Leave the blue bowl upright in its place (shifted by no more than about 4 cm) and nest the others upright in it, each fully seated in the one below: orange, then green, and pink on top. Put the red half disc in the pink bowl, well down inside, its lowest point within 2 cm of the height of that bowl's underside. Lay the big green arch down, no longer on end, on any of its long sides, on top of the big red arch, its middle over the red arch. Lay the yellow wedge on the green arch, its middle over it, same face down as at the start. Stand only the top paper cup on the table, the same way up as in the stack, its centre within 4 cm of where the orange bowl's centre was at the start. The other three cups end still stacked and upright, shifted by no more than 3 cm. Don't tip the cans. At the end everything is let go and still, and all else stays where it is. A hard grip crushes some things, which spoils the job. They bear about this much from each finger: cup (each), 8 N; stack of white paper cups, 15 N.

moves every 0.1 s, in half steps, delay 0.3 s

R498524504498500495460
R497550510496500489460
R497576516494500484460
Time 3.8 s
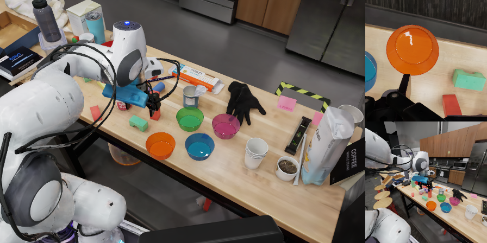C550 R463695422500600501407500536088e423613310

R497594521492500480460
R497600521491500478461
R500574518493502481470
R503568517495502482479
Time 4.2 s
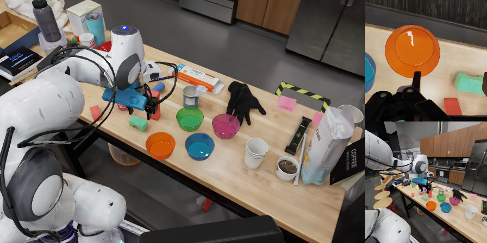C550 R462702423503600499406503535063e423612312

R506560516496502485488
R506558514496502485500
R507554512496502485500
R508546511496502485500
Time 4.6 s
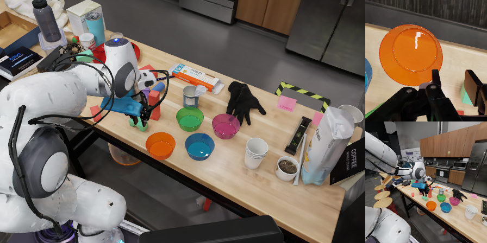C550 R460714426511599495407512534030e424610319

R509532509499502488500
R509526509498502490500
R510520507500502491500
R510520507500502491500
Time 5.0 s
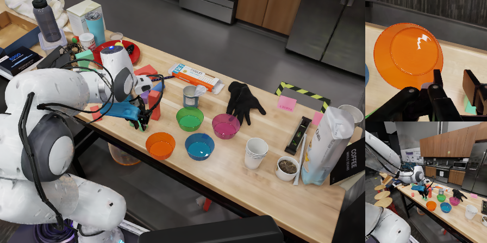C550 R460722427516598493408518534028e425609325

R510520507500502491500
R510520507500502491500
R510520507500502491500
R508516506501502494500
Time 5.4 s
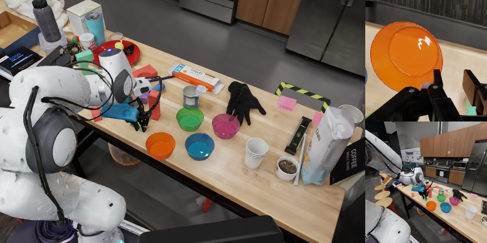C550 R460725428519598492408521533028e425609328

R509510504
R510504503
R510500503
R510500503
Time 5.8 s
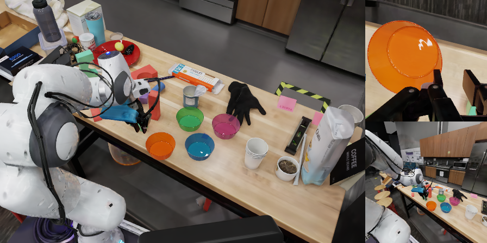C550 R460728428521597491408522533028e426608331

R510500503
R508500502
R504500500
hold
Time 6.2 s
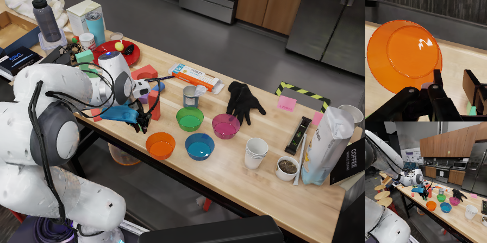C550 R460728429521597491409523534028e426608331

hold
hold
hold
R505518498
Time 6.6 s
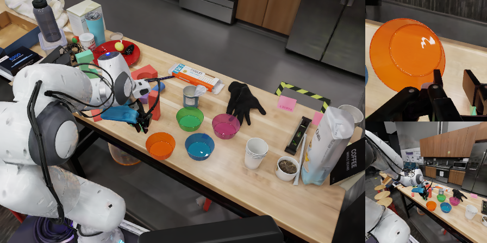C550 R461728429522597491409524534028e425608332

R511538496
R513554495
R513560495
R511554496
R509546500
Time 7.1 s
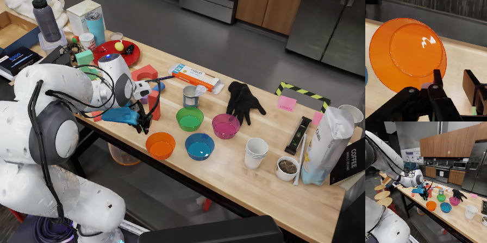C550 R462731428523597492409524534028e425608333

R508534502
R505526503
R504520502
R504516502
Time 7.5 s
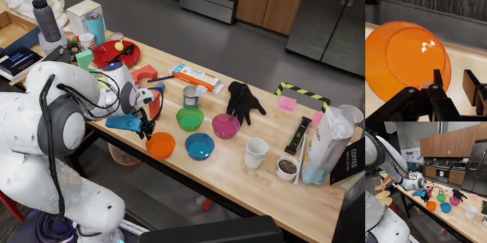C550 R463738428523597492409524534028e427608337

R504514502
R504512500
R504512500
R503512499
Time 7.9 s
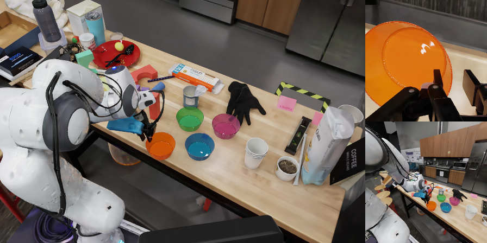C550 R464741428523597492409524534028e429608340

R503510499498500499472
R502508501498500499472
R502504501500500500475
R501502503500500500484
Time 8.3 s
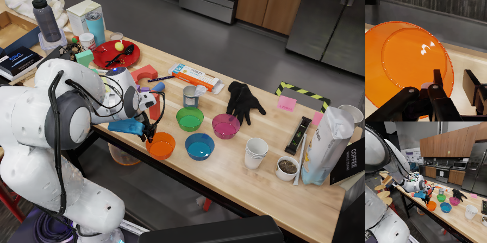C550 R465743427523597492409524534027e429608341

R501502503500500500493
hold
hold
hold
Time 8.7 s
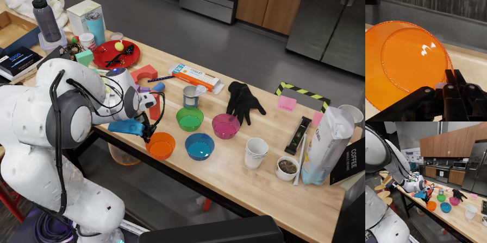C550 R465743427523597492409524534004e429608342

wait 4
R500480500
R500460500
R504424502
R505390498
R523368493
R540358490
R561392485
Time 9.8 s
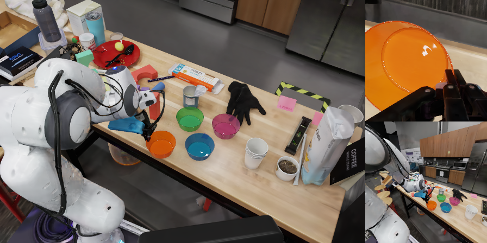C550 R465740429524597492410525535003e429608340

R574430485499498506497
R577464484497498507497
R580492485495498506497
R584506492496498505497
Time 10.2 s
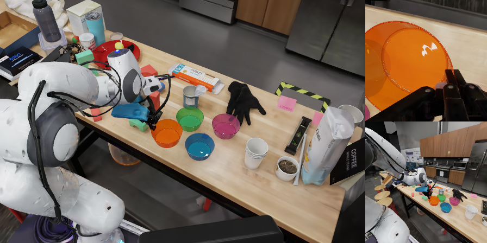C550 R473724429525596493410526535003e426608332

R583512498496496505497
R581516503498496504497
R571514505498496504497
R559512506
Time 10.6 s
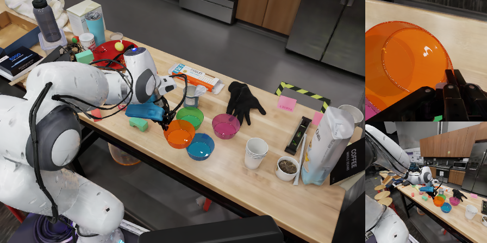C550 R485723427524597492410525536003e428608334

R548506506
R539502506499494502497
R529498505
R524496505
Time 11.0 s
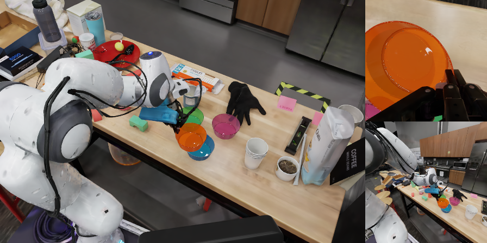C550 R495726427523597491410525536003e432608339

R522494504
R522494504
R525494503
R525496503
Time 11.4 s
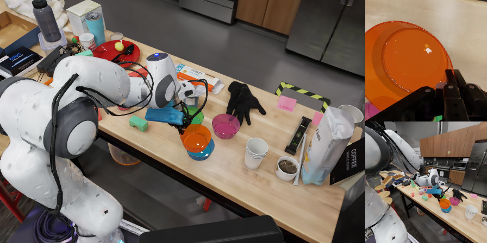C550 R499728427523597491410525536003e434608342

R521494503
R514494502
R510492503
R507490503
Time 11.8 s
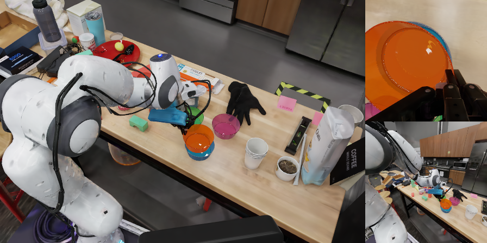C550 R502729427523597491410525536003e435608343

R506488501
R506488501
R504488500
R500492500
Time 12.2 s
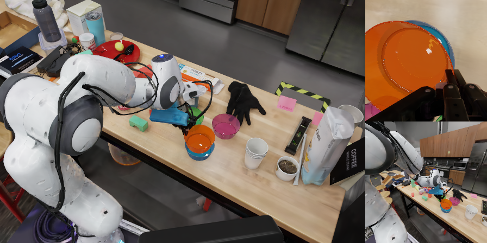C550 R503729427523597491410525536003e436608344

R496494500
R491496500
R492496498
R493496497
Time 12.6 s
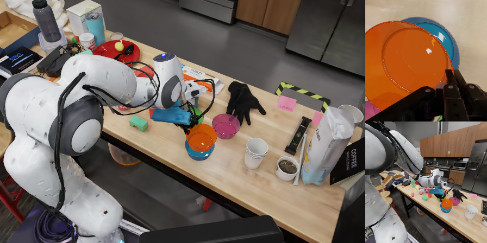C550 R505728428523597491409525534003e436608344

R495496496
R496498494
R495498496
R497500496
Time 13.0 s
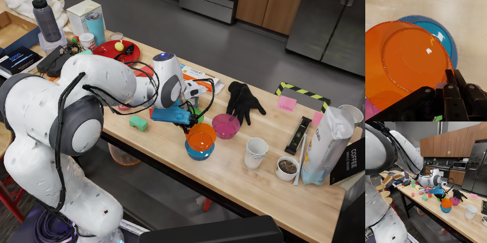C550 R504728428523597492409525533003e436608344

hold
hold
hold
hold
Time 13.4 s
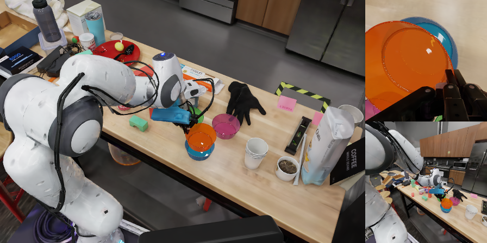C550 R504727428523597491409525534003e436608343

R498520499
R498540499
R499554502
R502562505
R506558510
R509552509
R511540510
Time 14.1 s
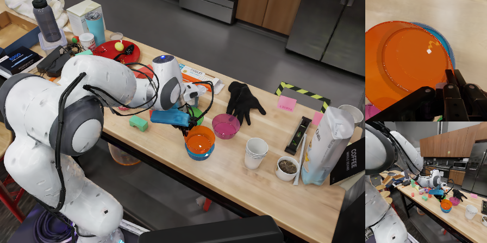C550 R503731426522597490409524534003e437608344

R514532509
R512526508
R512524508
R513524506
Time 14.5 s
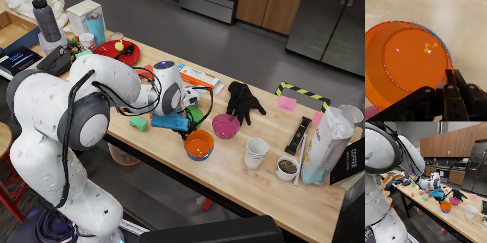C550 R502737427521597490409523534003e439609348

R513524506
R513522506503500495523
R513518506503500495523
R512516508503500495521
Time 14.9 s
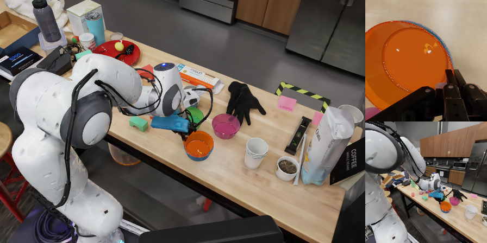C550 R502738427521597490409523534003e440609349

R510514507504500495513
R510514507
R509514504
R506510501
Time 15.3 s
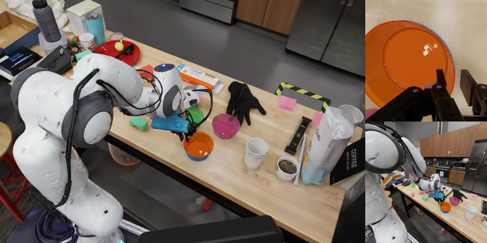C550 R503739427521597490409523534024e440609349

R504504500
hold
hold
hold
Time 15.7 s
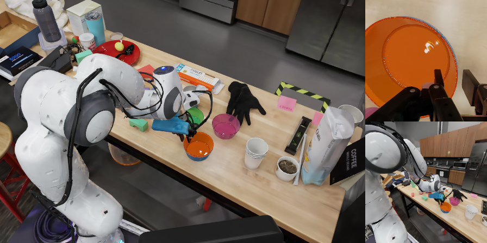C550 R504741428523597491409524534026e441609350

hold
R494476504
R488454506500498500500
R480426519498488499500
R471402528497476501500
R466412539496464503500
R461432544496456505500
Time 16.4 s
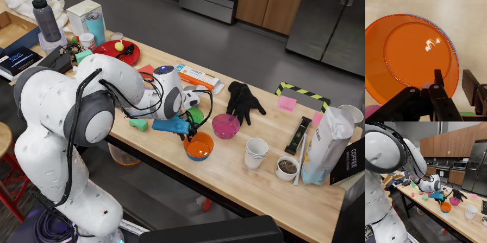C550 R504739428524597493409525534026e440609350

R460460545496450505500
R461480548495448506500
R462492551495448506500
R466498557497448505500
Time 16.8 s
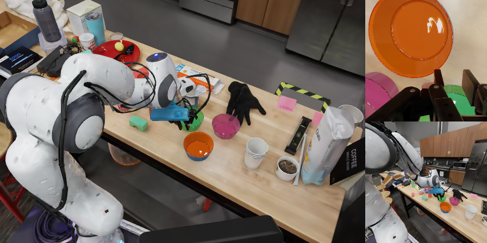C550 R501728434527596497405527519026e436608345

R469502560497448505500
R471508559497452505500
R476508550497460505500
R480508546499466506500
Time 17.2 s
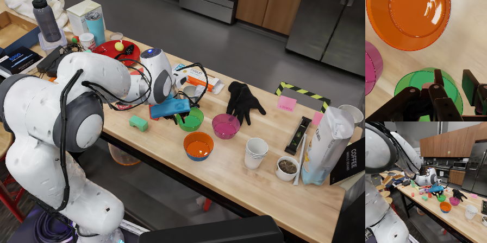C550 R497726440527596502404527494026e436608345

R483506541499472506500
R484506537499474506500
R485504535500476504500
R485504531500480504500
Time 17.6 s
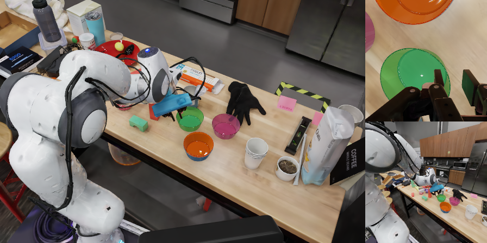C550 R494727446526596506407526476026e437608347

R485504531500482504500
R485506531499482506500
R487504527499484506500
R489504523498488504500
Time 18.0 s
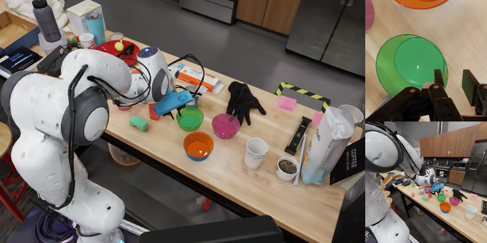C550 R493728449525596508409526467026e437609349

R493502519498492504500
R492502516500494504500
R495500515500496504500
R493500514500496504500
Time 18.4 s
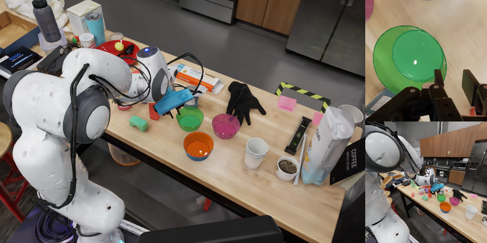C550 R492728451524597509411526462026e438609349

R496500513
R497502507
hold
hold
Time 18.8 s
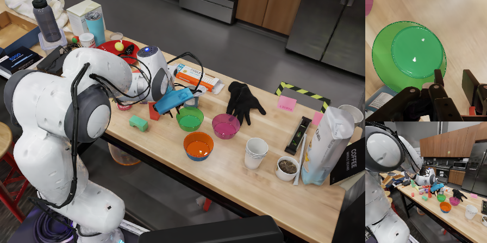C550 R491728452523597510412525461026e438609350

hold
hold
hold
hold
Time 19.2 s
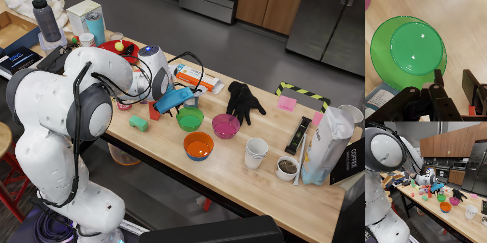C550 R491729453522597510412524460026e438609351

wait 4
R504518500
R508536502
R512552503
R514564507
R517560510
R517554510
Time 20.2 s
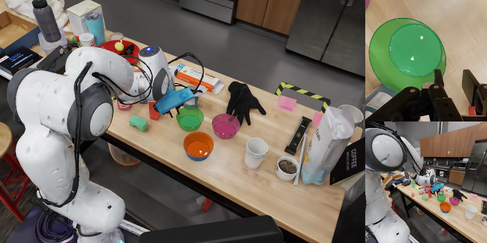C550 R491730452522597509411523460026e439609352

R515540510
R515530510
R514522511
R513518511504500495500
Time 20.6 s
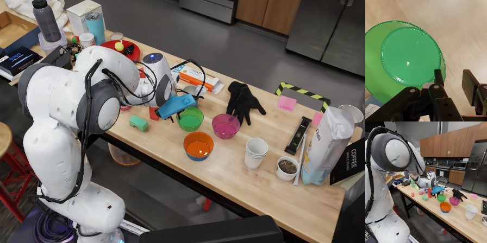C550 R492738452520598508411522460026e442611357

R513516511504502495500
R513514511504502495500
R514516509504502495500
R514516509
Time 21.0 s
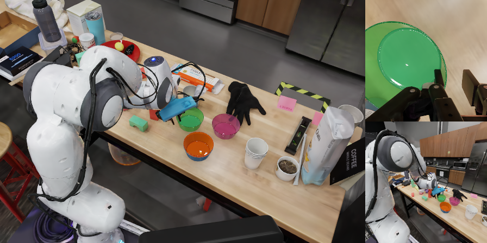C550 R493741453520598508411522459026e443611359

R514514509504502495474
R512512508504502495474
R511508510504502495476
R511506510504502497486
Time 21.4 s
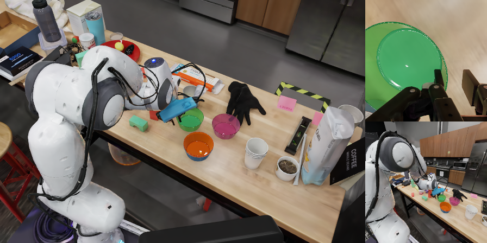C550 R493742453520598508411522459025e443612360

R511506510504502497495
R510506507
R508508506
R505506504
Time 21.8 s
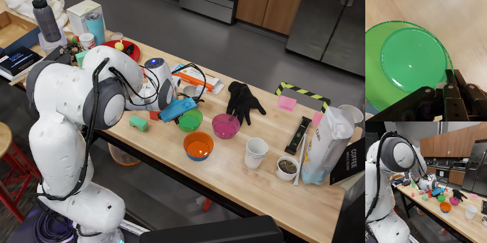C550 R493743453521597508411522459003e443612361

R501506503
R499506502
R497506501
R498506499
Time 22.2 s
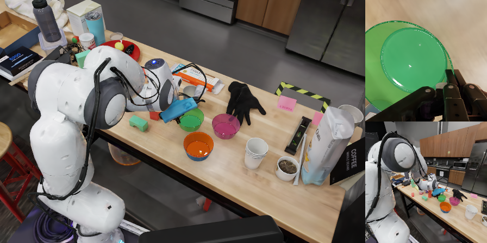C550 R495743454522597510411524460003e444612361

R496484498
R495462497
R487424489
R480388482500502500497
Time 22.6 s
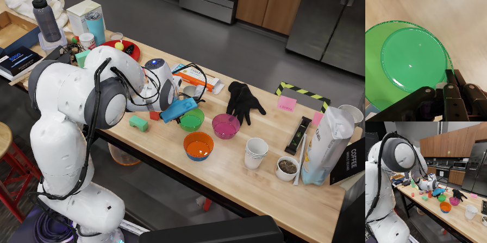C550 R495743454522597510411524460003e444612361

R466356464500506500497
R455338450499508502497
R457372451
R469402432499510502497
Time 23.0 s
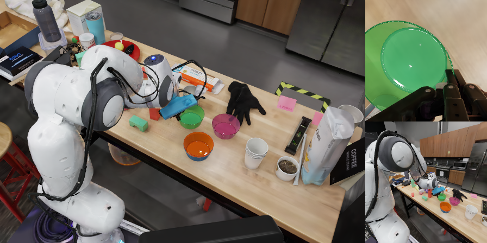C550 R495739455523597510411525461003e443612360

R480434413500516504497
R486456409499518506497
R501482405500522504497
R515504405500522504497
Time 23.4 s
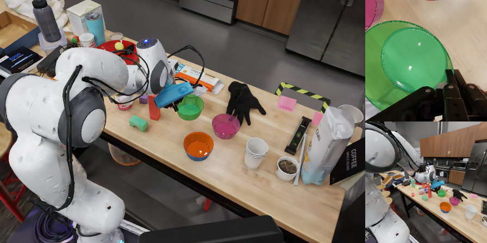C550 R493721451525596509410526465003e436608347

R523520407500524504497
R526524410501522503497
R522520422504520502497
R516512434504516500497
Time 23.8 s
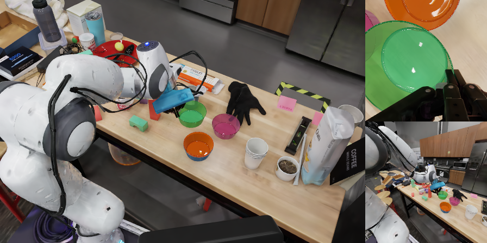C550 R495719440525597505407525475003e433608339

R509504444504512500497
R505498453504510500497
R499494464504506500497
R496490467504506500497
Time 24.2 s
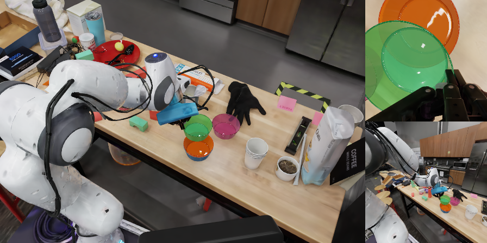C550 R500725430524597501404524485003e433608338

R495490469504506500497
R496488467505506498497
R497488465505504498497
R497488465505504498497
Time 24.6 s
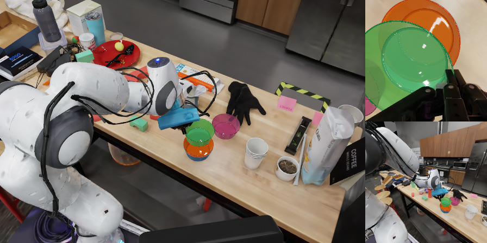C550 R502726426524597500403524489003e433608337

R495488469504504500497
R492486474
R492486480
R490486484
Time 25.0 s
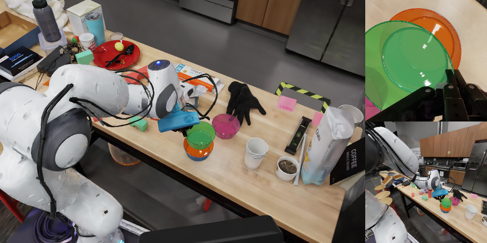C550 R503727424524597500403524491003e432608336

R490486484
R492486485
R491486487
R491488491
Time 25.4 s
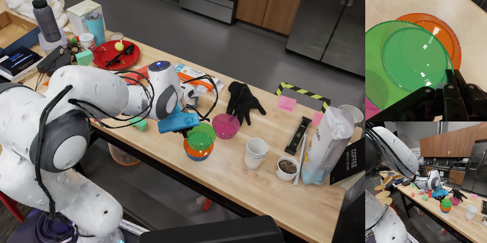C550 R503727423524597500403524492003e432608335

R491492496
R493498501
R496502503
R501504503
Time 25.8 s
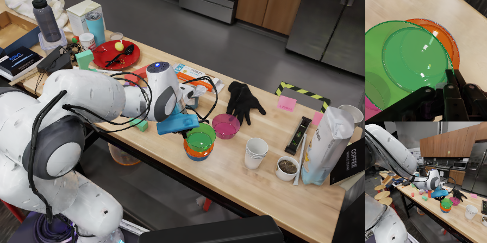C550 R502725421525597501403525494003e430608332

R503504504
R504504502
R504504502
R503504504
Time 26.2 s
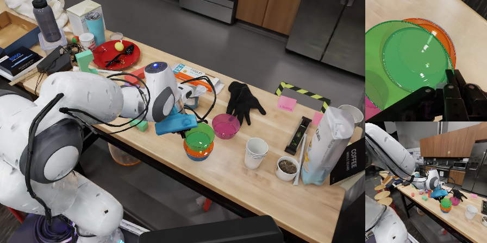C550 R501725421525597502403525493003e429608331

R503502504
R503502504
R505500504
R505498504
R505498504
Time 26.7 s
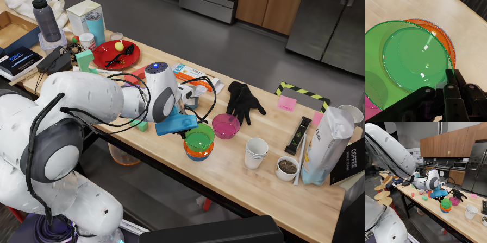C550 R501725420524597502403524493003e430608331

R503498504
hold
hold
hold
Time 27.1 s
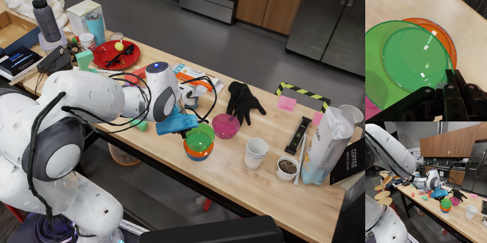C550 R502725421524597502403524492003e430608332

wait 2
R497518496
R497538496
R497552496
R496560498
R499554497
R502544496
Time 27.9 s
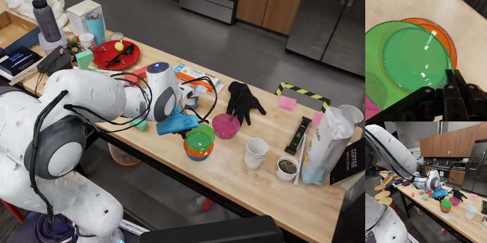C550 R502726421524597501403524492003e431608332

R503532495
R503524495504504495497
R500518496504504495497
R500516496504504495497
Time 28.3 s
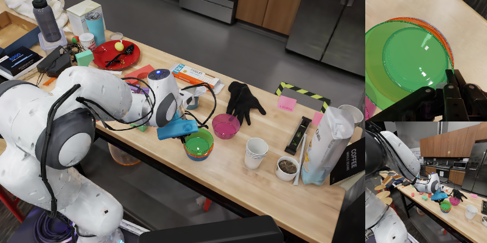C550 R501734421523597500403522491003e434608338

R498516495
R498516495
R498514495504502497523
R498512495504502497523
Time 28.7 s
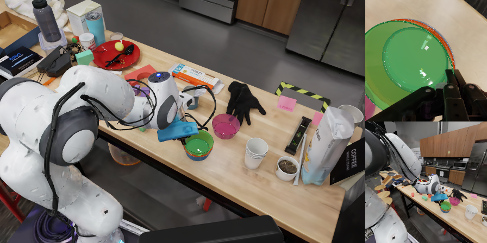C550 R501736421523597500403523491003e435608339

R498512495504502497521
R498508495504502497513
R498508495
R498506495
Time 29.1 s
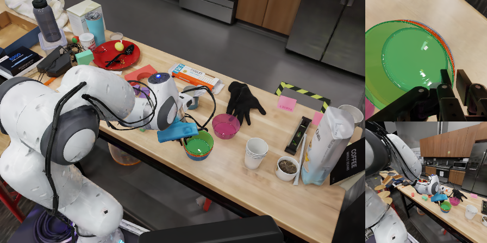C550 R501737421523597501403523491018e435608340

R497502496
hold
hold
R497496501
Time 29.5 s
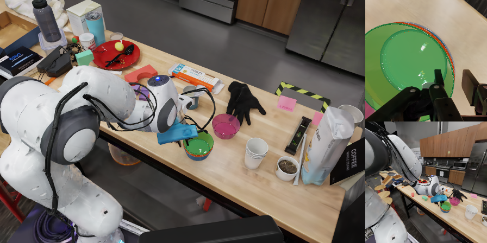C550 R501738421524597501403524492026e435608340

R500496500
R500496500
R496474498
R490452497
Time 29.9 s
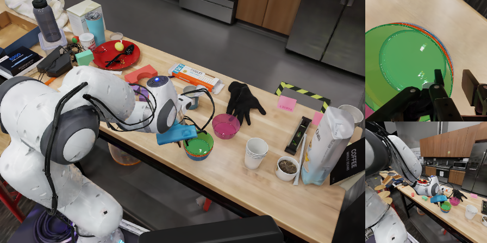C550 R501739421524597502403524493026e435608340

R496422509
R500400518
R522416537498496504500
R540444555497492505500
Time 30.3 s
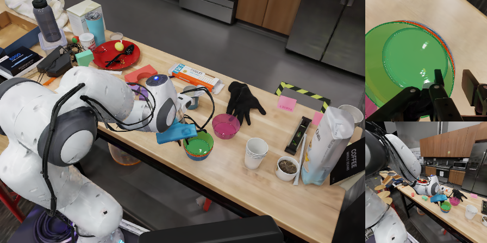C550 R501736421525597503404525493026e434608338

R554476564495490506500
R565502569494490508500
R574518573493492510500
R577524575493492510500
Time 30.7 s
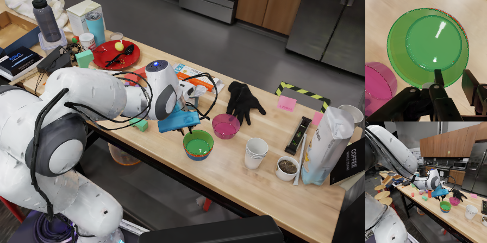C550 R505723425528596505404528493026e431608335

R574528576494492508500
R566528570494492508500
R556526563495492506500
R547524554495494506500
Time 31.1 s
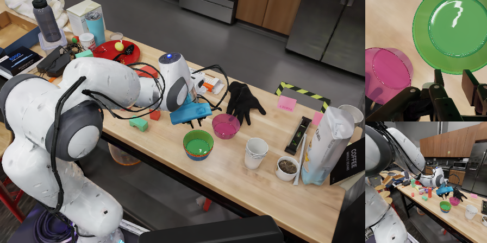C550 R514723433527596505404527490026e437608343

R538520545497494505500
R528516534497494505500
R524516529497496505500
R521514526497496505500
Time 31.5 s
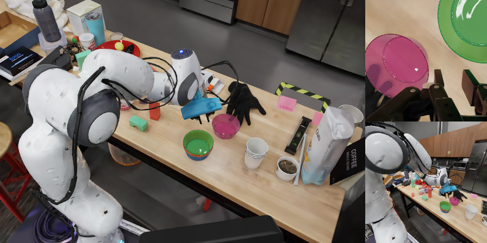C550 R522725441526596504404527487026e444610352

R519516525497496505500
R519516525497496505500
R519518525497496505500
R520516523497496505500
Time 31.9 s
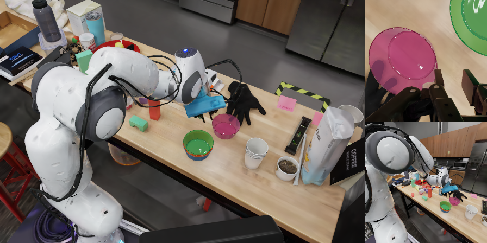C550 R525726443526596504405527487026e446611356

R515514519497496505500
R513512515497496505500
R509512513497496505500
R506510512497496505500
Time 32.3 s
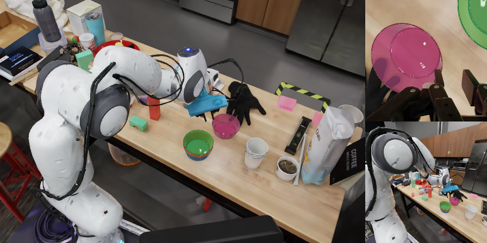C550 R527727445526596504405526486026e447612358

R506510510497496505500
R505510509497496505500
R505510509
R501508507
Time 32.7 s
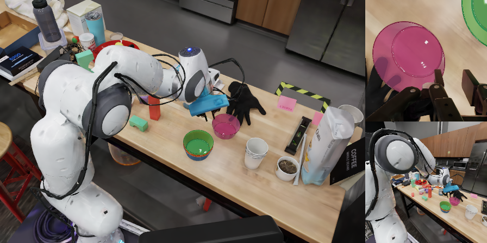C550 R527727446526597504405526485026e448612359

R498504504
hold
R496498498
R497496496
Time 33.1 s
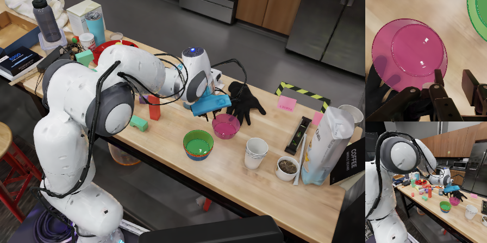C550 R528729447524597504404524484026e449613360

R497496496
R499496497
R499496497
R499496497
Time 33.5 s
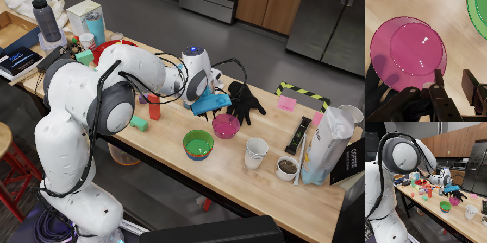C550 R528729447524597503404524484026e450613361

R497498496
R497498496
R504516497
R507536499
R512552499
R514566502
R515566505
R516560508
R514548507
R514538509
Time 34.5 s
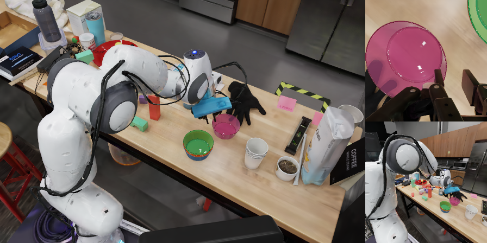C550 R529733446523597502404523484026e451614363

R512528508506500496500
R512524508506500496500
R511522505
R509522504
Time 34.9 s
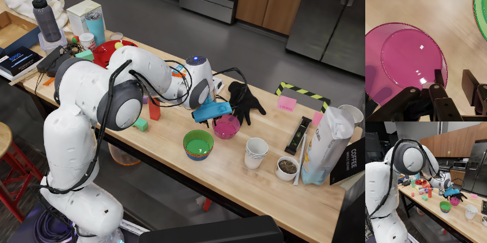C550 R530739447523597502404523483026e453616366

R509524504
R509526504
R509522504504500497474
R509520504504500497474
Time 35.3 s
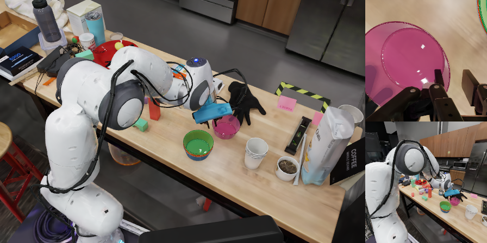C550 R530740447523597502404523484026e454616367

R507516503504500497477
R509514504504500497486
R509514504504502497495
R509514504
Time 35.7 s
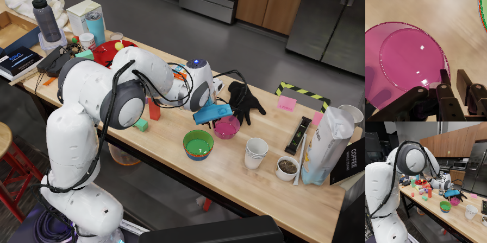C550 R530742447523597502404523483010e454617368

R507514503
R504512500
R501512498
R499512497
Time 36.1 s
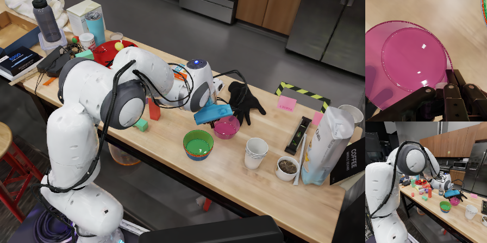C550 R531742447524597503404524484003e454617368

R499512497
R497512496
R497488496
R497466496
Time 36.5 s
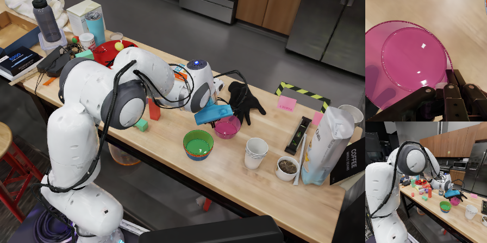C550 R532742448524597504404525485003e455617368

R497428496
R497390496
R488356492
R476336486499502502498
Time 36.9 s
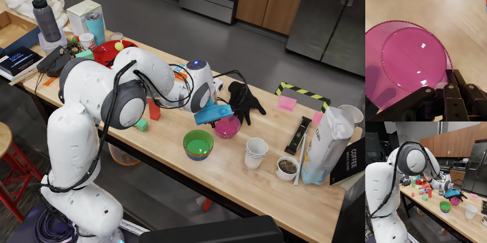C550 R532742448525597504404525485003e455617368

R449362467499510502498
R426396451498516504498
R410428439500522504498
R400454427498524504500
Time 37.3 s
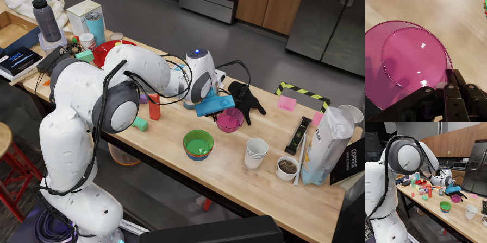C550 R533731448526597503404526486003e452614363

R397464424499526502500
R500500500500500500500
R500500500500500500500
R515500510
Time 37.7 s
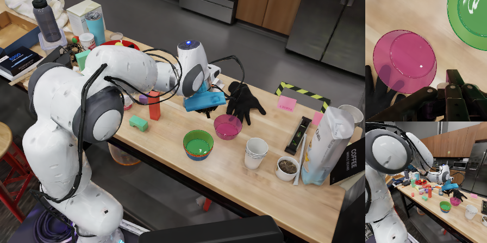C550 R524721441525597501403525497000e445610354

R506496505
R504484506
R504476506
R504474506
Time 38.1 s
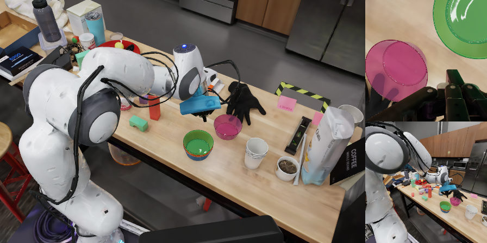C550 R522723439524597500403524499000e443610352

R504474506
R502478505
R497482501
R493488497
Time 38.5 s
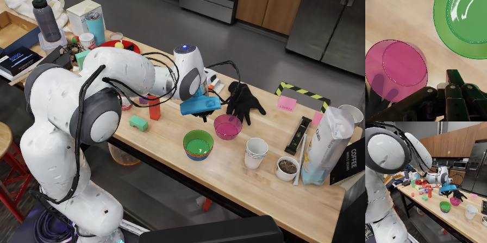C550 R522723440524597500403524499000e444610353

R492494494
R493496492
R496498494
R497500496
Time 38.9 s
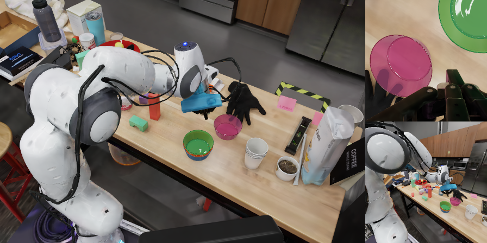C550 R523721441525597501403525499000e444610352

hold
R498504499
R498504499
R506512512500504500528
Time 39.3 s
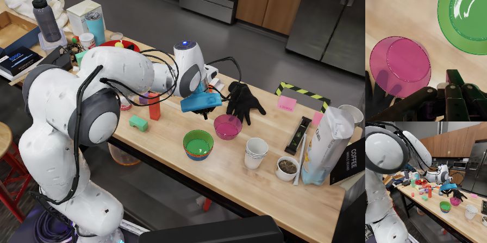C550 R523720440525597500403525499000e443610352

R514522522499508502528
R522532533499512502525
R528536543499514502517
R531536546502514501508
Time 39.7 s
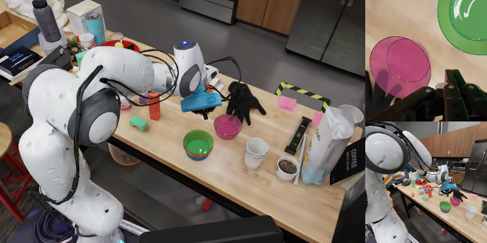C550 R523720440525597500403525498007e444610352

R529534545502514501500
R527528542502512501500
R521522535502510501500
R518518531502510501500
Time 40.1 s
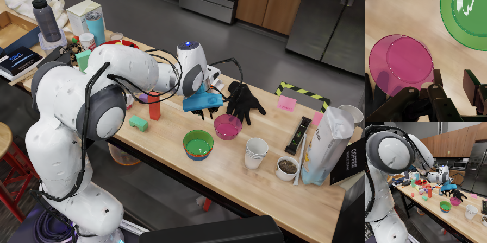C550 R524723443524597499403524501028e446611356

R517518530503510499500
R517518528503510499500
R517520530502510501500
R516518528502510501500
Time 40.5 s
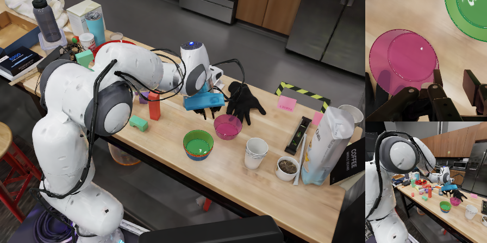C550 R527726446524597498403524504028e448613360

R515516525500508500500
R512514521500506500500
R509512518500506500500
R506510514500506500500
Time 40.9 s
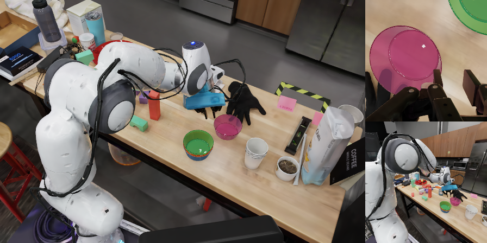C550 R528727448524597498403524506028e450614362

R507508512500506500500
R506508512
R505506509
R502504505
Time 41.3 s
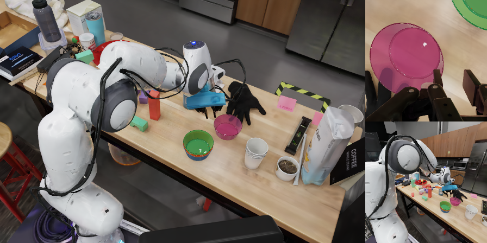C550 R529728449524597497403524507028e450614364

hold
hold
R499498497
R497498496
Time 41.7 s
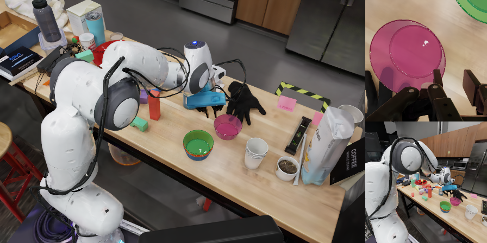C550 R529729450524597497403524509028e451615365

R497498496
R497498496
R497498496
R497498496
R497498496
R502518496
R506536496
R511552496
R516564499
R519562502
R521556503
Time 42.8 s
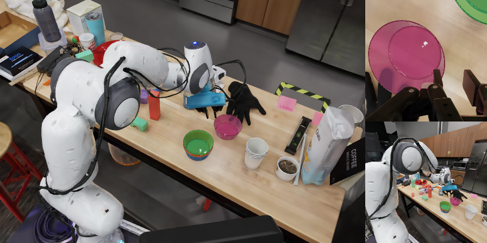C550 R529730450523597496403523509028e452615366

R518544504
R518534504506500496500
R515526505506500496500
R513522504
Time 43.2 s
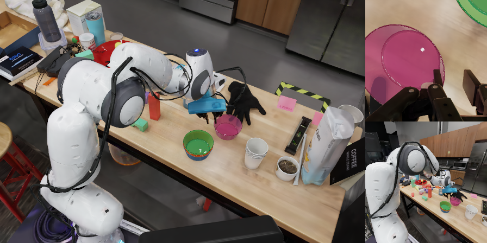C550 R530738449522597495403523509028e454617369

R512520503
R513520502
R513520502
R513522502
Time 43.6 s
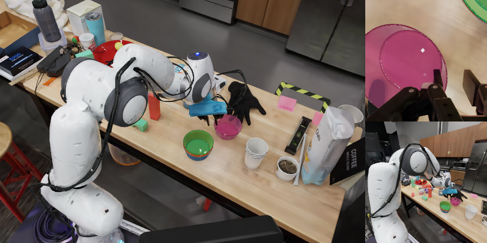C550 R531740449523597496403523509028e455618371

R513518502504498497472
R510516503504498497472
R510512503504498497475
R510510503504498497484
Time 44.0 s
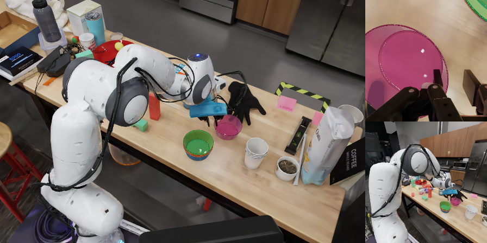C550 R532742449523597496403523509027e455619371

R510510503504498497493
R510510503
R508512502
R506512501
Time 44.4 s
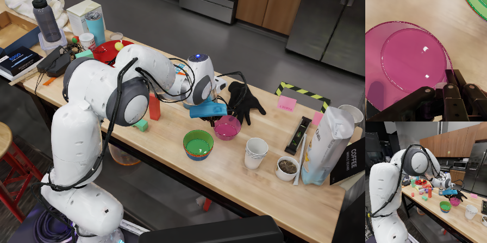C550 R532742449523597496403523509003e456619372

R504512497
R502510496
R502510496
R502510496
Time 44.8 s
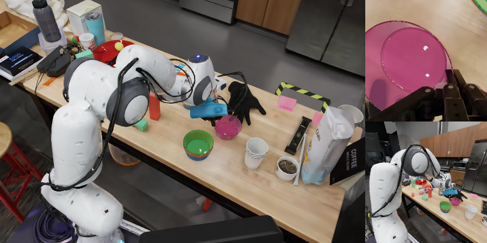C550 R533742450523597498403524510003e456619371

R502488496
R502464496
R502426496
R502390496
R489358490497502501497
R477340484497504501497
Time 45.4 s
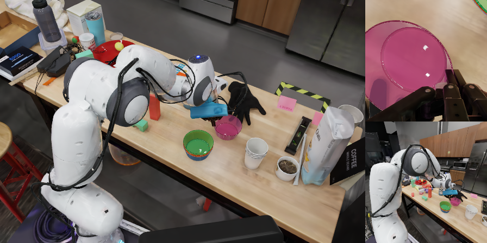C550 R533742450524597498403524510003e456619371

R449366469498512504497
R424402455498518504497
R405434443498524504497
R394460434498526504497
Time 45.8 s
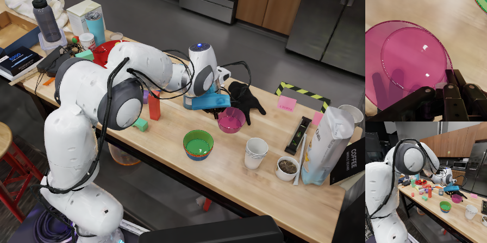C550 R534727449525597497404525511003e452616366

R393470428499528502497
R394472425497528501497
R420472439498522499497
R427480445498520499497
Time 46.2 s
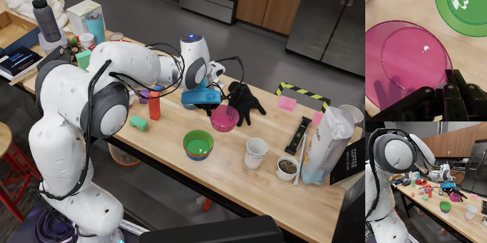C550 R525720444523597495405524521003e446611357

R434486448498518499497
R438492450498518499497
R441492456498516499497
R449490462498514499497
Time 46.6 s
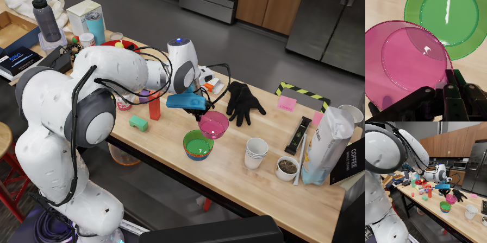C550 R515720437522597493408523531003e441609350

R460484472498510499497
R467484475499508497497
R472484480499506497497
R472488480499506497497
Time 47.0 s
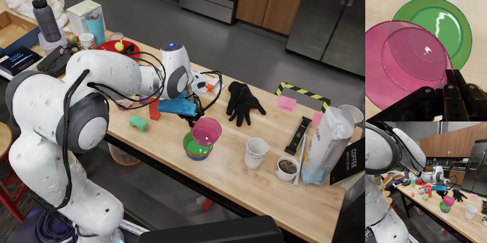C550 R508723432521597491410523537003e439608346

R473488483499506497497
R472490484499506497497
R476488486501506498497
R478484490
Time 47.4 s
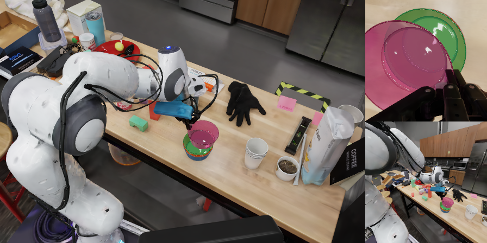C550 R506724429521597490411523539003e438608344

R483480494
R487478496
R486478498
R487478498
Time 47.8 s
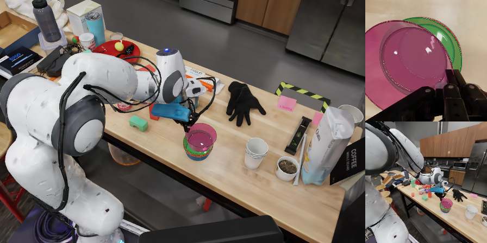C550 R504726428520597489412523541003e437608344

R488480497
R491486496
R495492493
R497498492
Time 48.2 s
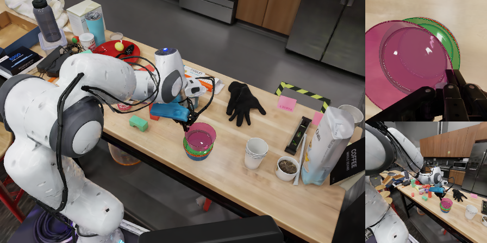C550 R504724428521597490412523542003e436608343

R500500496
hold
hold
hold
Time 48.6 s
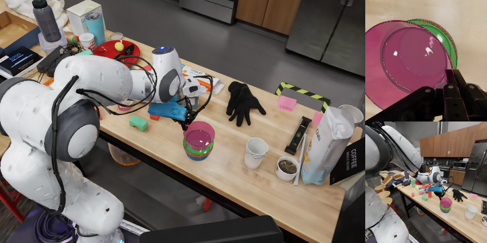C550 R502722428521597490412523542003e435608340

R503502504
R503502504
R503502504
R503502504
R503502504
R503502504
R501520507
R497538510
R498550513
R498556513
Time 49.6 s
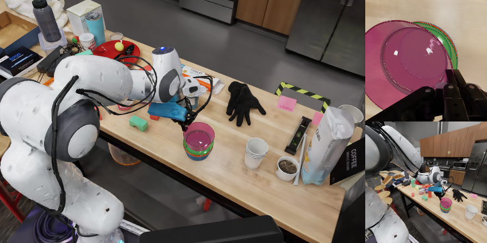C550 R502723427521597490412524542003e435608340

R502552510
R501544507
R501532503
R501524503
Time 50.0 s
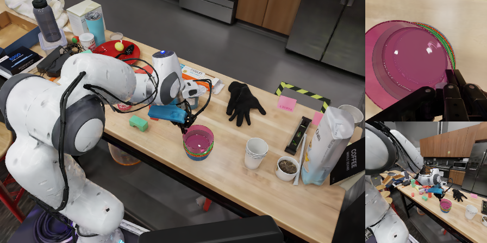C550 R502728428521597488412524542003e437608344

R500518500
R500516500
R501516498
R501518498
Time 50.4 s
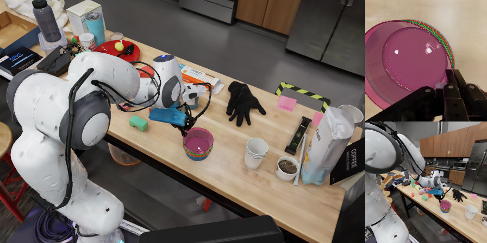C550 R502733428521597487412524541003e439609348

R501516498505500498523
R501514498505500498523
R499514497504500500521
R501512498504500500513
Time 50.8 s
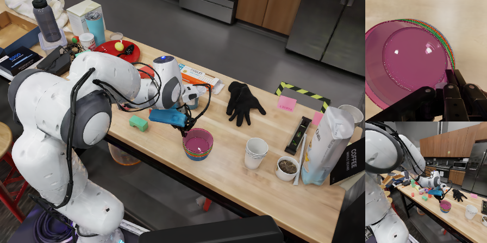C550 R502734429521597487412524541004e439609348

R501508498
R500508500
R501506498
R502504496
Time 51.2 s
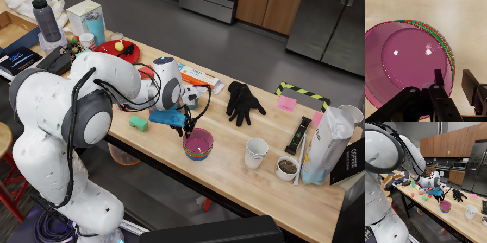C550 R502735428521597487412525541026e440609349

R503500495
R502498496
hold
hold
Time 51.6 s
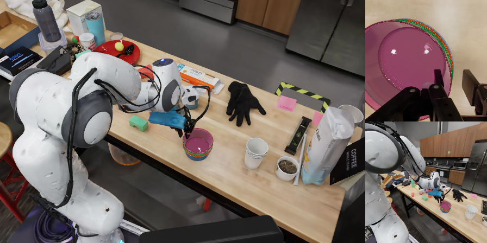C550 R502736429521597489412524542027e440609349

R495474502
R489452504
R467422513500496500500
R444398520498492504500
R419406530497486505540
R404422534497480510539
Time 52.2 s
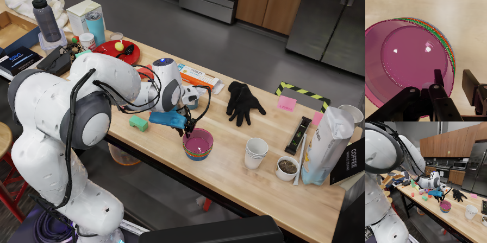C550 R502734429522597490413524542027e439609347

R399444534497478512537
R399464534496476513529
R399476535496476513520
R398482537496474513512
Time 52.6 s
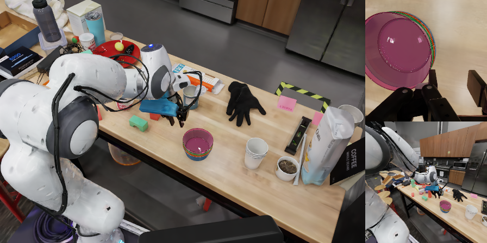C550 R493722433523597492410524537042e434608340

R398486537494474513500
R395486538494474513500
R395488538494474513500
R395488538494474513500
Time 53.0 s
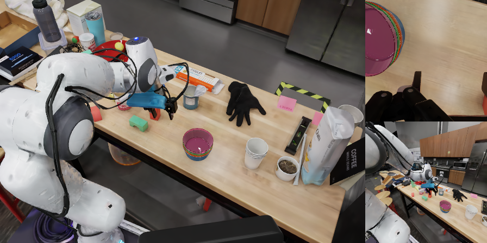C550 R480719438520598495406521527066e432608338

R397492539494474513500
R396494541494474513500
R395498543494474513500
R395500543494474513500
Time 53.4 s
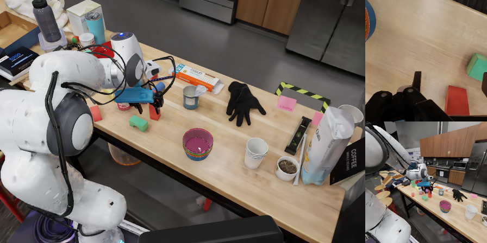C550 R466718444517598497403518516066e431608338

R394502544494474513500
R396504545493474514500
R395506547493474514500
R394508549493474514500
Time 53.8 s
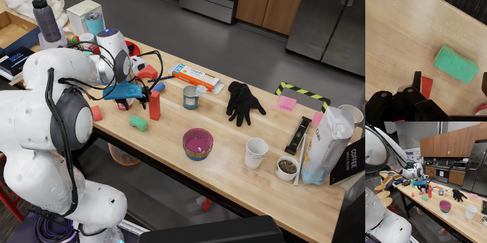C550 R454718448515599499401515506066e430608339

R394512549492474512500
R392514550494474513500
R392516550494474513500
R391518552494474513500
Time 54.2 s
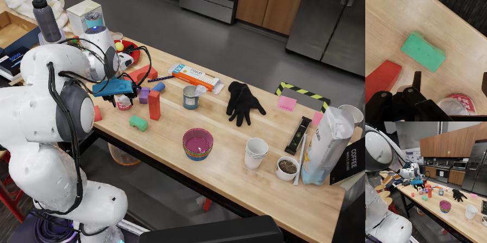C550 R439718454511599501401511493066e430608343

R393520553496474513500
R392522554496474513500
R417518542497482512500
R424520539495482511500
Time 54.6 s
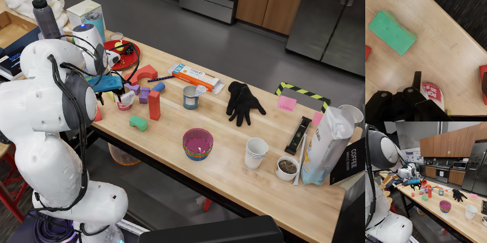C550 R425720459509600501402509481066e430609349

R430518535495484511500
R430518535495484511500
R433518534497484512500
R437516530497486510500
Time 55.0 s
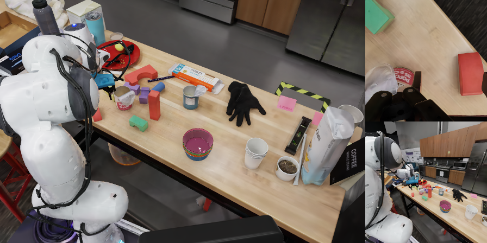C550 R415723464506600501404506473066e429610355

R451512523496490509500
R456510519496490509500
R460508518497492507500
R458508518497492507500
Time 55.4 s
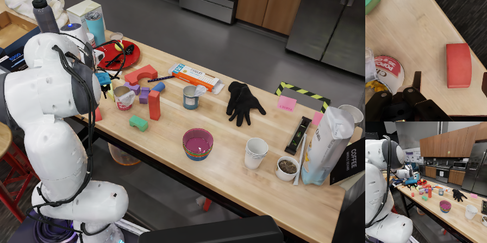C550 R409725467504600501406504467066e429611360

R458508518497492507500
R458510518497492507500
R459510516497492507500
R464508514497492507500
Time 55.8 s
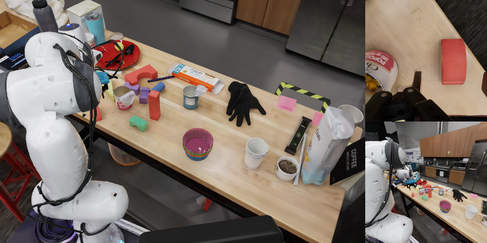C550 R406726468503600501406503465066e429612362

R470506512497494507500
R474504512497494507500
R475504510497496505500
R476502508497496505500
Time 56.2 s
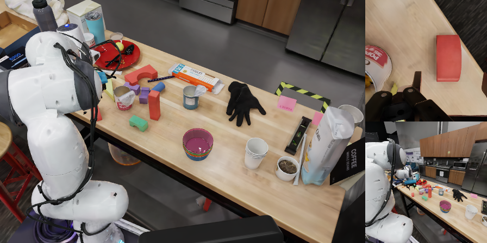C550 R404727469503600501407503463066e429612363

R476502508497496505500
R479502507497496505500
R487502505
R495502502
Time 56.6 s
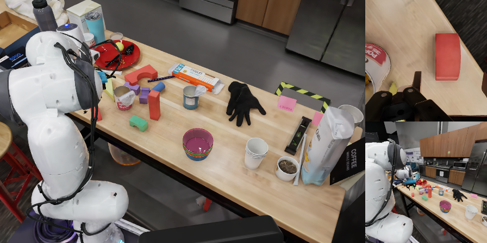C550 R403727470502600501407502463066e428612364

hold
hold
R502498496
R503498495
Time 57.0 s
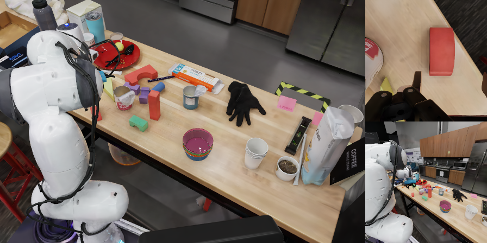C550 R401727471500600500408500461066e428613366

R503498495
R503498495
R502498496
R502496496
R501496498
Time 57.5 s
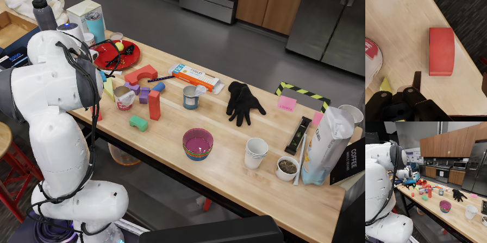C550 R401728471500600500408500461066e428613366

hold
R501518498
R501542498
R501568498
R502590501
R502592505503498499500
R504586506
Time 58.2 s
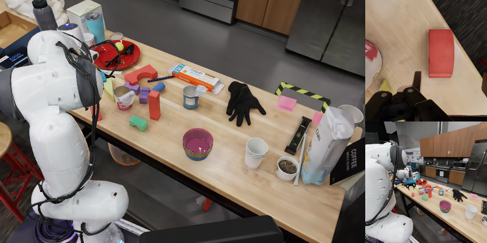C550 R401729470500600499408499461066e428613367

R505568507
R507554508
R507540508505500498500
R507534508506500496500
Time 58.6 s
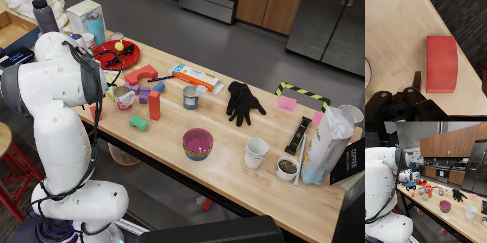C550 R400740470499600497408498460066e429615372

R508528506506500496500
R508526506506502496500
R508524506506502496500
R508524506506502496500
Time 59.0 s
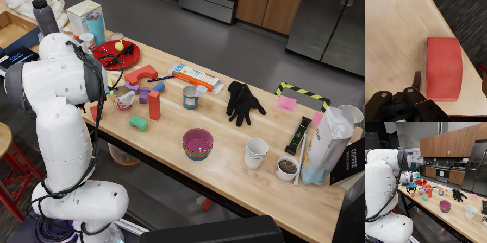C550 R400744470499600497409497459066e429617375

R506526505506502496500
R506526505505502498500
R506524505505502498460
R506520505505502498460
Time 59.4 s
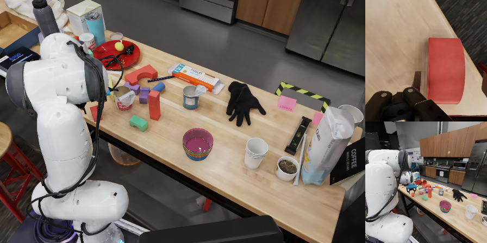C550 R400746470499600497409498459066e429617376

R507516503506502496460
R507514503506502496460
R507514503506502496460
R505512503504502497464
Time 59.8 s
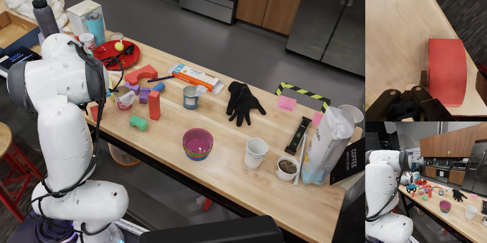C550 R400747470498600497409497459050e429618377

R502510501503502499470
R502506501501500498470
R502506501500500500470
R503506499
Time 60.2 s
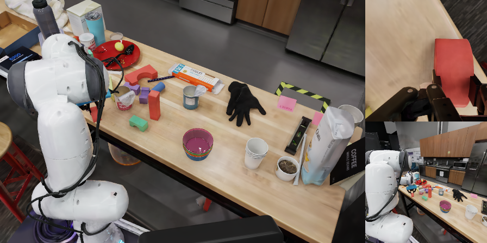C550 R401748471499600499408499460030e429618377

R503506499
R501506498
R501506498
R504480495
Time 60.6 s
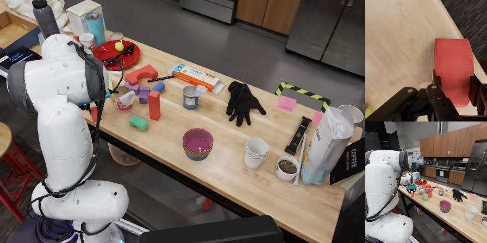C550 R401748471500600499408500460030e429618377

R505456494500502500490
R529430467500510500490
R549408439500516500490
R566406419497520501490
R573412409497522501490
R575426405497522501490
R553446423497516501490
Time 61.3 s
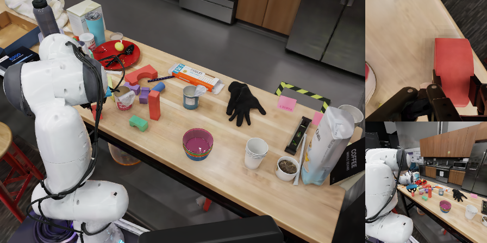C550 R404743469500600501407500464030e429616372

R555454431496516503490
R562458436496518503490
R574456438496522503490
R560460449496516503490
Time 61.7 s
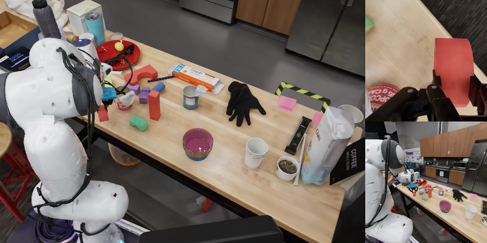C550 R415735460501600501404501474030e430610358

R561458452496518503490
R563458453496518505490
R573458449496520505490
R557462456497516505490
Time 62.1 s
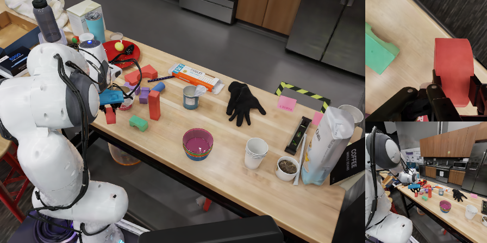C550 R425732454502600501401502483030e430609350

R560462458497516505490
R563462457497518505490
R573460455497520505490
R556464463498514504490
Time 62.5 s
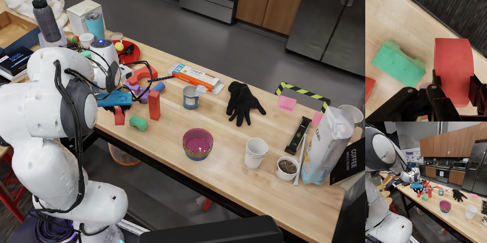C550 R436729450502600501400502493030e431608345

R558464462498514504490
R563464462498516504490
R575462459496518503490
R561466465496514503490
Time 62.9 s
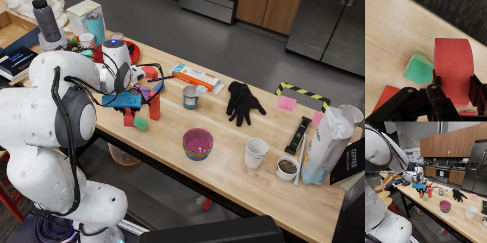C550 R446726447501600501400501503030e431608340

R564466464496514503490
R568468464496514503490
R580466463496516503490
R564470469497512501490
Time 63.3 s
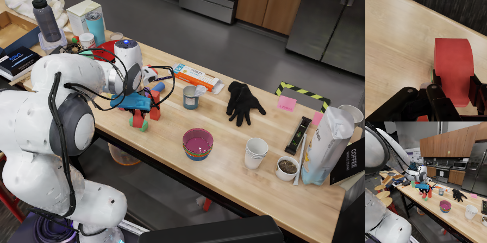C550 R457724443501600501401500513030e432608337

R567470468497512501490
R571470468496514503490
R582470464496518503490
R565470471496514503490
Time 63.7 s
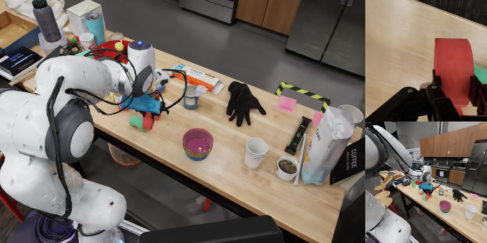C550 R467722440500600501402500522030e432608336

R568472473496514503490
R571476472495514502490
R584480469495516502490
R568482475495512502490
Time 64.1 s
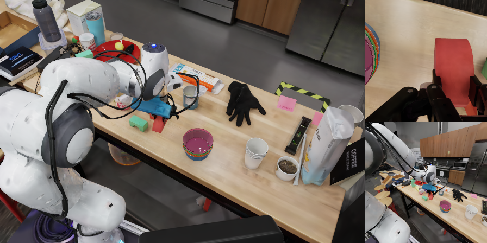C550 R478721436500600502405500532030e433608335

R569488476495514502490
R572494475496516503490
R585498472496518503490
R569496480496514503490
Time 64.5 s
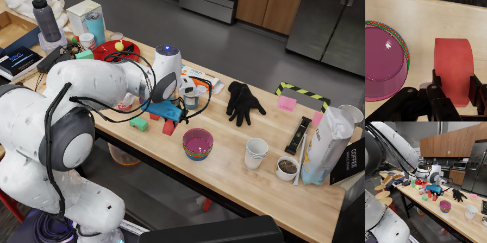C550 R489720431501600502409500541030e434608335

R569500482496514503490
R562504487497512501490
R561504489497510501490
R558504490497510501490
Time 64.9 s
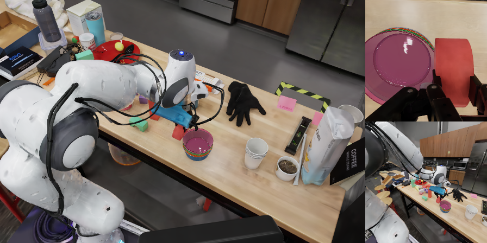C550 R499722427500600501413500549030e436608337

R550502493497508501490
R538498499
R531496500500504500490
R528494502
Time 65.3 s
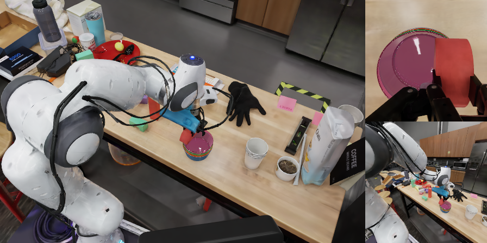C550 R507724424500600500416500555030e438608340

R527494500500504500490
R527494500
R527496500
R527496500499504502490
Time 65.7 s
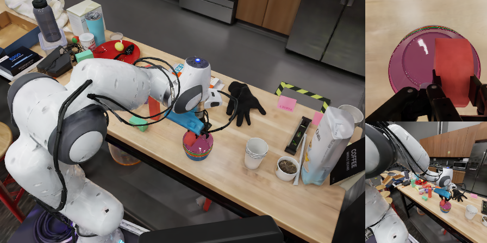C550 R510725423500600500418500557030e440608342

R521494501
R518492504
R513488506
R510488507
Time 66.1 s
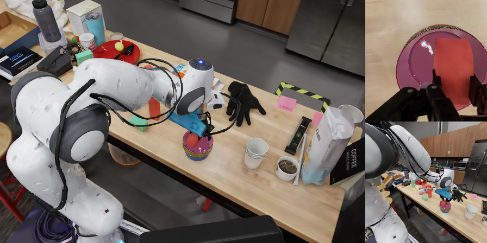C550 R513726421500600500419500559030e440608343

R510486507
R508486506
R506488505
R501492503
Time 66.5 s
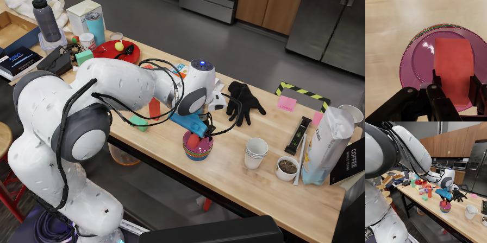C550 R514727421500600500420500560030e441608343

R495496502
R493500501
R493500501
R496500500
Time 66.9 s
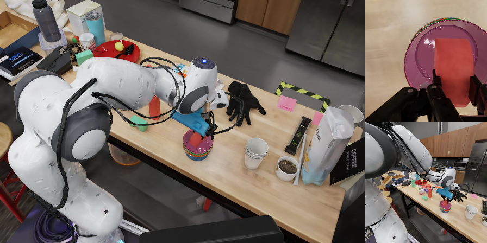C550 R515725422501600500420501560030e441608344

hold
hold
hold
R498524499
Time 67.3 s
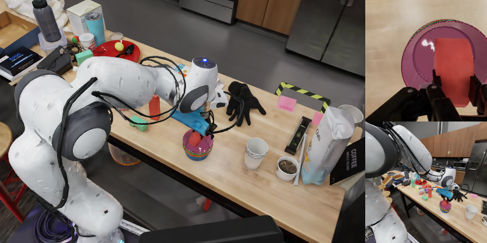C550 R515725422499600500420500560030e441609344

R498546499500498500490
R498566499
R498578499
R500572500
R500560500504498497490
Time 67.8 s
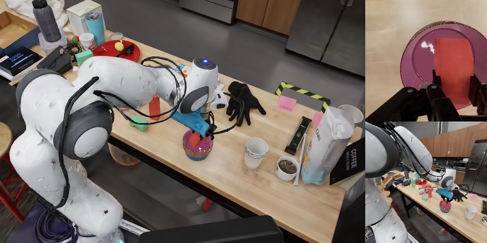C550 R514728422498600499419499559030e442609345

R499544502504498495490
R499530502504498495490
R498522499504498495490
R497518501504500495490
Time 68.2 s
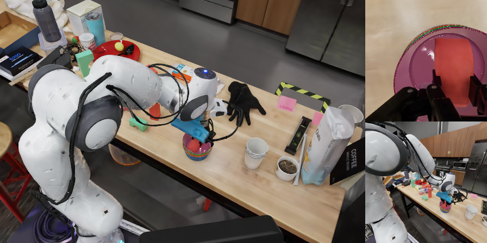C550 R514736422498600498419499559030e445610350

R496518500
R496518500
R496518500504500497518
R496516500504500497518
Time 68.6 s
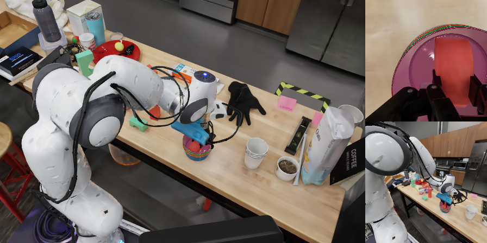C550 R514740422498600498418500558030e446610352

R496516500504500497518
R497514501504500497512
R497510501
R496506500
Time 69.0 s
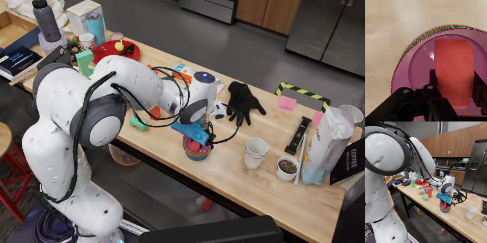C550 R514741422498600498419499558040e446610352

R496502500
hold
R497496501
R497494501
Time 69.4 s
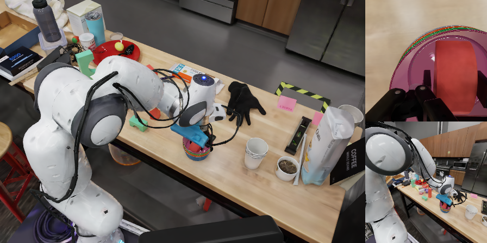C550 R514742422499600499419500558048e447611353

R498494499
R498494499
R499472497
R499450497
R503418495
R507390490498498499500
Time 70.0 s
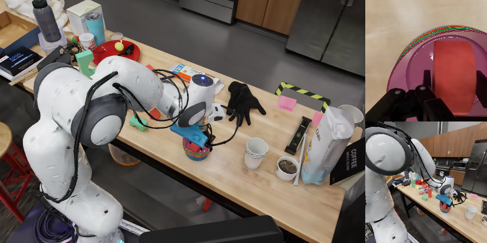C550 R514742422499600500418500558048e446610352

R541382484495492496467
R574386476491488491467
R597412469489486490470
R608438465487484489479
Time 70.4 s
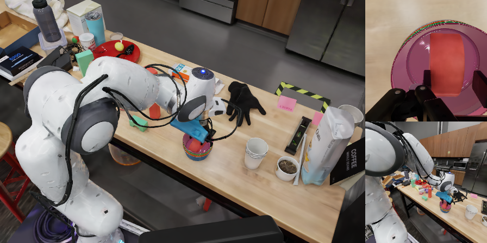C550 R514732423500600502418499557047e443609348

R609460468485484490488
R610472471483484490500
R612478474483484490500
R613482477483484490500
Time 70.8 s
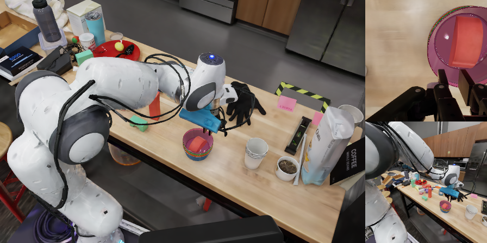C550 R525718420505600502414503552017e442608343

R609486477484486492500
R599492479484488492500
R587496480486490493500
R575498483485490495500
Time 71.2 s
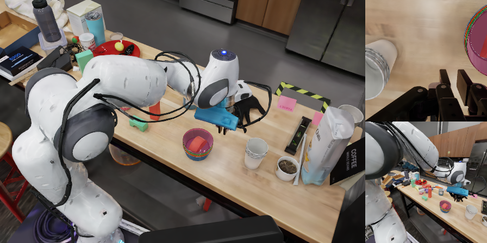C550 R536714418510599500411509545015e444609345

R565500485487492496500
R553500488487494496500
R546502487488496497500
R542504487488496497500
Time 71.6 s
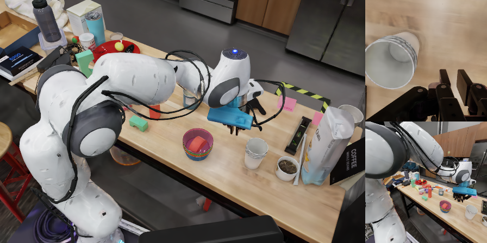C550 R548712416514599498409514539015e448610349

R543504485488496497500
R545504486488496497500
R545504486490496497500
R544504488491498496500
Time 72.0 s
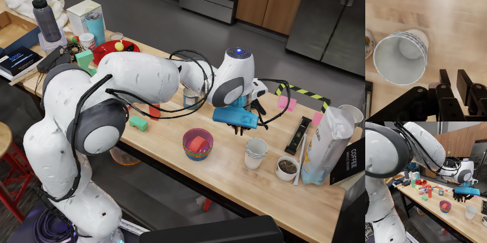C550 R551712415515599497408515537015e449611350

R537506489490498497500
R531506491490500497500
R528506493492500498500
R526504492492500498500
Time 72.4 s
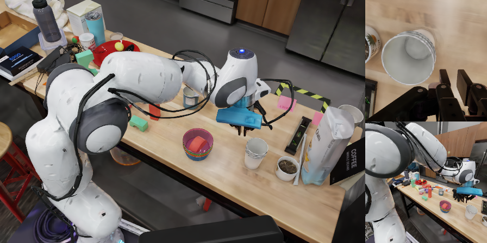C550 R554712414516599497408516535015e450611351

R526504492492500498500
R524504492492500498500
R521504493492500498500
R514504494
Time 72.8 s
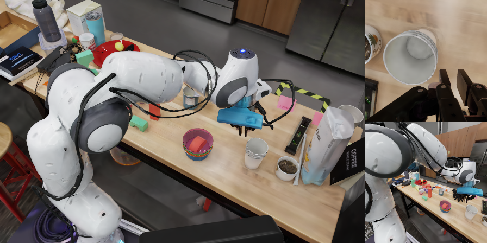C550 R555712414516599496408517535015e451611352

R506502496
hold
R497496501
R496496500
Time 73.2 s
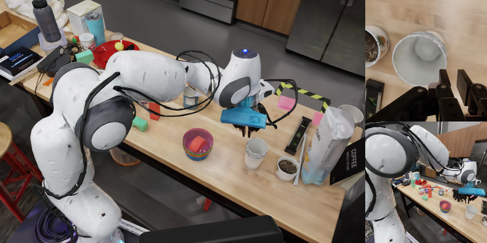C550 R558713413517598493408519534015e452612354

R496498500
R496498500
R494500499
R494500499
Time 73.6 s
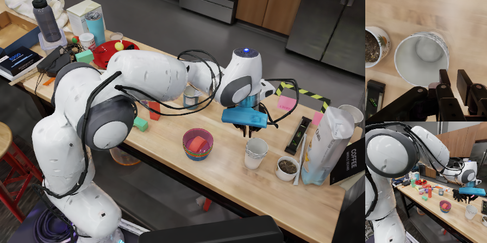C550 R558713413517598492408519534015e453612354

R496498500
R496500500
R498518499
R501534498
R502536496
R507544499
R513544502
R513540502
R512536503
R512532503
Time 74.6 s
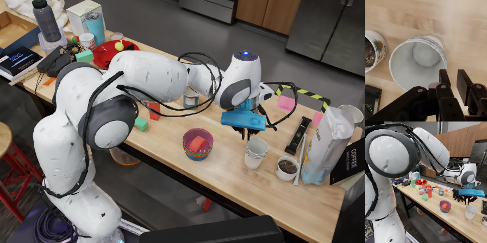C550 R557716412516598491408518534015e454613355

R511526505
R511524505
R511522505505500498500
R511522505505500498500
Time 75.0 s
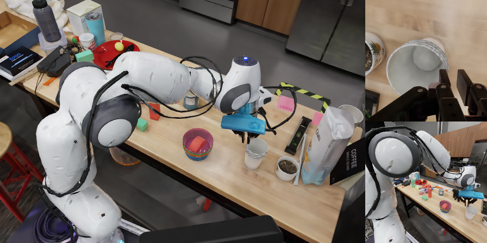C550 R558720412516598491408518534015e455613356

R511522505505500498500
R508522506505500498500
R508524506505500498500
R508520506505500498500
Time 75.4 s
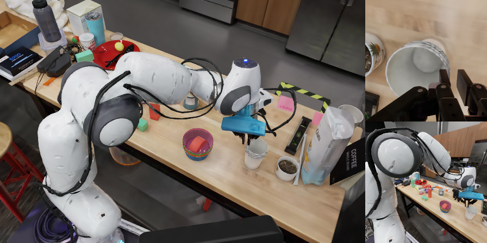C550 R559722411516598491408519534015e455614357

R508518506505500498500
R508514506505500498500
R507512508505500498500
R507512508505500498500
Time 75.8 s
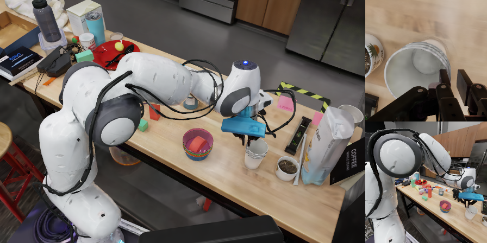C550 R559723411516598490408519534015e456614357

R507512508505500498500
R505510507
R503508504
R502504501
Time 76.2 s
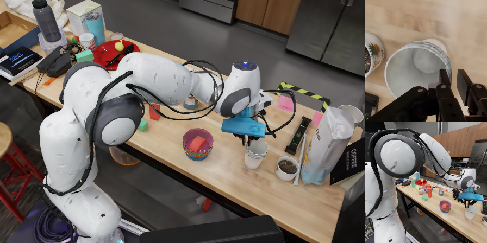C550 R559724412517598491408519534015e456614358

hold
hold
hold
hold
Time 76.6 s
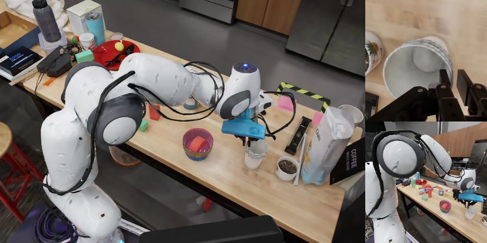C550 R560725412517598492408519535015e457614358

hold
R500498500500500500488
R500498500500500500488
R500498500500500500490
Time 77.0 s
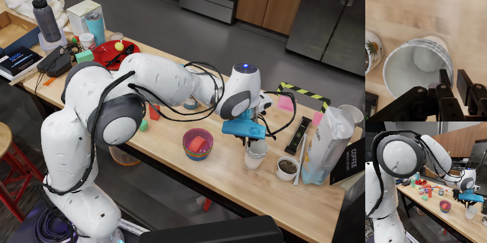C550 R560725412517598493408519534015e457614358

hold
hold
hold
hold
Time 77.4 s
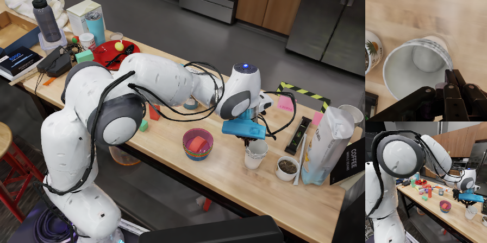C550 R560725412517598493408519534003e456614358

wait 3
R500472500
R500448500
R498412499
R495384496
R494366495
R491360496
R479366499
R466374501
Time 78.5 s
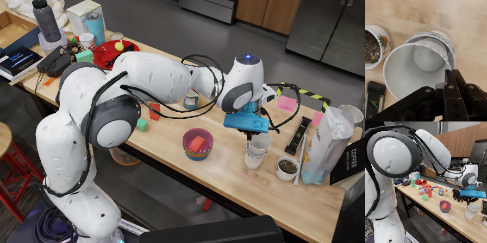C550 R561714413518598494408519535003e454613355

R439412506
R420448510493500501497
R404476511494502499497
R422494505494504499498
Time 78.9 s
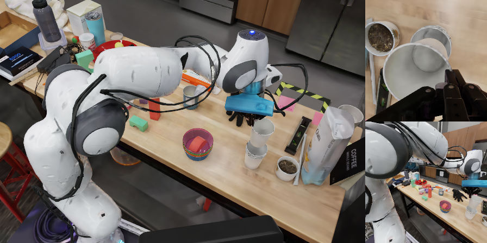C550 R558695413517598496408518534003e449610349

R418502500494504499498
R412504498492504498498
R401504499493504497498
R417502498495504497498
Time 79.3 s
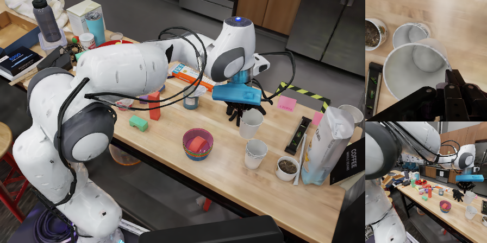C550 R548689417517599496407517533002e444609344

R415500497495506497498
R411498495495506497498
R402500497493506497498
R420500495493504497498
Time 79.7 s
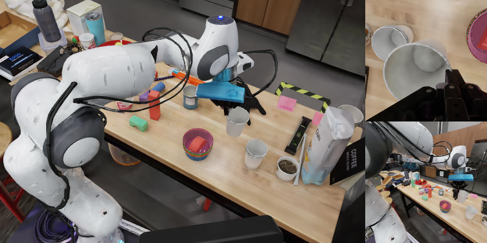C550 R536690419516599496407517532002e439608340

R418500496494504495498
R416500495495506496498
R406500497495506496498
R425500495495506496498
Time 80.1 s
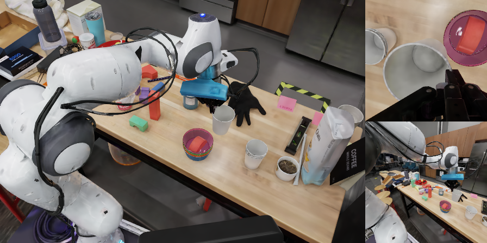C550 R524690421516599496407516533002e435608335

R420502495495504496498
R419504494495506496498
R406506497493506497498
R424504497495506497498
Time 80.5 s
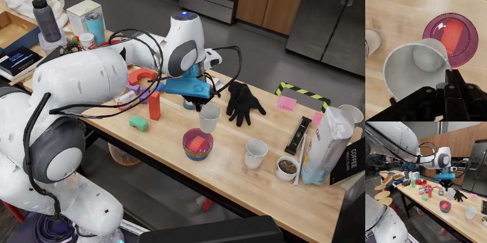C550 R513690423516599496407516533002e431608331

R421510498495506496498
R419518499497506496498
R407524500496506498498
R426520498496506498498
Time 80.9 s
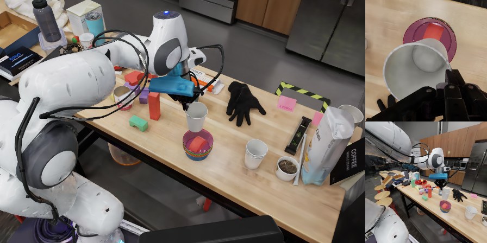C550 R501691425516599495407517532002e428608327

R428530498498506499498
R429540499499506497498
R423552503499506497498
R440542504499506497498
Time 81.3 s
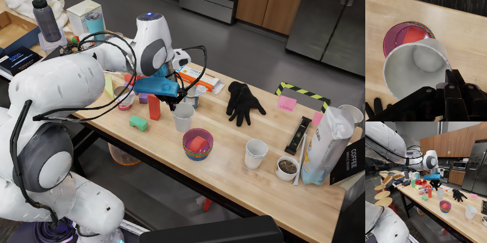C550 R490694426517598494407518532002e426609325

R445552503
R452562503502506496498
R451576505502504496498
R461564503
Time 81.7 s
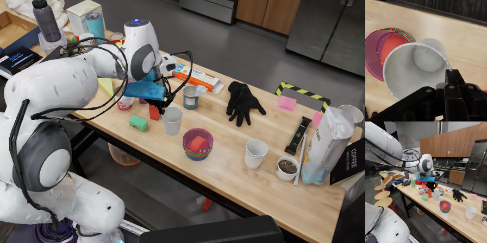C550 R481700427516598493407518532002e425609324

R467566504
R476562504
R480562506501506498498
R482560505
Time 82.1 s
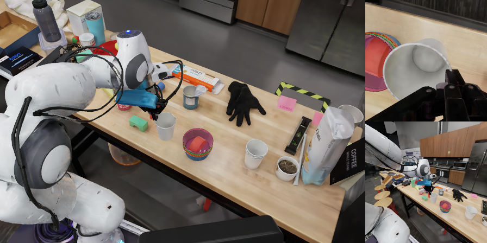C550 R474709428517598493407518532002e424609324

R484552506
R488536506
R491530505
R493526505
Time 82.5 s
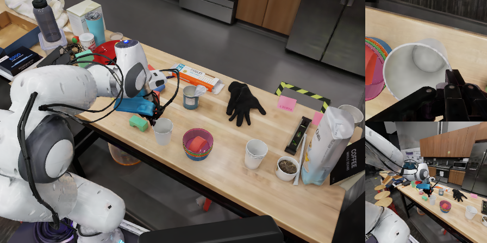C550 R472717428516598494407518533002e425609326

R494526504
R494528504
R494528504
R494528504
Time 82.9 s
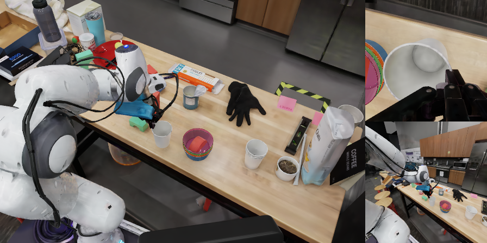C550 R471721428516599494407517533002e426609328

R496522503
R496516503
R498510504
R498508504
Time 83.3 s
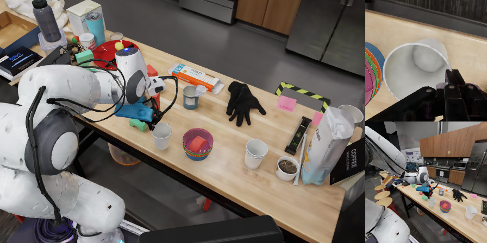C550 R471723428516599494407517533002e426608329

R499508502
R499508502
R499506502
R502504501
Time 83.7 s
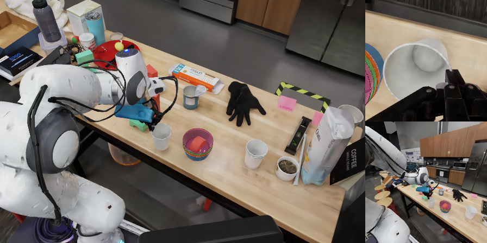C550 R470725428516599494407517533002e427608330

hold
hold
hold
hold
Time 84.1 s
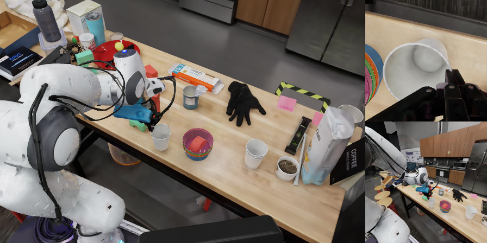C550 R470726428517598493408518534002e427608331

hold
R502508501
R500518500
R500522500
R500526500
R500522500
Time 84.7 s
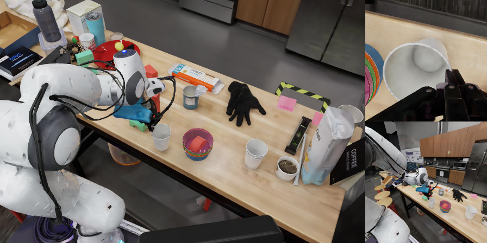C550 R470726429518598493408519534002e427608331

R500518500
R500514500
R501510498
R501510498
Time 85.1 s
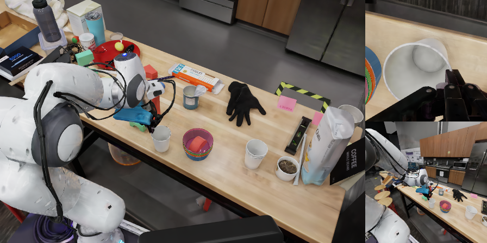C550 R470729429517598493408519534002e428608333

R501512498
R501510498500500500516
R501508498500500500516
R501504498500500500515
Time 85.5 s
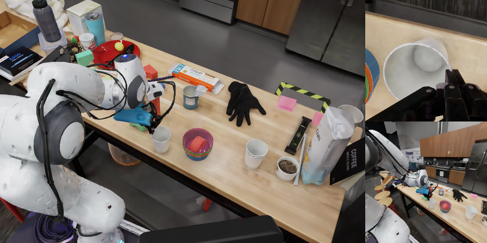C550 R470730429517598493408519534002e428608334

R503502499500500500506
hold
hold
hold
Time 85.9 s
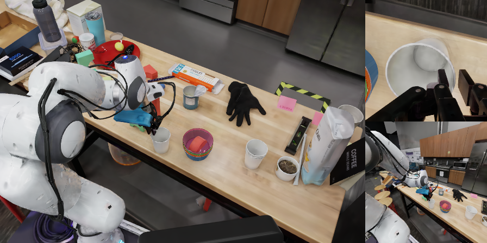C550 R470731429517598493408518534018e428608335

hold
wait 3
R495474502
R488450506
R466422528505492503540
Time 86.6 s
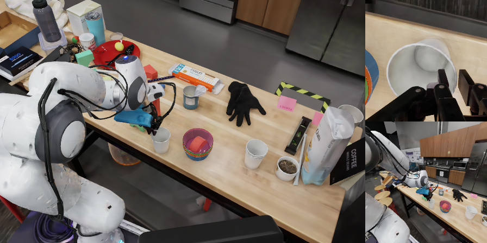C550 R470731429517598493408518534018e428608335

R441400549511486505540
R423410563514478509540
R415428566514476511540
R416450564514474511540
R437468547508480511532
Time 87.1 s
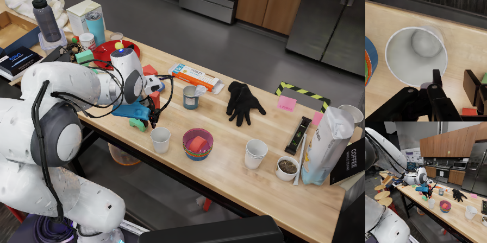C550 R467724434518598498407518532033e427608332

R439478553511480510524
R435482562514478511515
R427486574516474512507
R437490563512478512500
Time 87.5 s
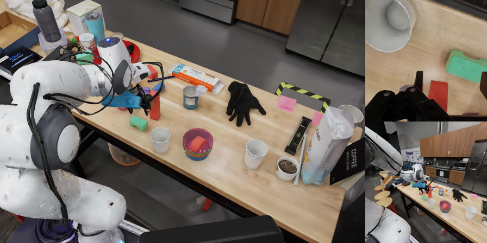C550 R457717443516598507404514523067e426608330

R436492564512478512500
R435492571512478512500
R426492580516474512500
R437494565513478511500
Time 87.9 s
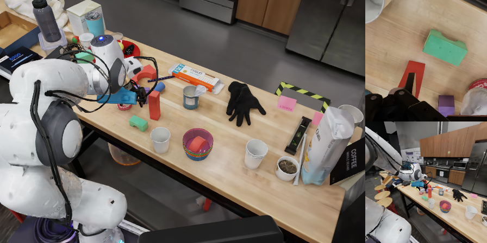C550 R449715451512598516401510514079e427608331

R436496569513478511500
R434496573513478511500
R426496580514474511500
R439496566511480510500
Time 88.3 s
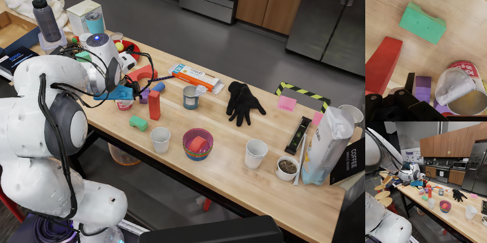C550 R442715459507597524400506505079e428608335

R436498569511478510500
R434498573513478511500
R427498582516474512500
R438500568513478511500
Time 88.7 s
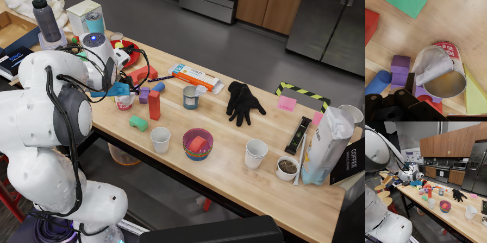C550 R432715469501595532400503495079e430608341

R439502571514478509500
R438502574514478509500
R430502582515474510500
R440502569512480508500
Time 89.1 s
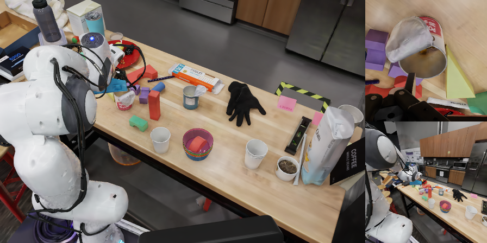C550 R424715478494592539401500484079e430608347

R440504573514478509500
R437506576514478507500
R429506583518474509500
R439506571514480507500
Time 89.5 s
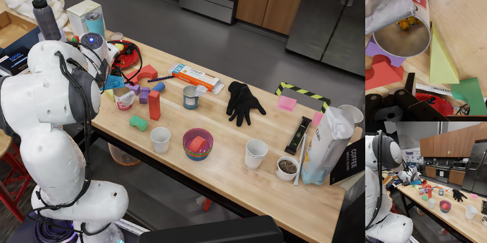C550 R416716486487589544403499474079e430610355

R436510573514478507500
R434512577514478507500
R428512585518474509500
R440510573514480507500
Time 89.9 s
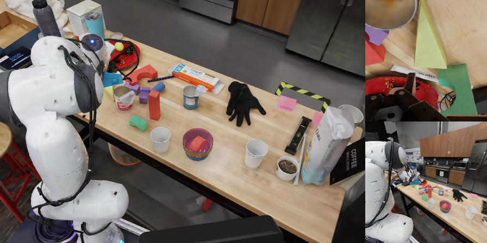C550 R408717495480585549406498465079e429612363

R445512573514480507500
R451512570514482507500
R450510567514482507500
R454510562513484506500
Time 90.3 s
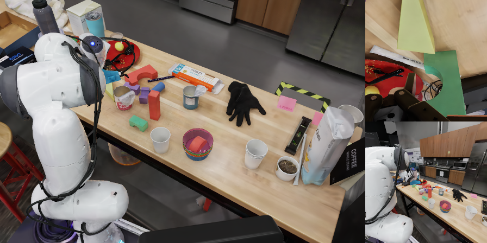C550 R399719503472580553411498455079e429615371

R460508556511486505500
R470504543509490504500
R474502536509492504500
R475502533506492505500
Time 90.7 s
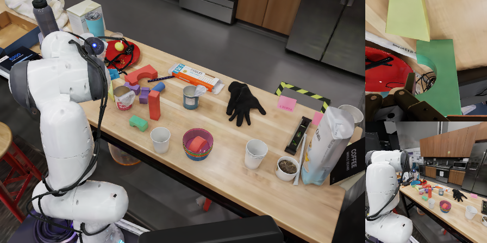C550 R393721510467577554414499449079e429619379

R474502530506492505500
R475502528507492503500
R475502528507492503500
R475502528507492503500
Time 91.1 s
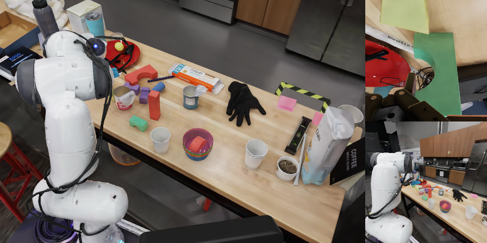C550 R391722514464575555416500446079e430621383

R479500525505494503500
R483500521505496504500
R488498516
R488496512
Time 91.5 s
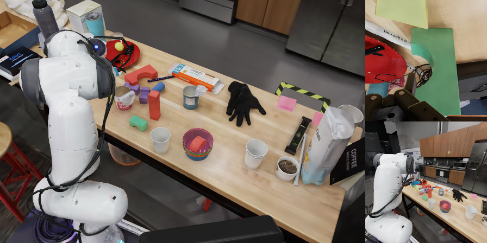C550 R389723516462574556418500443079e431623385

R490496511
R489496510
R489498508
R492500507
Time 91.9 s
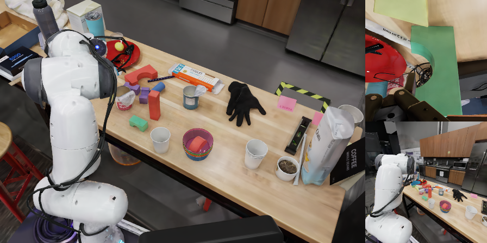C550 R388723517461573556418500443079e432624386

R496500505
hold
hold
hold
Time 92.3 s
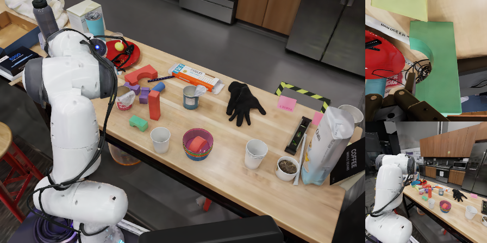C550 R387723519460572557418500442079e432624387

hold
hold
hold
hold
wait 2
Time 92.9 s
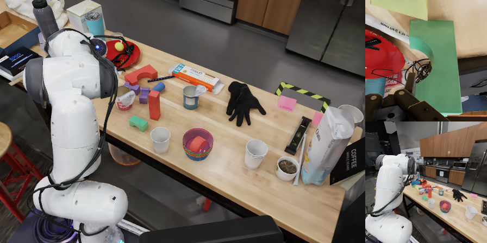C550 R387723519460572557418500442079e431625388

hold
R491514509
R481528522498502499500
R471546537
R464562552
R469564556
R473560556
R483548549
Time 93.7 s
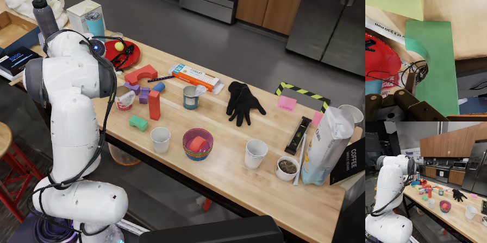C550 R385725520459572556419499442079e430626389

R486534542
R492524536
R492518530
R495514524
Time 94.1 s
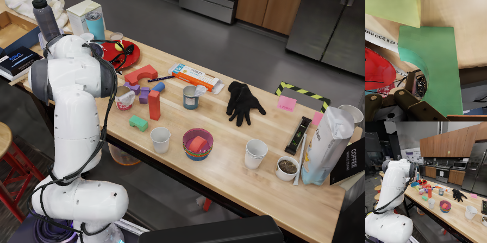C550 R380734526459573555419499442079e428633397

R497512521
R498510519
R497510516
R497512516
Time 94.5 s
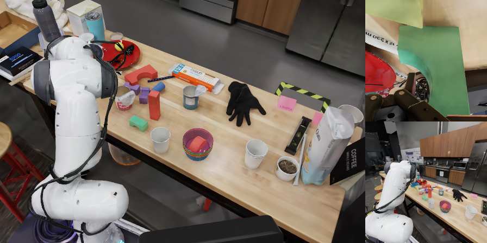C550 R378736528459572556419499442079e427637400

R497512516
R499510515501504498460
R501508512501504498460
R502506510501504498460
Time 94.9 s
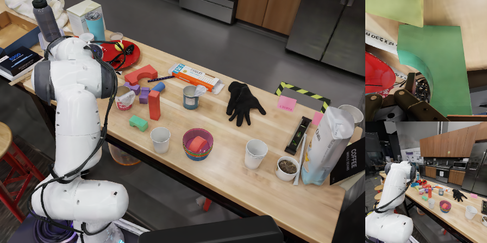C550 R378737530459572556419499442079e427638401

R502506510501504498460
R503504508501504498460
R501504507501504498460
R500504504500502500460
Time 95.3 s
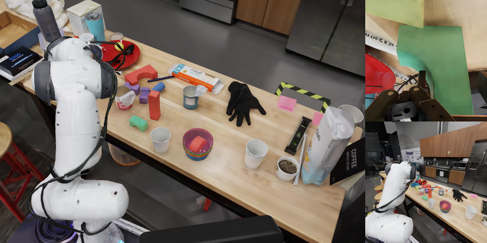C550 R377738530459572556419499442053e426639401

R499504502500500500467
R500502500500500500467
R500502500500500500467
hold
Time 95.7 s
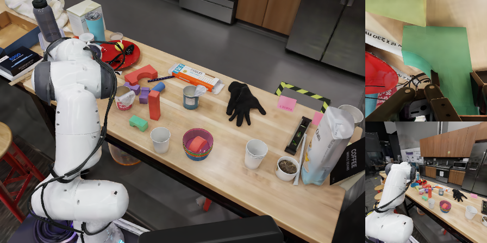C550 R378738531461572557418500443034e426639402

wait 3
R501476498
R501450498
R512418499499494493490
R520390494496488485490
R537396487492478474490
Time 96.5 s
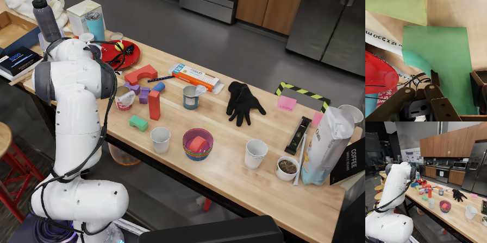C550 R378738532461572557417500444033e426639401

R551414482491472467490
R563446479490470462490
R568472479489470459490
R566486483487468458490
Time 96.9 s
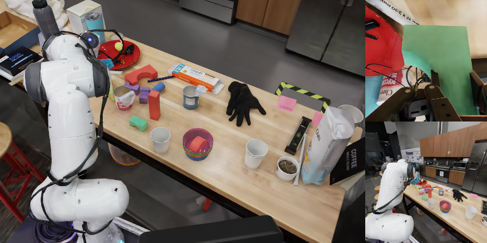C550 R380727534464575555422508438033e423635398

R562492486487468458490
R562490487488468456490
R562490490490466457490
R562492492490464457490
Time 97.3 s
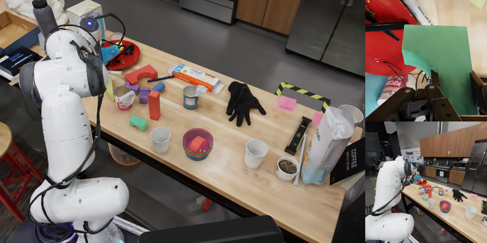C550 R390723533474584548435521427033e423632395

R563494493490464457490
R564498495490464457490
R565500498488464456490
R564502500488464456490
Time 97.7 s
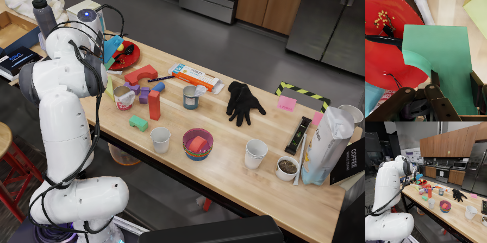C550 R399722533487590541453531417033e422632395

R564502500489464455490
R564502500489464455490
R564502500488464456490
R565502498488466456490
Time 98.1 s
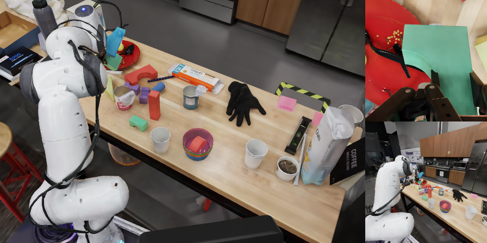C550 R409723533502593537476536410033e422633396

R567500499488466456490
R570502498488466456490
R568502497488466456490
R568504497488466456490
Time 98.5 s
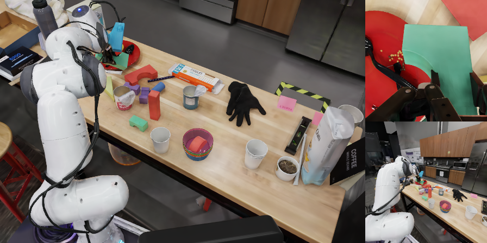C550 R418724533517592535500536407033e421635397

R569506495489466455490
R569508495489468455490
R569510495488468456490
R568512493489468459490
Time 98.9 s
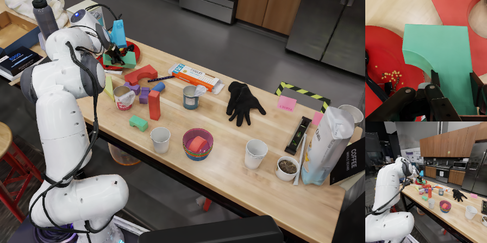C550 R426725534530588536521531407033e420636398

R563512493490468462490
R551510491492476471490
R544508488492480476490
R537506489493482479490
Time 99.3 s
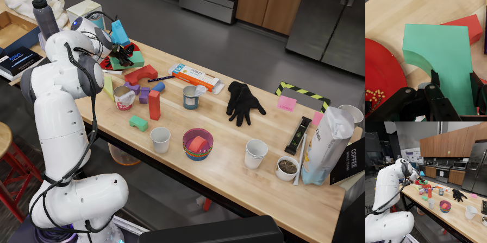C550 R437727535546580539543518412033e418638399

R533504487493484481490
R530504488494486486490
R527504486494490488490
R527502486494490488490
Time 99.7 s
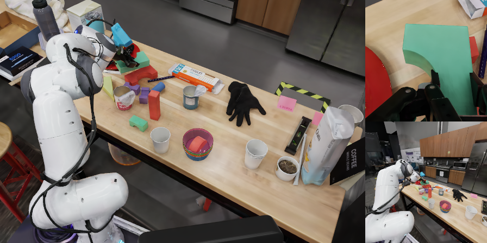C550 R443729536553574542554509417033e418639400

R528502487494490488490
R526504488494490490490
R521502488495494493490
R517500488495496497490
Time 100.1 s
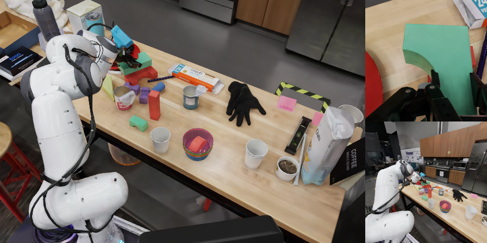C550 R445730536556570545560504420033e417639400

R513498486
R511496487
R511496487
R511496487
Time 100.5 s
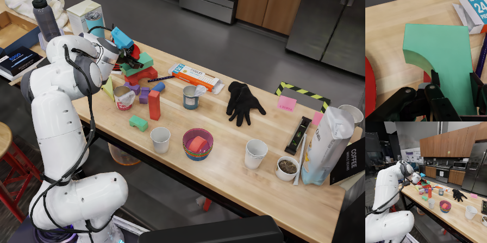C550 R447731536557568545562500422033e417639400

R511496487
R506496487
R502496487
R498496490
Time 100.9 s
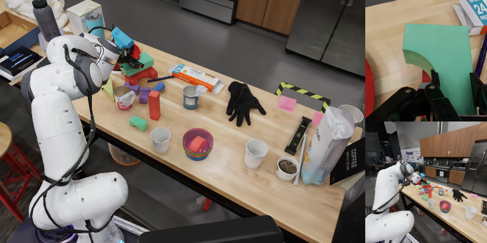C550 R448731536557568545563499422033e417639400

R497496492
R497498496
R496500498
R496504500
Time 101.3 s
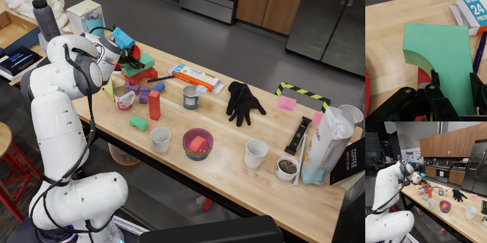C550 R449731535557569545563499422033e417639400

R497504501
R497504501
hold
hold
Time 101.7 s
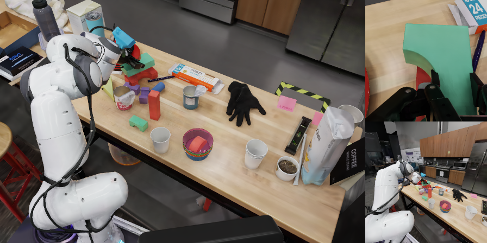C550 R449730534556569545563499422033e417638399

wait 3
R503514504
R503526504501498498490
R505532504
R505536504503496499490
R507530508
R509522509
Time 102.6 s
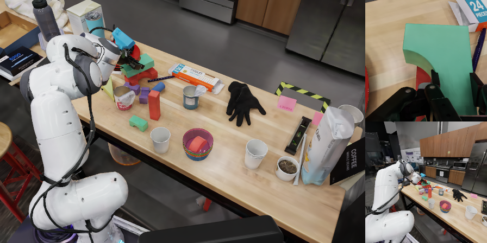C550 R448732534556570544563499422033e417638399

R511516510
R508512511
R508512511
R508512511504498497490
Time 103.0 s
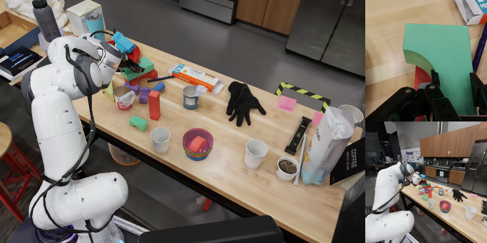C550 R448736533555571545564499423033e417639400

R508510511504498497534
R510508511504498497534
R508506511504498497534
R508504511504498495526
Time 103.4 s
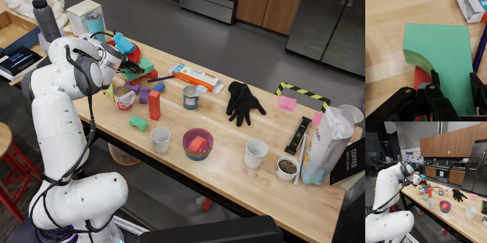C550 R448737533555571545564499423033e417640401

R508504511504498495518
R508504511504498497509
R507504508
R507502508
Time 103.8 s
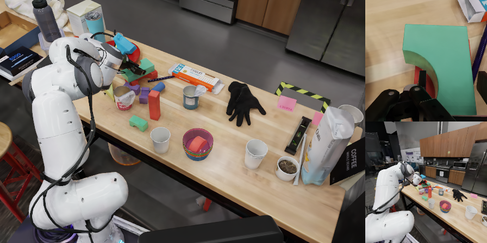C550 R448738533555571545565499424061e417640401

R504500506
R502498505
R499496506
R500496504
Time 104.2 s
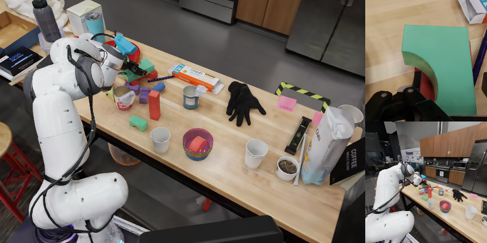C550 R449738534555570546565499424066e418640401

R498496504
R499472502
R500448500
R495414496501506503500
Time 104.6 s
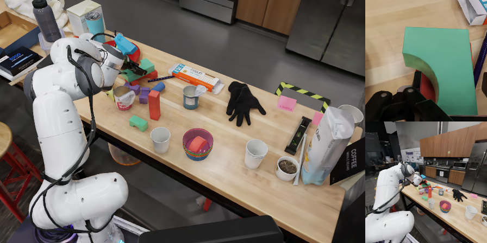C550 R449738534555570547565499424066e418641401

R494386486499512506500
R482396469498526514508
R467420458497534525508
R455454450496540531506
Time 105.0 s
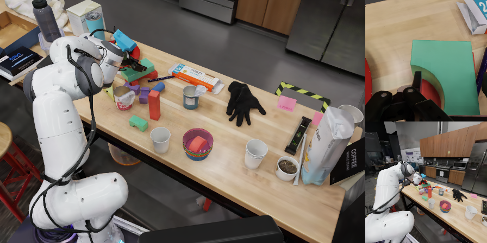C550 R449732537555568548565502424066e418639400

R452480448497544534500
R451496450499546535500
R453502451499548535500
R452502452499548535500
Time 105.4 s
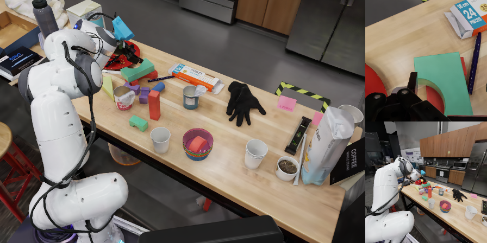C550 R446719535555573541551510415074e419635397

R452500452499548535500
R451500454499548535500
R451500454501548536500
R449500453501548536500
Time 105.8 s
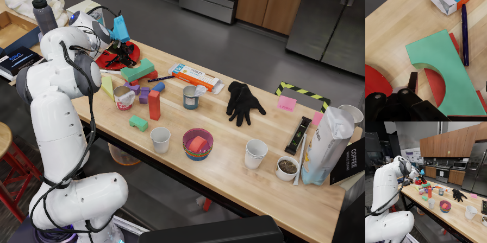C550 R441720530551580531528519406074e418634396

R449500453501548536500
R447500452500548538500
R448500451500548538500
R448498451500546538500
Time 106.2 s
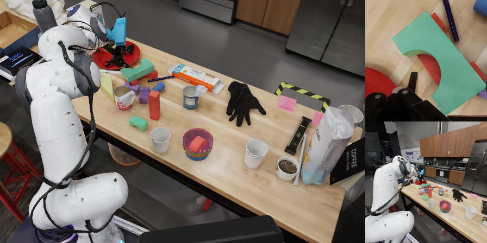C550 R436720527545586524505525403074e418634396

R448498451498546537500
R447498448497546539500
R446500447499546539500
R444500446499546539500
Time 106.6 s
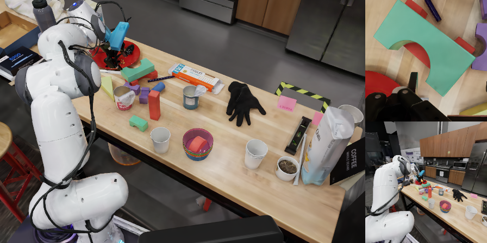C550 R430721523534592518475527407074e418634396

R444502442499546539500
R443504439499544539500
R444504437500544538500
R443504439501544538500
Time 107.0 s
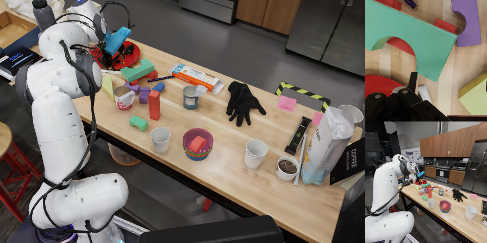C550 R424722521522596514449524417074e419633395

R445506443501540536500
R454504447501530529500
R460502450500524527500
R461502452499522524500
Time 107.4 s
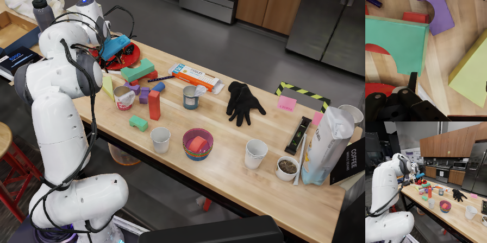C550 R418723517510599513428516432074e420630393

R463500453499520524500
R464500456499518521500
R469498458498512517500
R469498458498512517500
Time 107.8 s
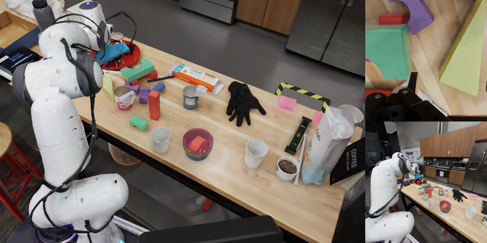C550 R415725515502599514418510444074e421628390

R468500460500514518500
R470498461499510515500
R476498462498504513500
R479496465497500510500
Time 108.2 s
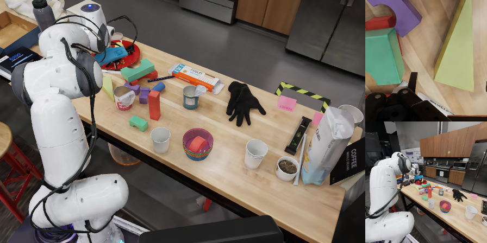C550 R412725513498599515413505451074e421627389

R481494466497500510500
R480494468497500510500
R480494468497498507500
R484494472497498505500
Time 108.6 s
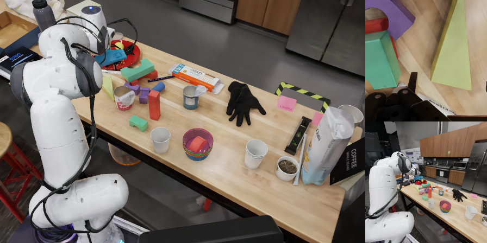C550 R412726512496599516411504454074e422626388

R490494480
R497498488
R500500496
hold
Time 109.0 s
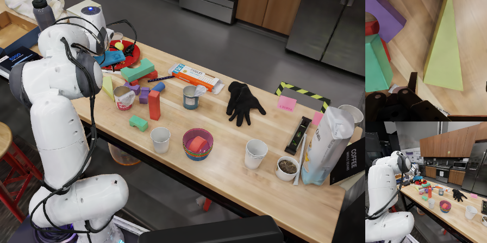C550 R410725510493599515411501455074e422625387

R502504505
R502504505
R499502506
R499502506
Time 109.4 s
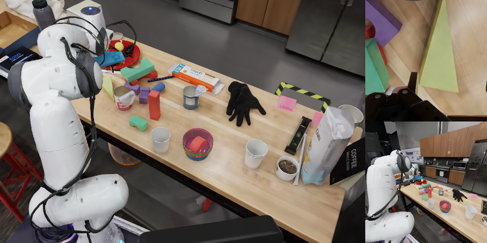C550 R409725508492599515411500455074e423624385

R499502506
R499502506
R499502506
R499502506
R497526510
R496548513
R494574517
R493592519
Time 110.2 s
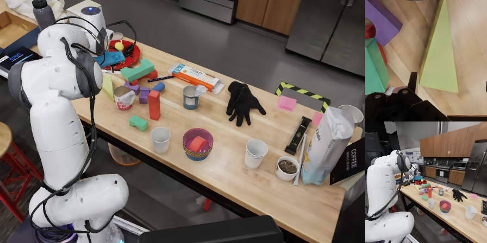C550 R409725508492599515411500454074e423624385

R497576516
R497568516
R497556516
R497544516
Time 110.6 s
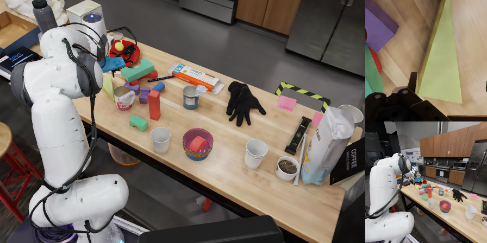C550 R408735509492599515411500454074e422627389

R495538515
R496530513
R496522513
R498516513
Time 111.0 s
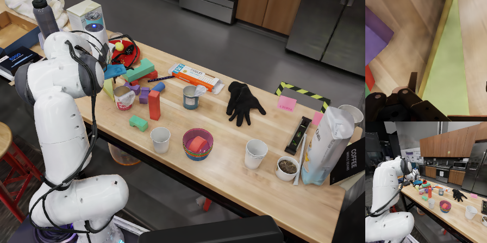C550 R408744510492599514411500454074e421631393

R498512513
R499510511
R497508510
R498510508
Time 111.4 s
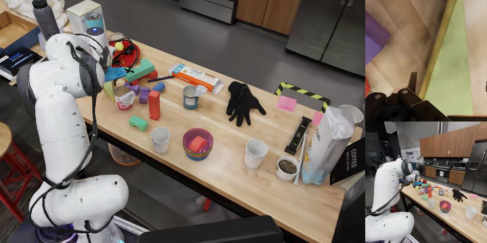C550 R407748511492599514411500454074e420633395

R497510510
R498508508502500501460
R498504508502500501460
R498502508500500500460
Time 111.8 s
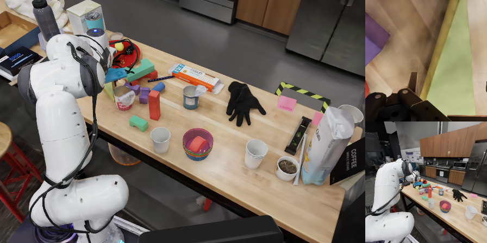C550 R407749511492599515411500454074e420634396

R499500506500500500460
R497498505500500500460
R498500504500500500460
R499500502500500500460
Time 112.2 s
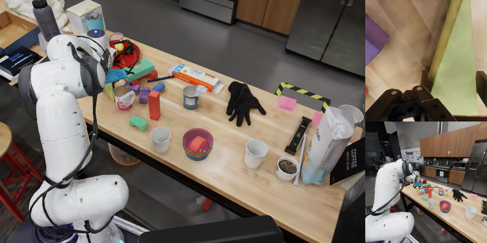C550 R407750512492599515411500454049e420634396

R500500500500500500460
R500500500500500500460
hold
hold
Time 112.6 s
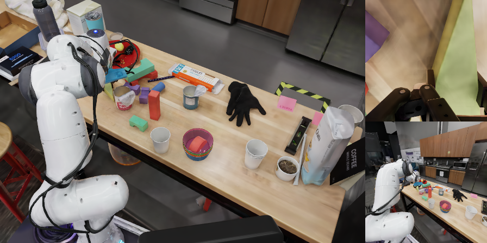C550 R407750512492599515411500454041e420634397

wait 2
R499476502
R501454503
R499418520500504500490
R499390530497506501490
R498370550496510498490
R500364564496512498490
R523374573495520496490
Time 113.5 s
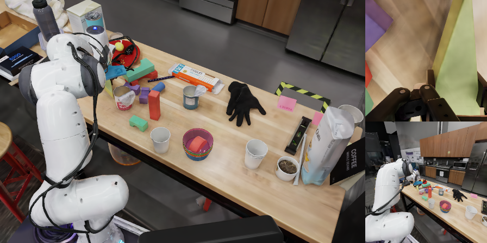C550 R406745515491598517411500454041e420634397

R544390579496526494490
R574436562496532494490
R594476545496534494490
R601504524496534494490
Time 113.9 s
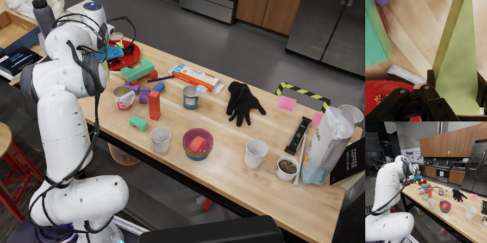C550 R406725524490598517409497459041e422634397

R602520509496534494490
R597522498496534494490
R594520494498534495490
R563514493498524495490
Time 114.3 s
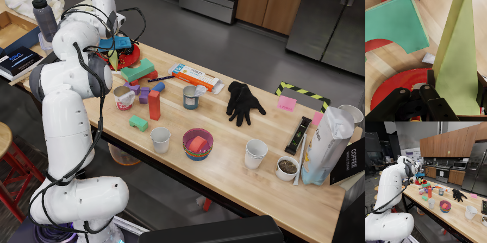C550 R417719530492598518404498471041e424638400

R560512496499524497490
R554510499499522497490
R554510499501524498490
R552508503502522496490
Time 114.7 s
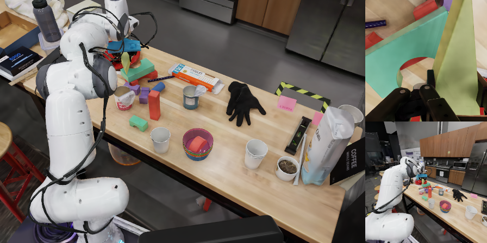C550 R432722531496599517401498486041e427639402

R543508503502520496490
R530504503501514498490
R522502504501514498490
R521500508501512498490
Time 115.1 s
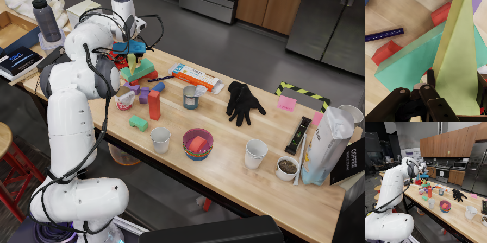C550 R439724531498599516400499494041e429640402

R520498510501512498490
R521498512501512498490
R523498513501512498490
R522498510501512498490
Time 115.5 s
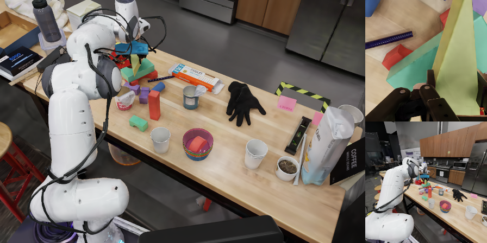C550 R443725531499599516400499498041e430640403

R514498507501510498490
R509498504501508498490
R505496504501508498490
R503496504501506498490
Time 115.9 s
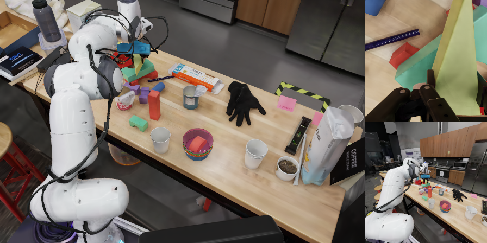C550 R445725532499599517400499502041e431641403

R503496504501506498490
R503496504
R503496504
hold
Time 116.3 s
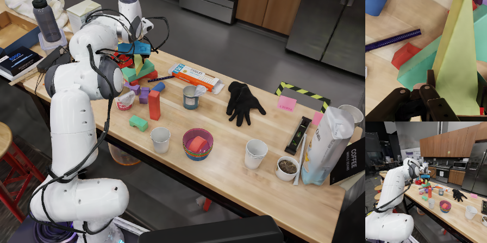C550 R446725532499599517400499503041e431641404

hold
hold
hold
hold
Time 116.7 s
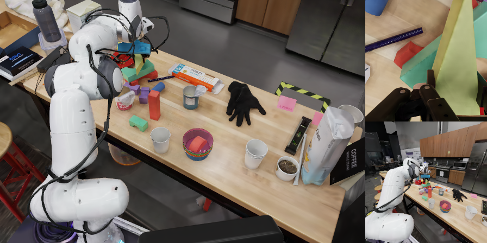C550 R447725532500598517400499505041e431642404

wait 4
R500512496
R503524493500502500490
R503530493
R503532493
R503528495
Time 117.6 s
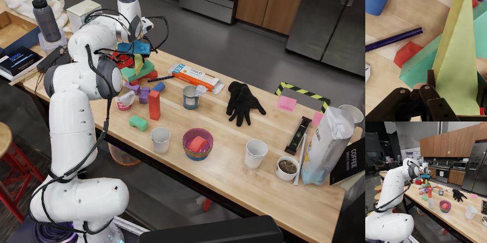C550 R446725532501599517400500505041e430642404

R501522494
R501516494
R501512494
R499510493
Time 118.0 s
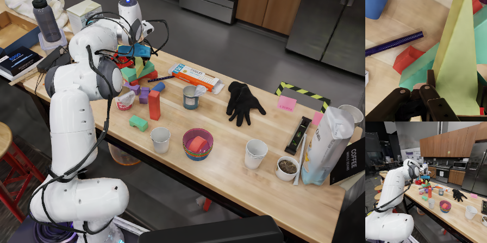C550 R447729532501599517400500506041e430643405

R499512493
R499510493502502501529
R499508493502502501529
R498506495500500500529
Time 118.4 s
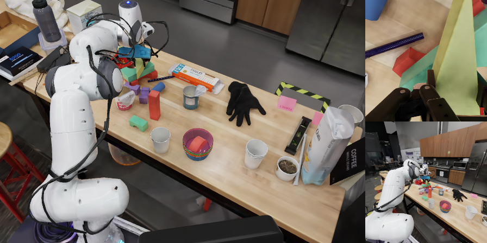C550 R447730532501599517400500506041e430643405

R498506495500500500523
R498504495500500500514
R498504495502500501506
R498502495
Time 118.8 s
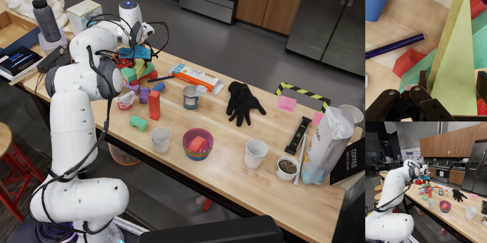C550 R447731532501599517400500506060e430643405

R496500494
R496498494
R494494495
R495492496
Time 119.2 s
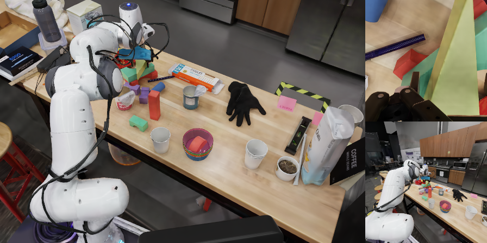C550 R447732532502599517400500507070e430643405

R497492496
R500496496
R502478496
R501458498
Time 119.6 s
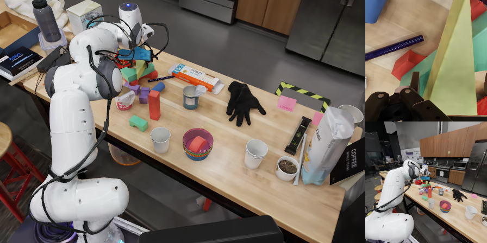C550 R447732532501598517400500506070e430643405

R501426498
R502402496
R502384492
R504376491
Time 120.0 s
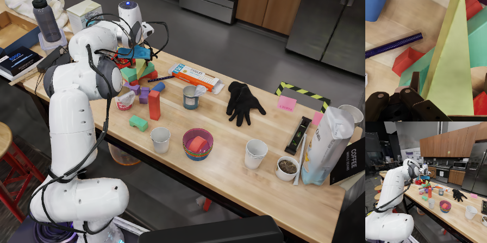C550 R446729532501598519400499507070e430641403

R509394491495500497500
R512418494494502495500
R514456498494502495500
R514484502494502495500
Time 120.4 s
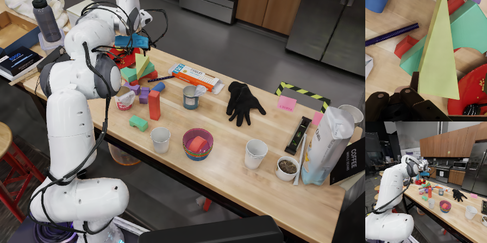C550 R445712531499598519400498506070e431637400

R515500505495502496500
R515506505495502496500
R514504507495500496500
R514504507495500496500
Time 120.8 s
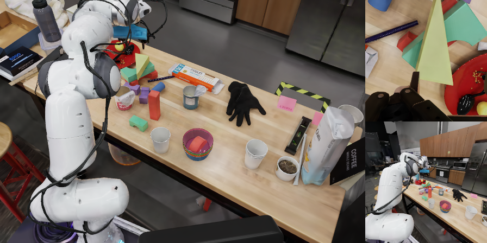C550 R445703529499598519400497506070e431634398

R511504510
R507500512
R503498512
R500496509
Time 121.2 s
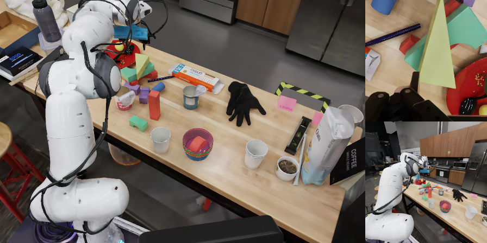C550 R446704529499599517400498506070e431635398

R499496506
R499496502
hold
hold
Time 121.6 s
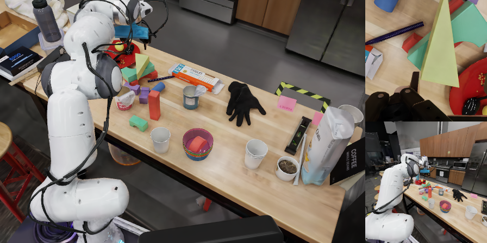C550 R447705530501599517400500506070e431637400

hold
hold
hold
hold
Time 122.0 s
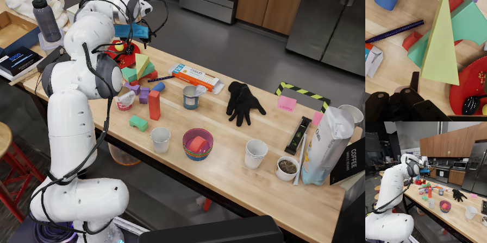C550 R447704531501599517400500506070e432637400

hold
hold
hold
hold
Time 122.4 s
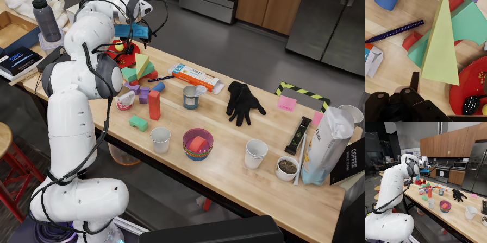C550 R447704531501599517400500506070e432637400

hold
hold
hold
hold
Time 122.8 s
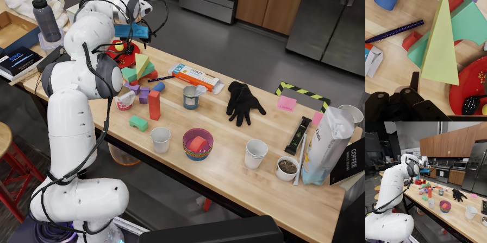C550 R447704531501599517400500506070e431637400

hold
hold
hold
hold
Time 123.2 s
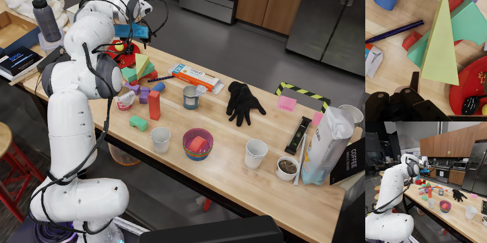C550 R447704531501599517400500506070e432637400

done
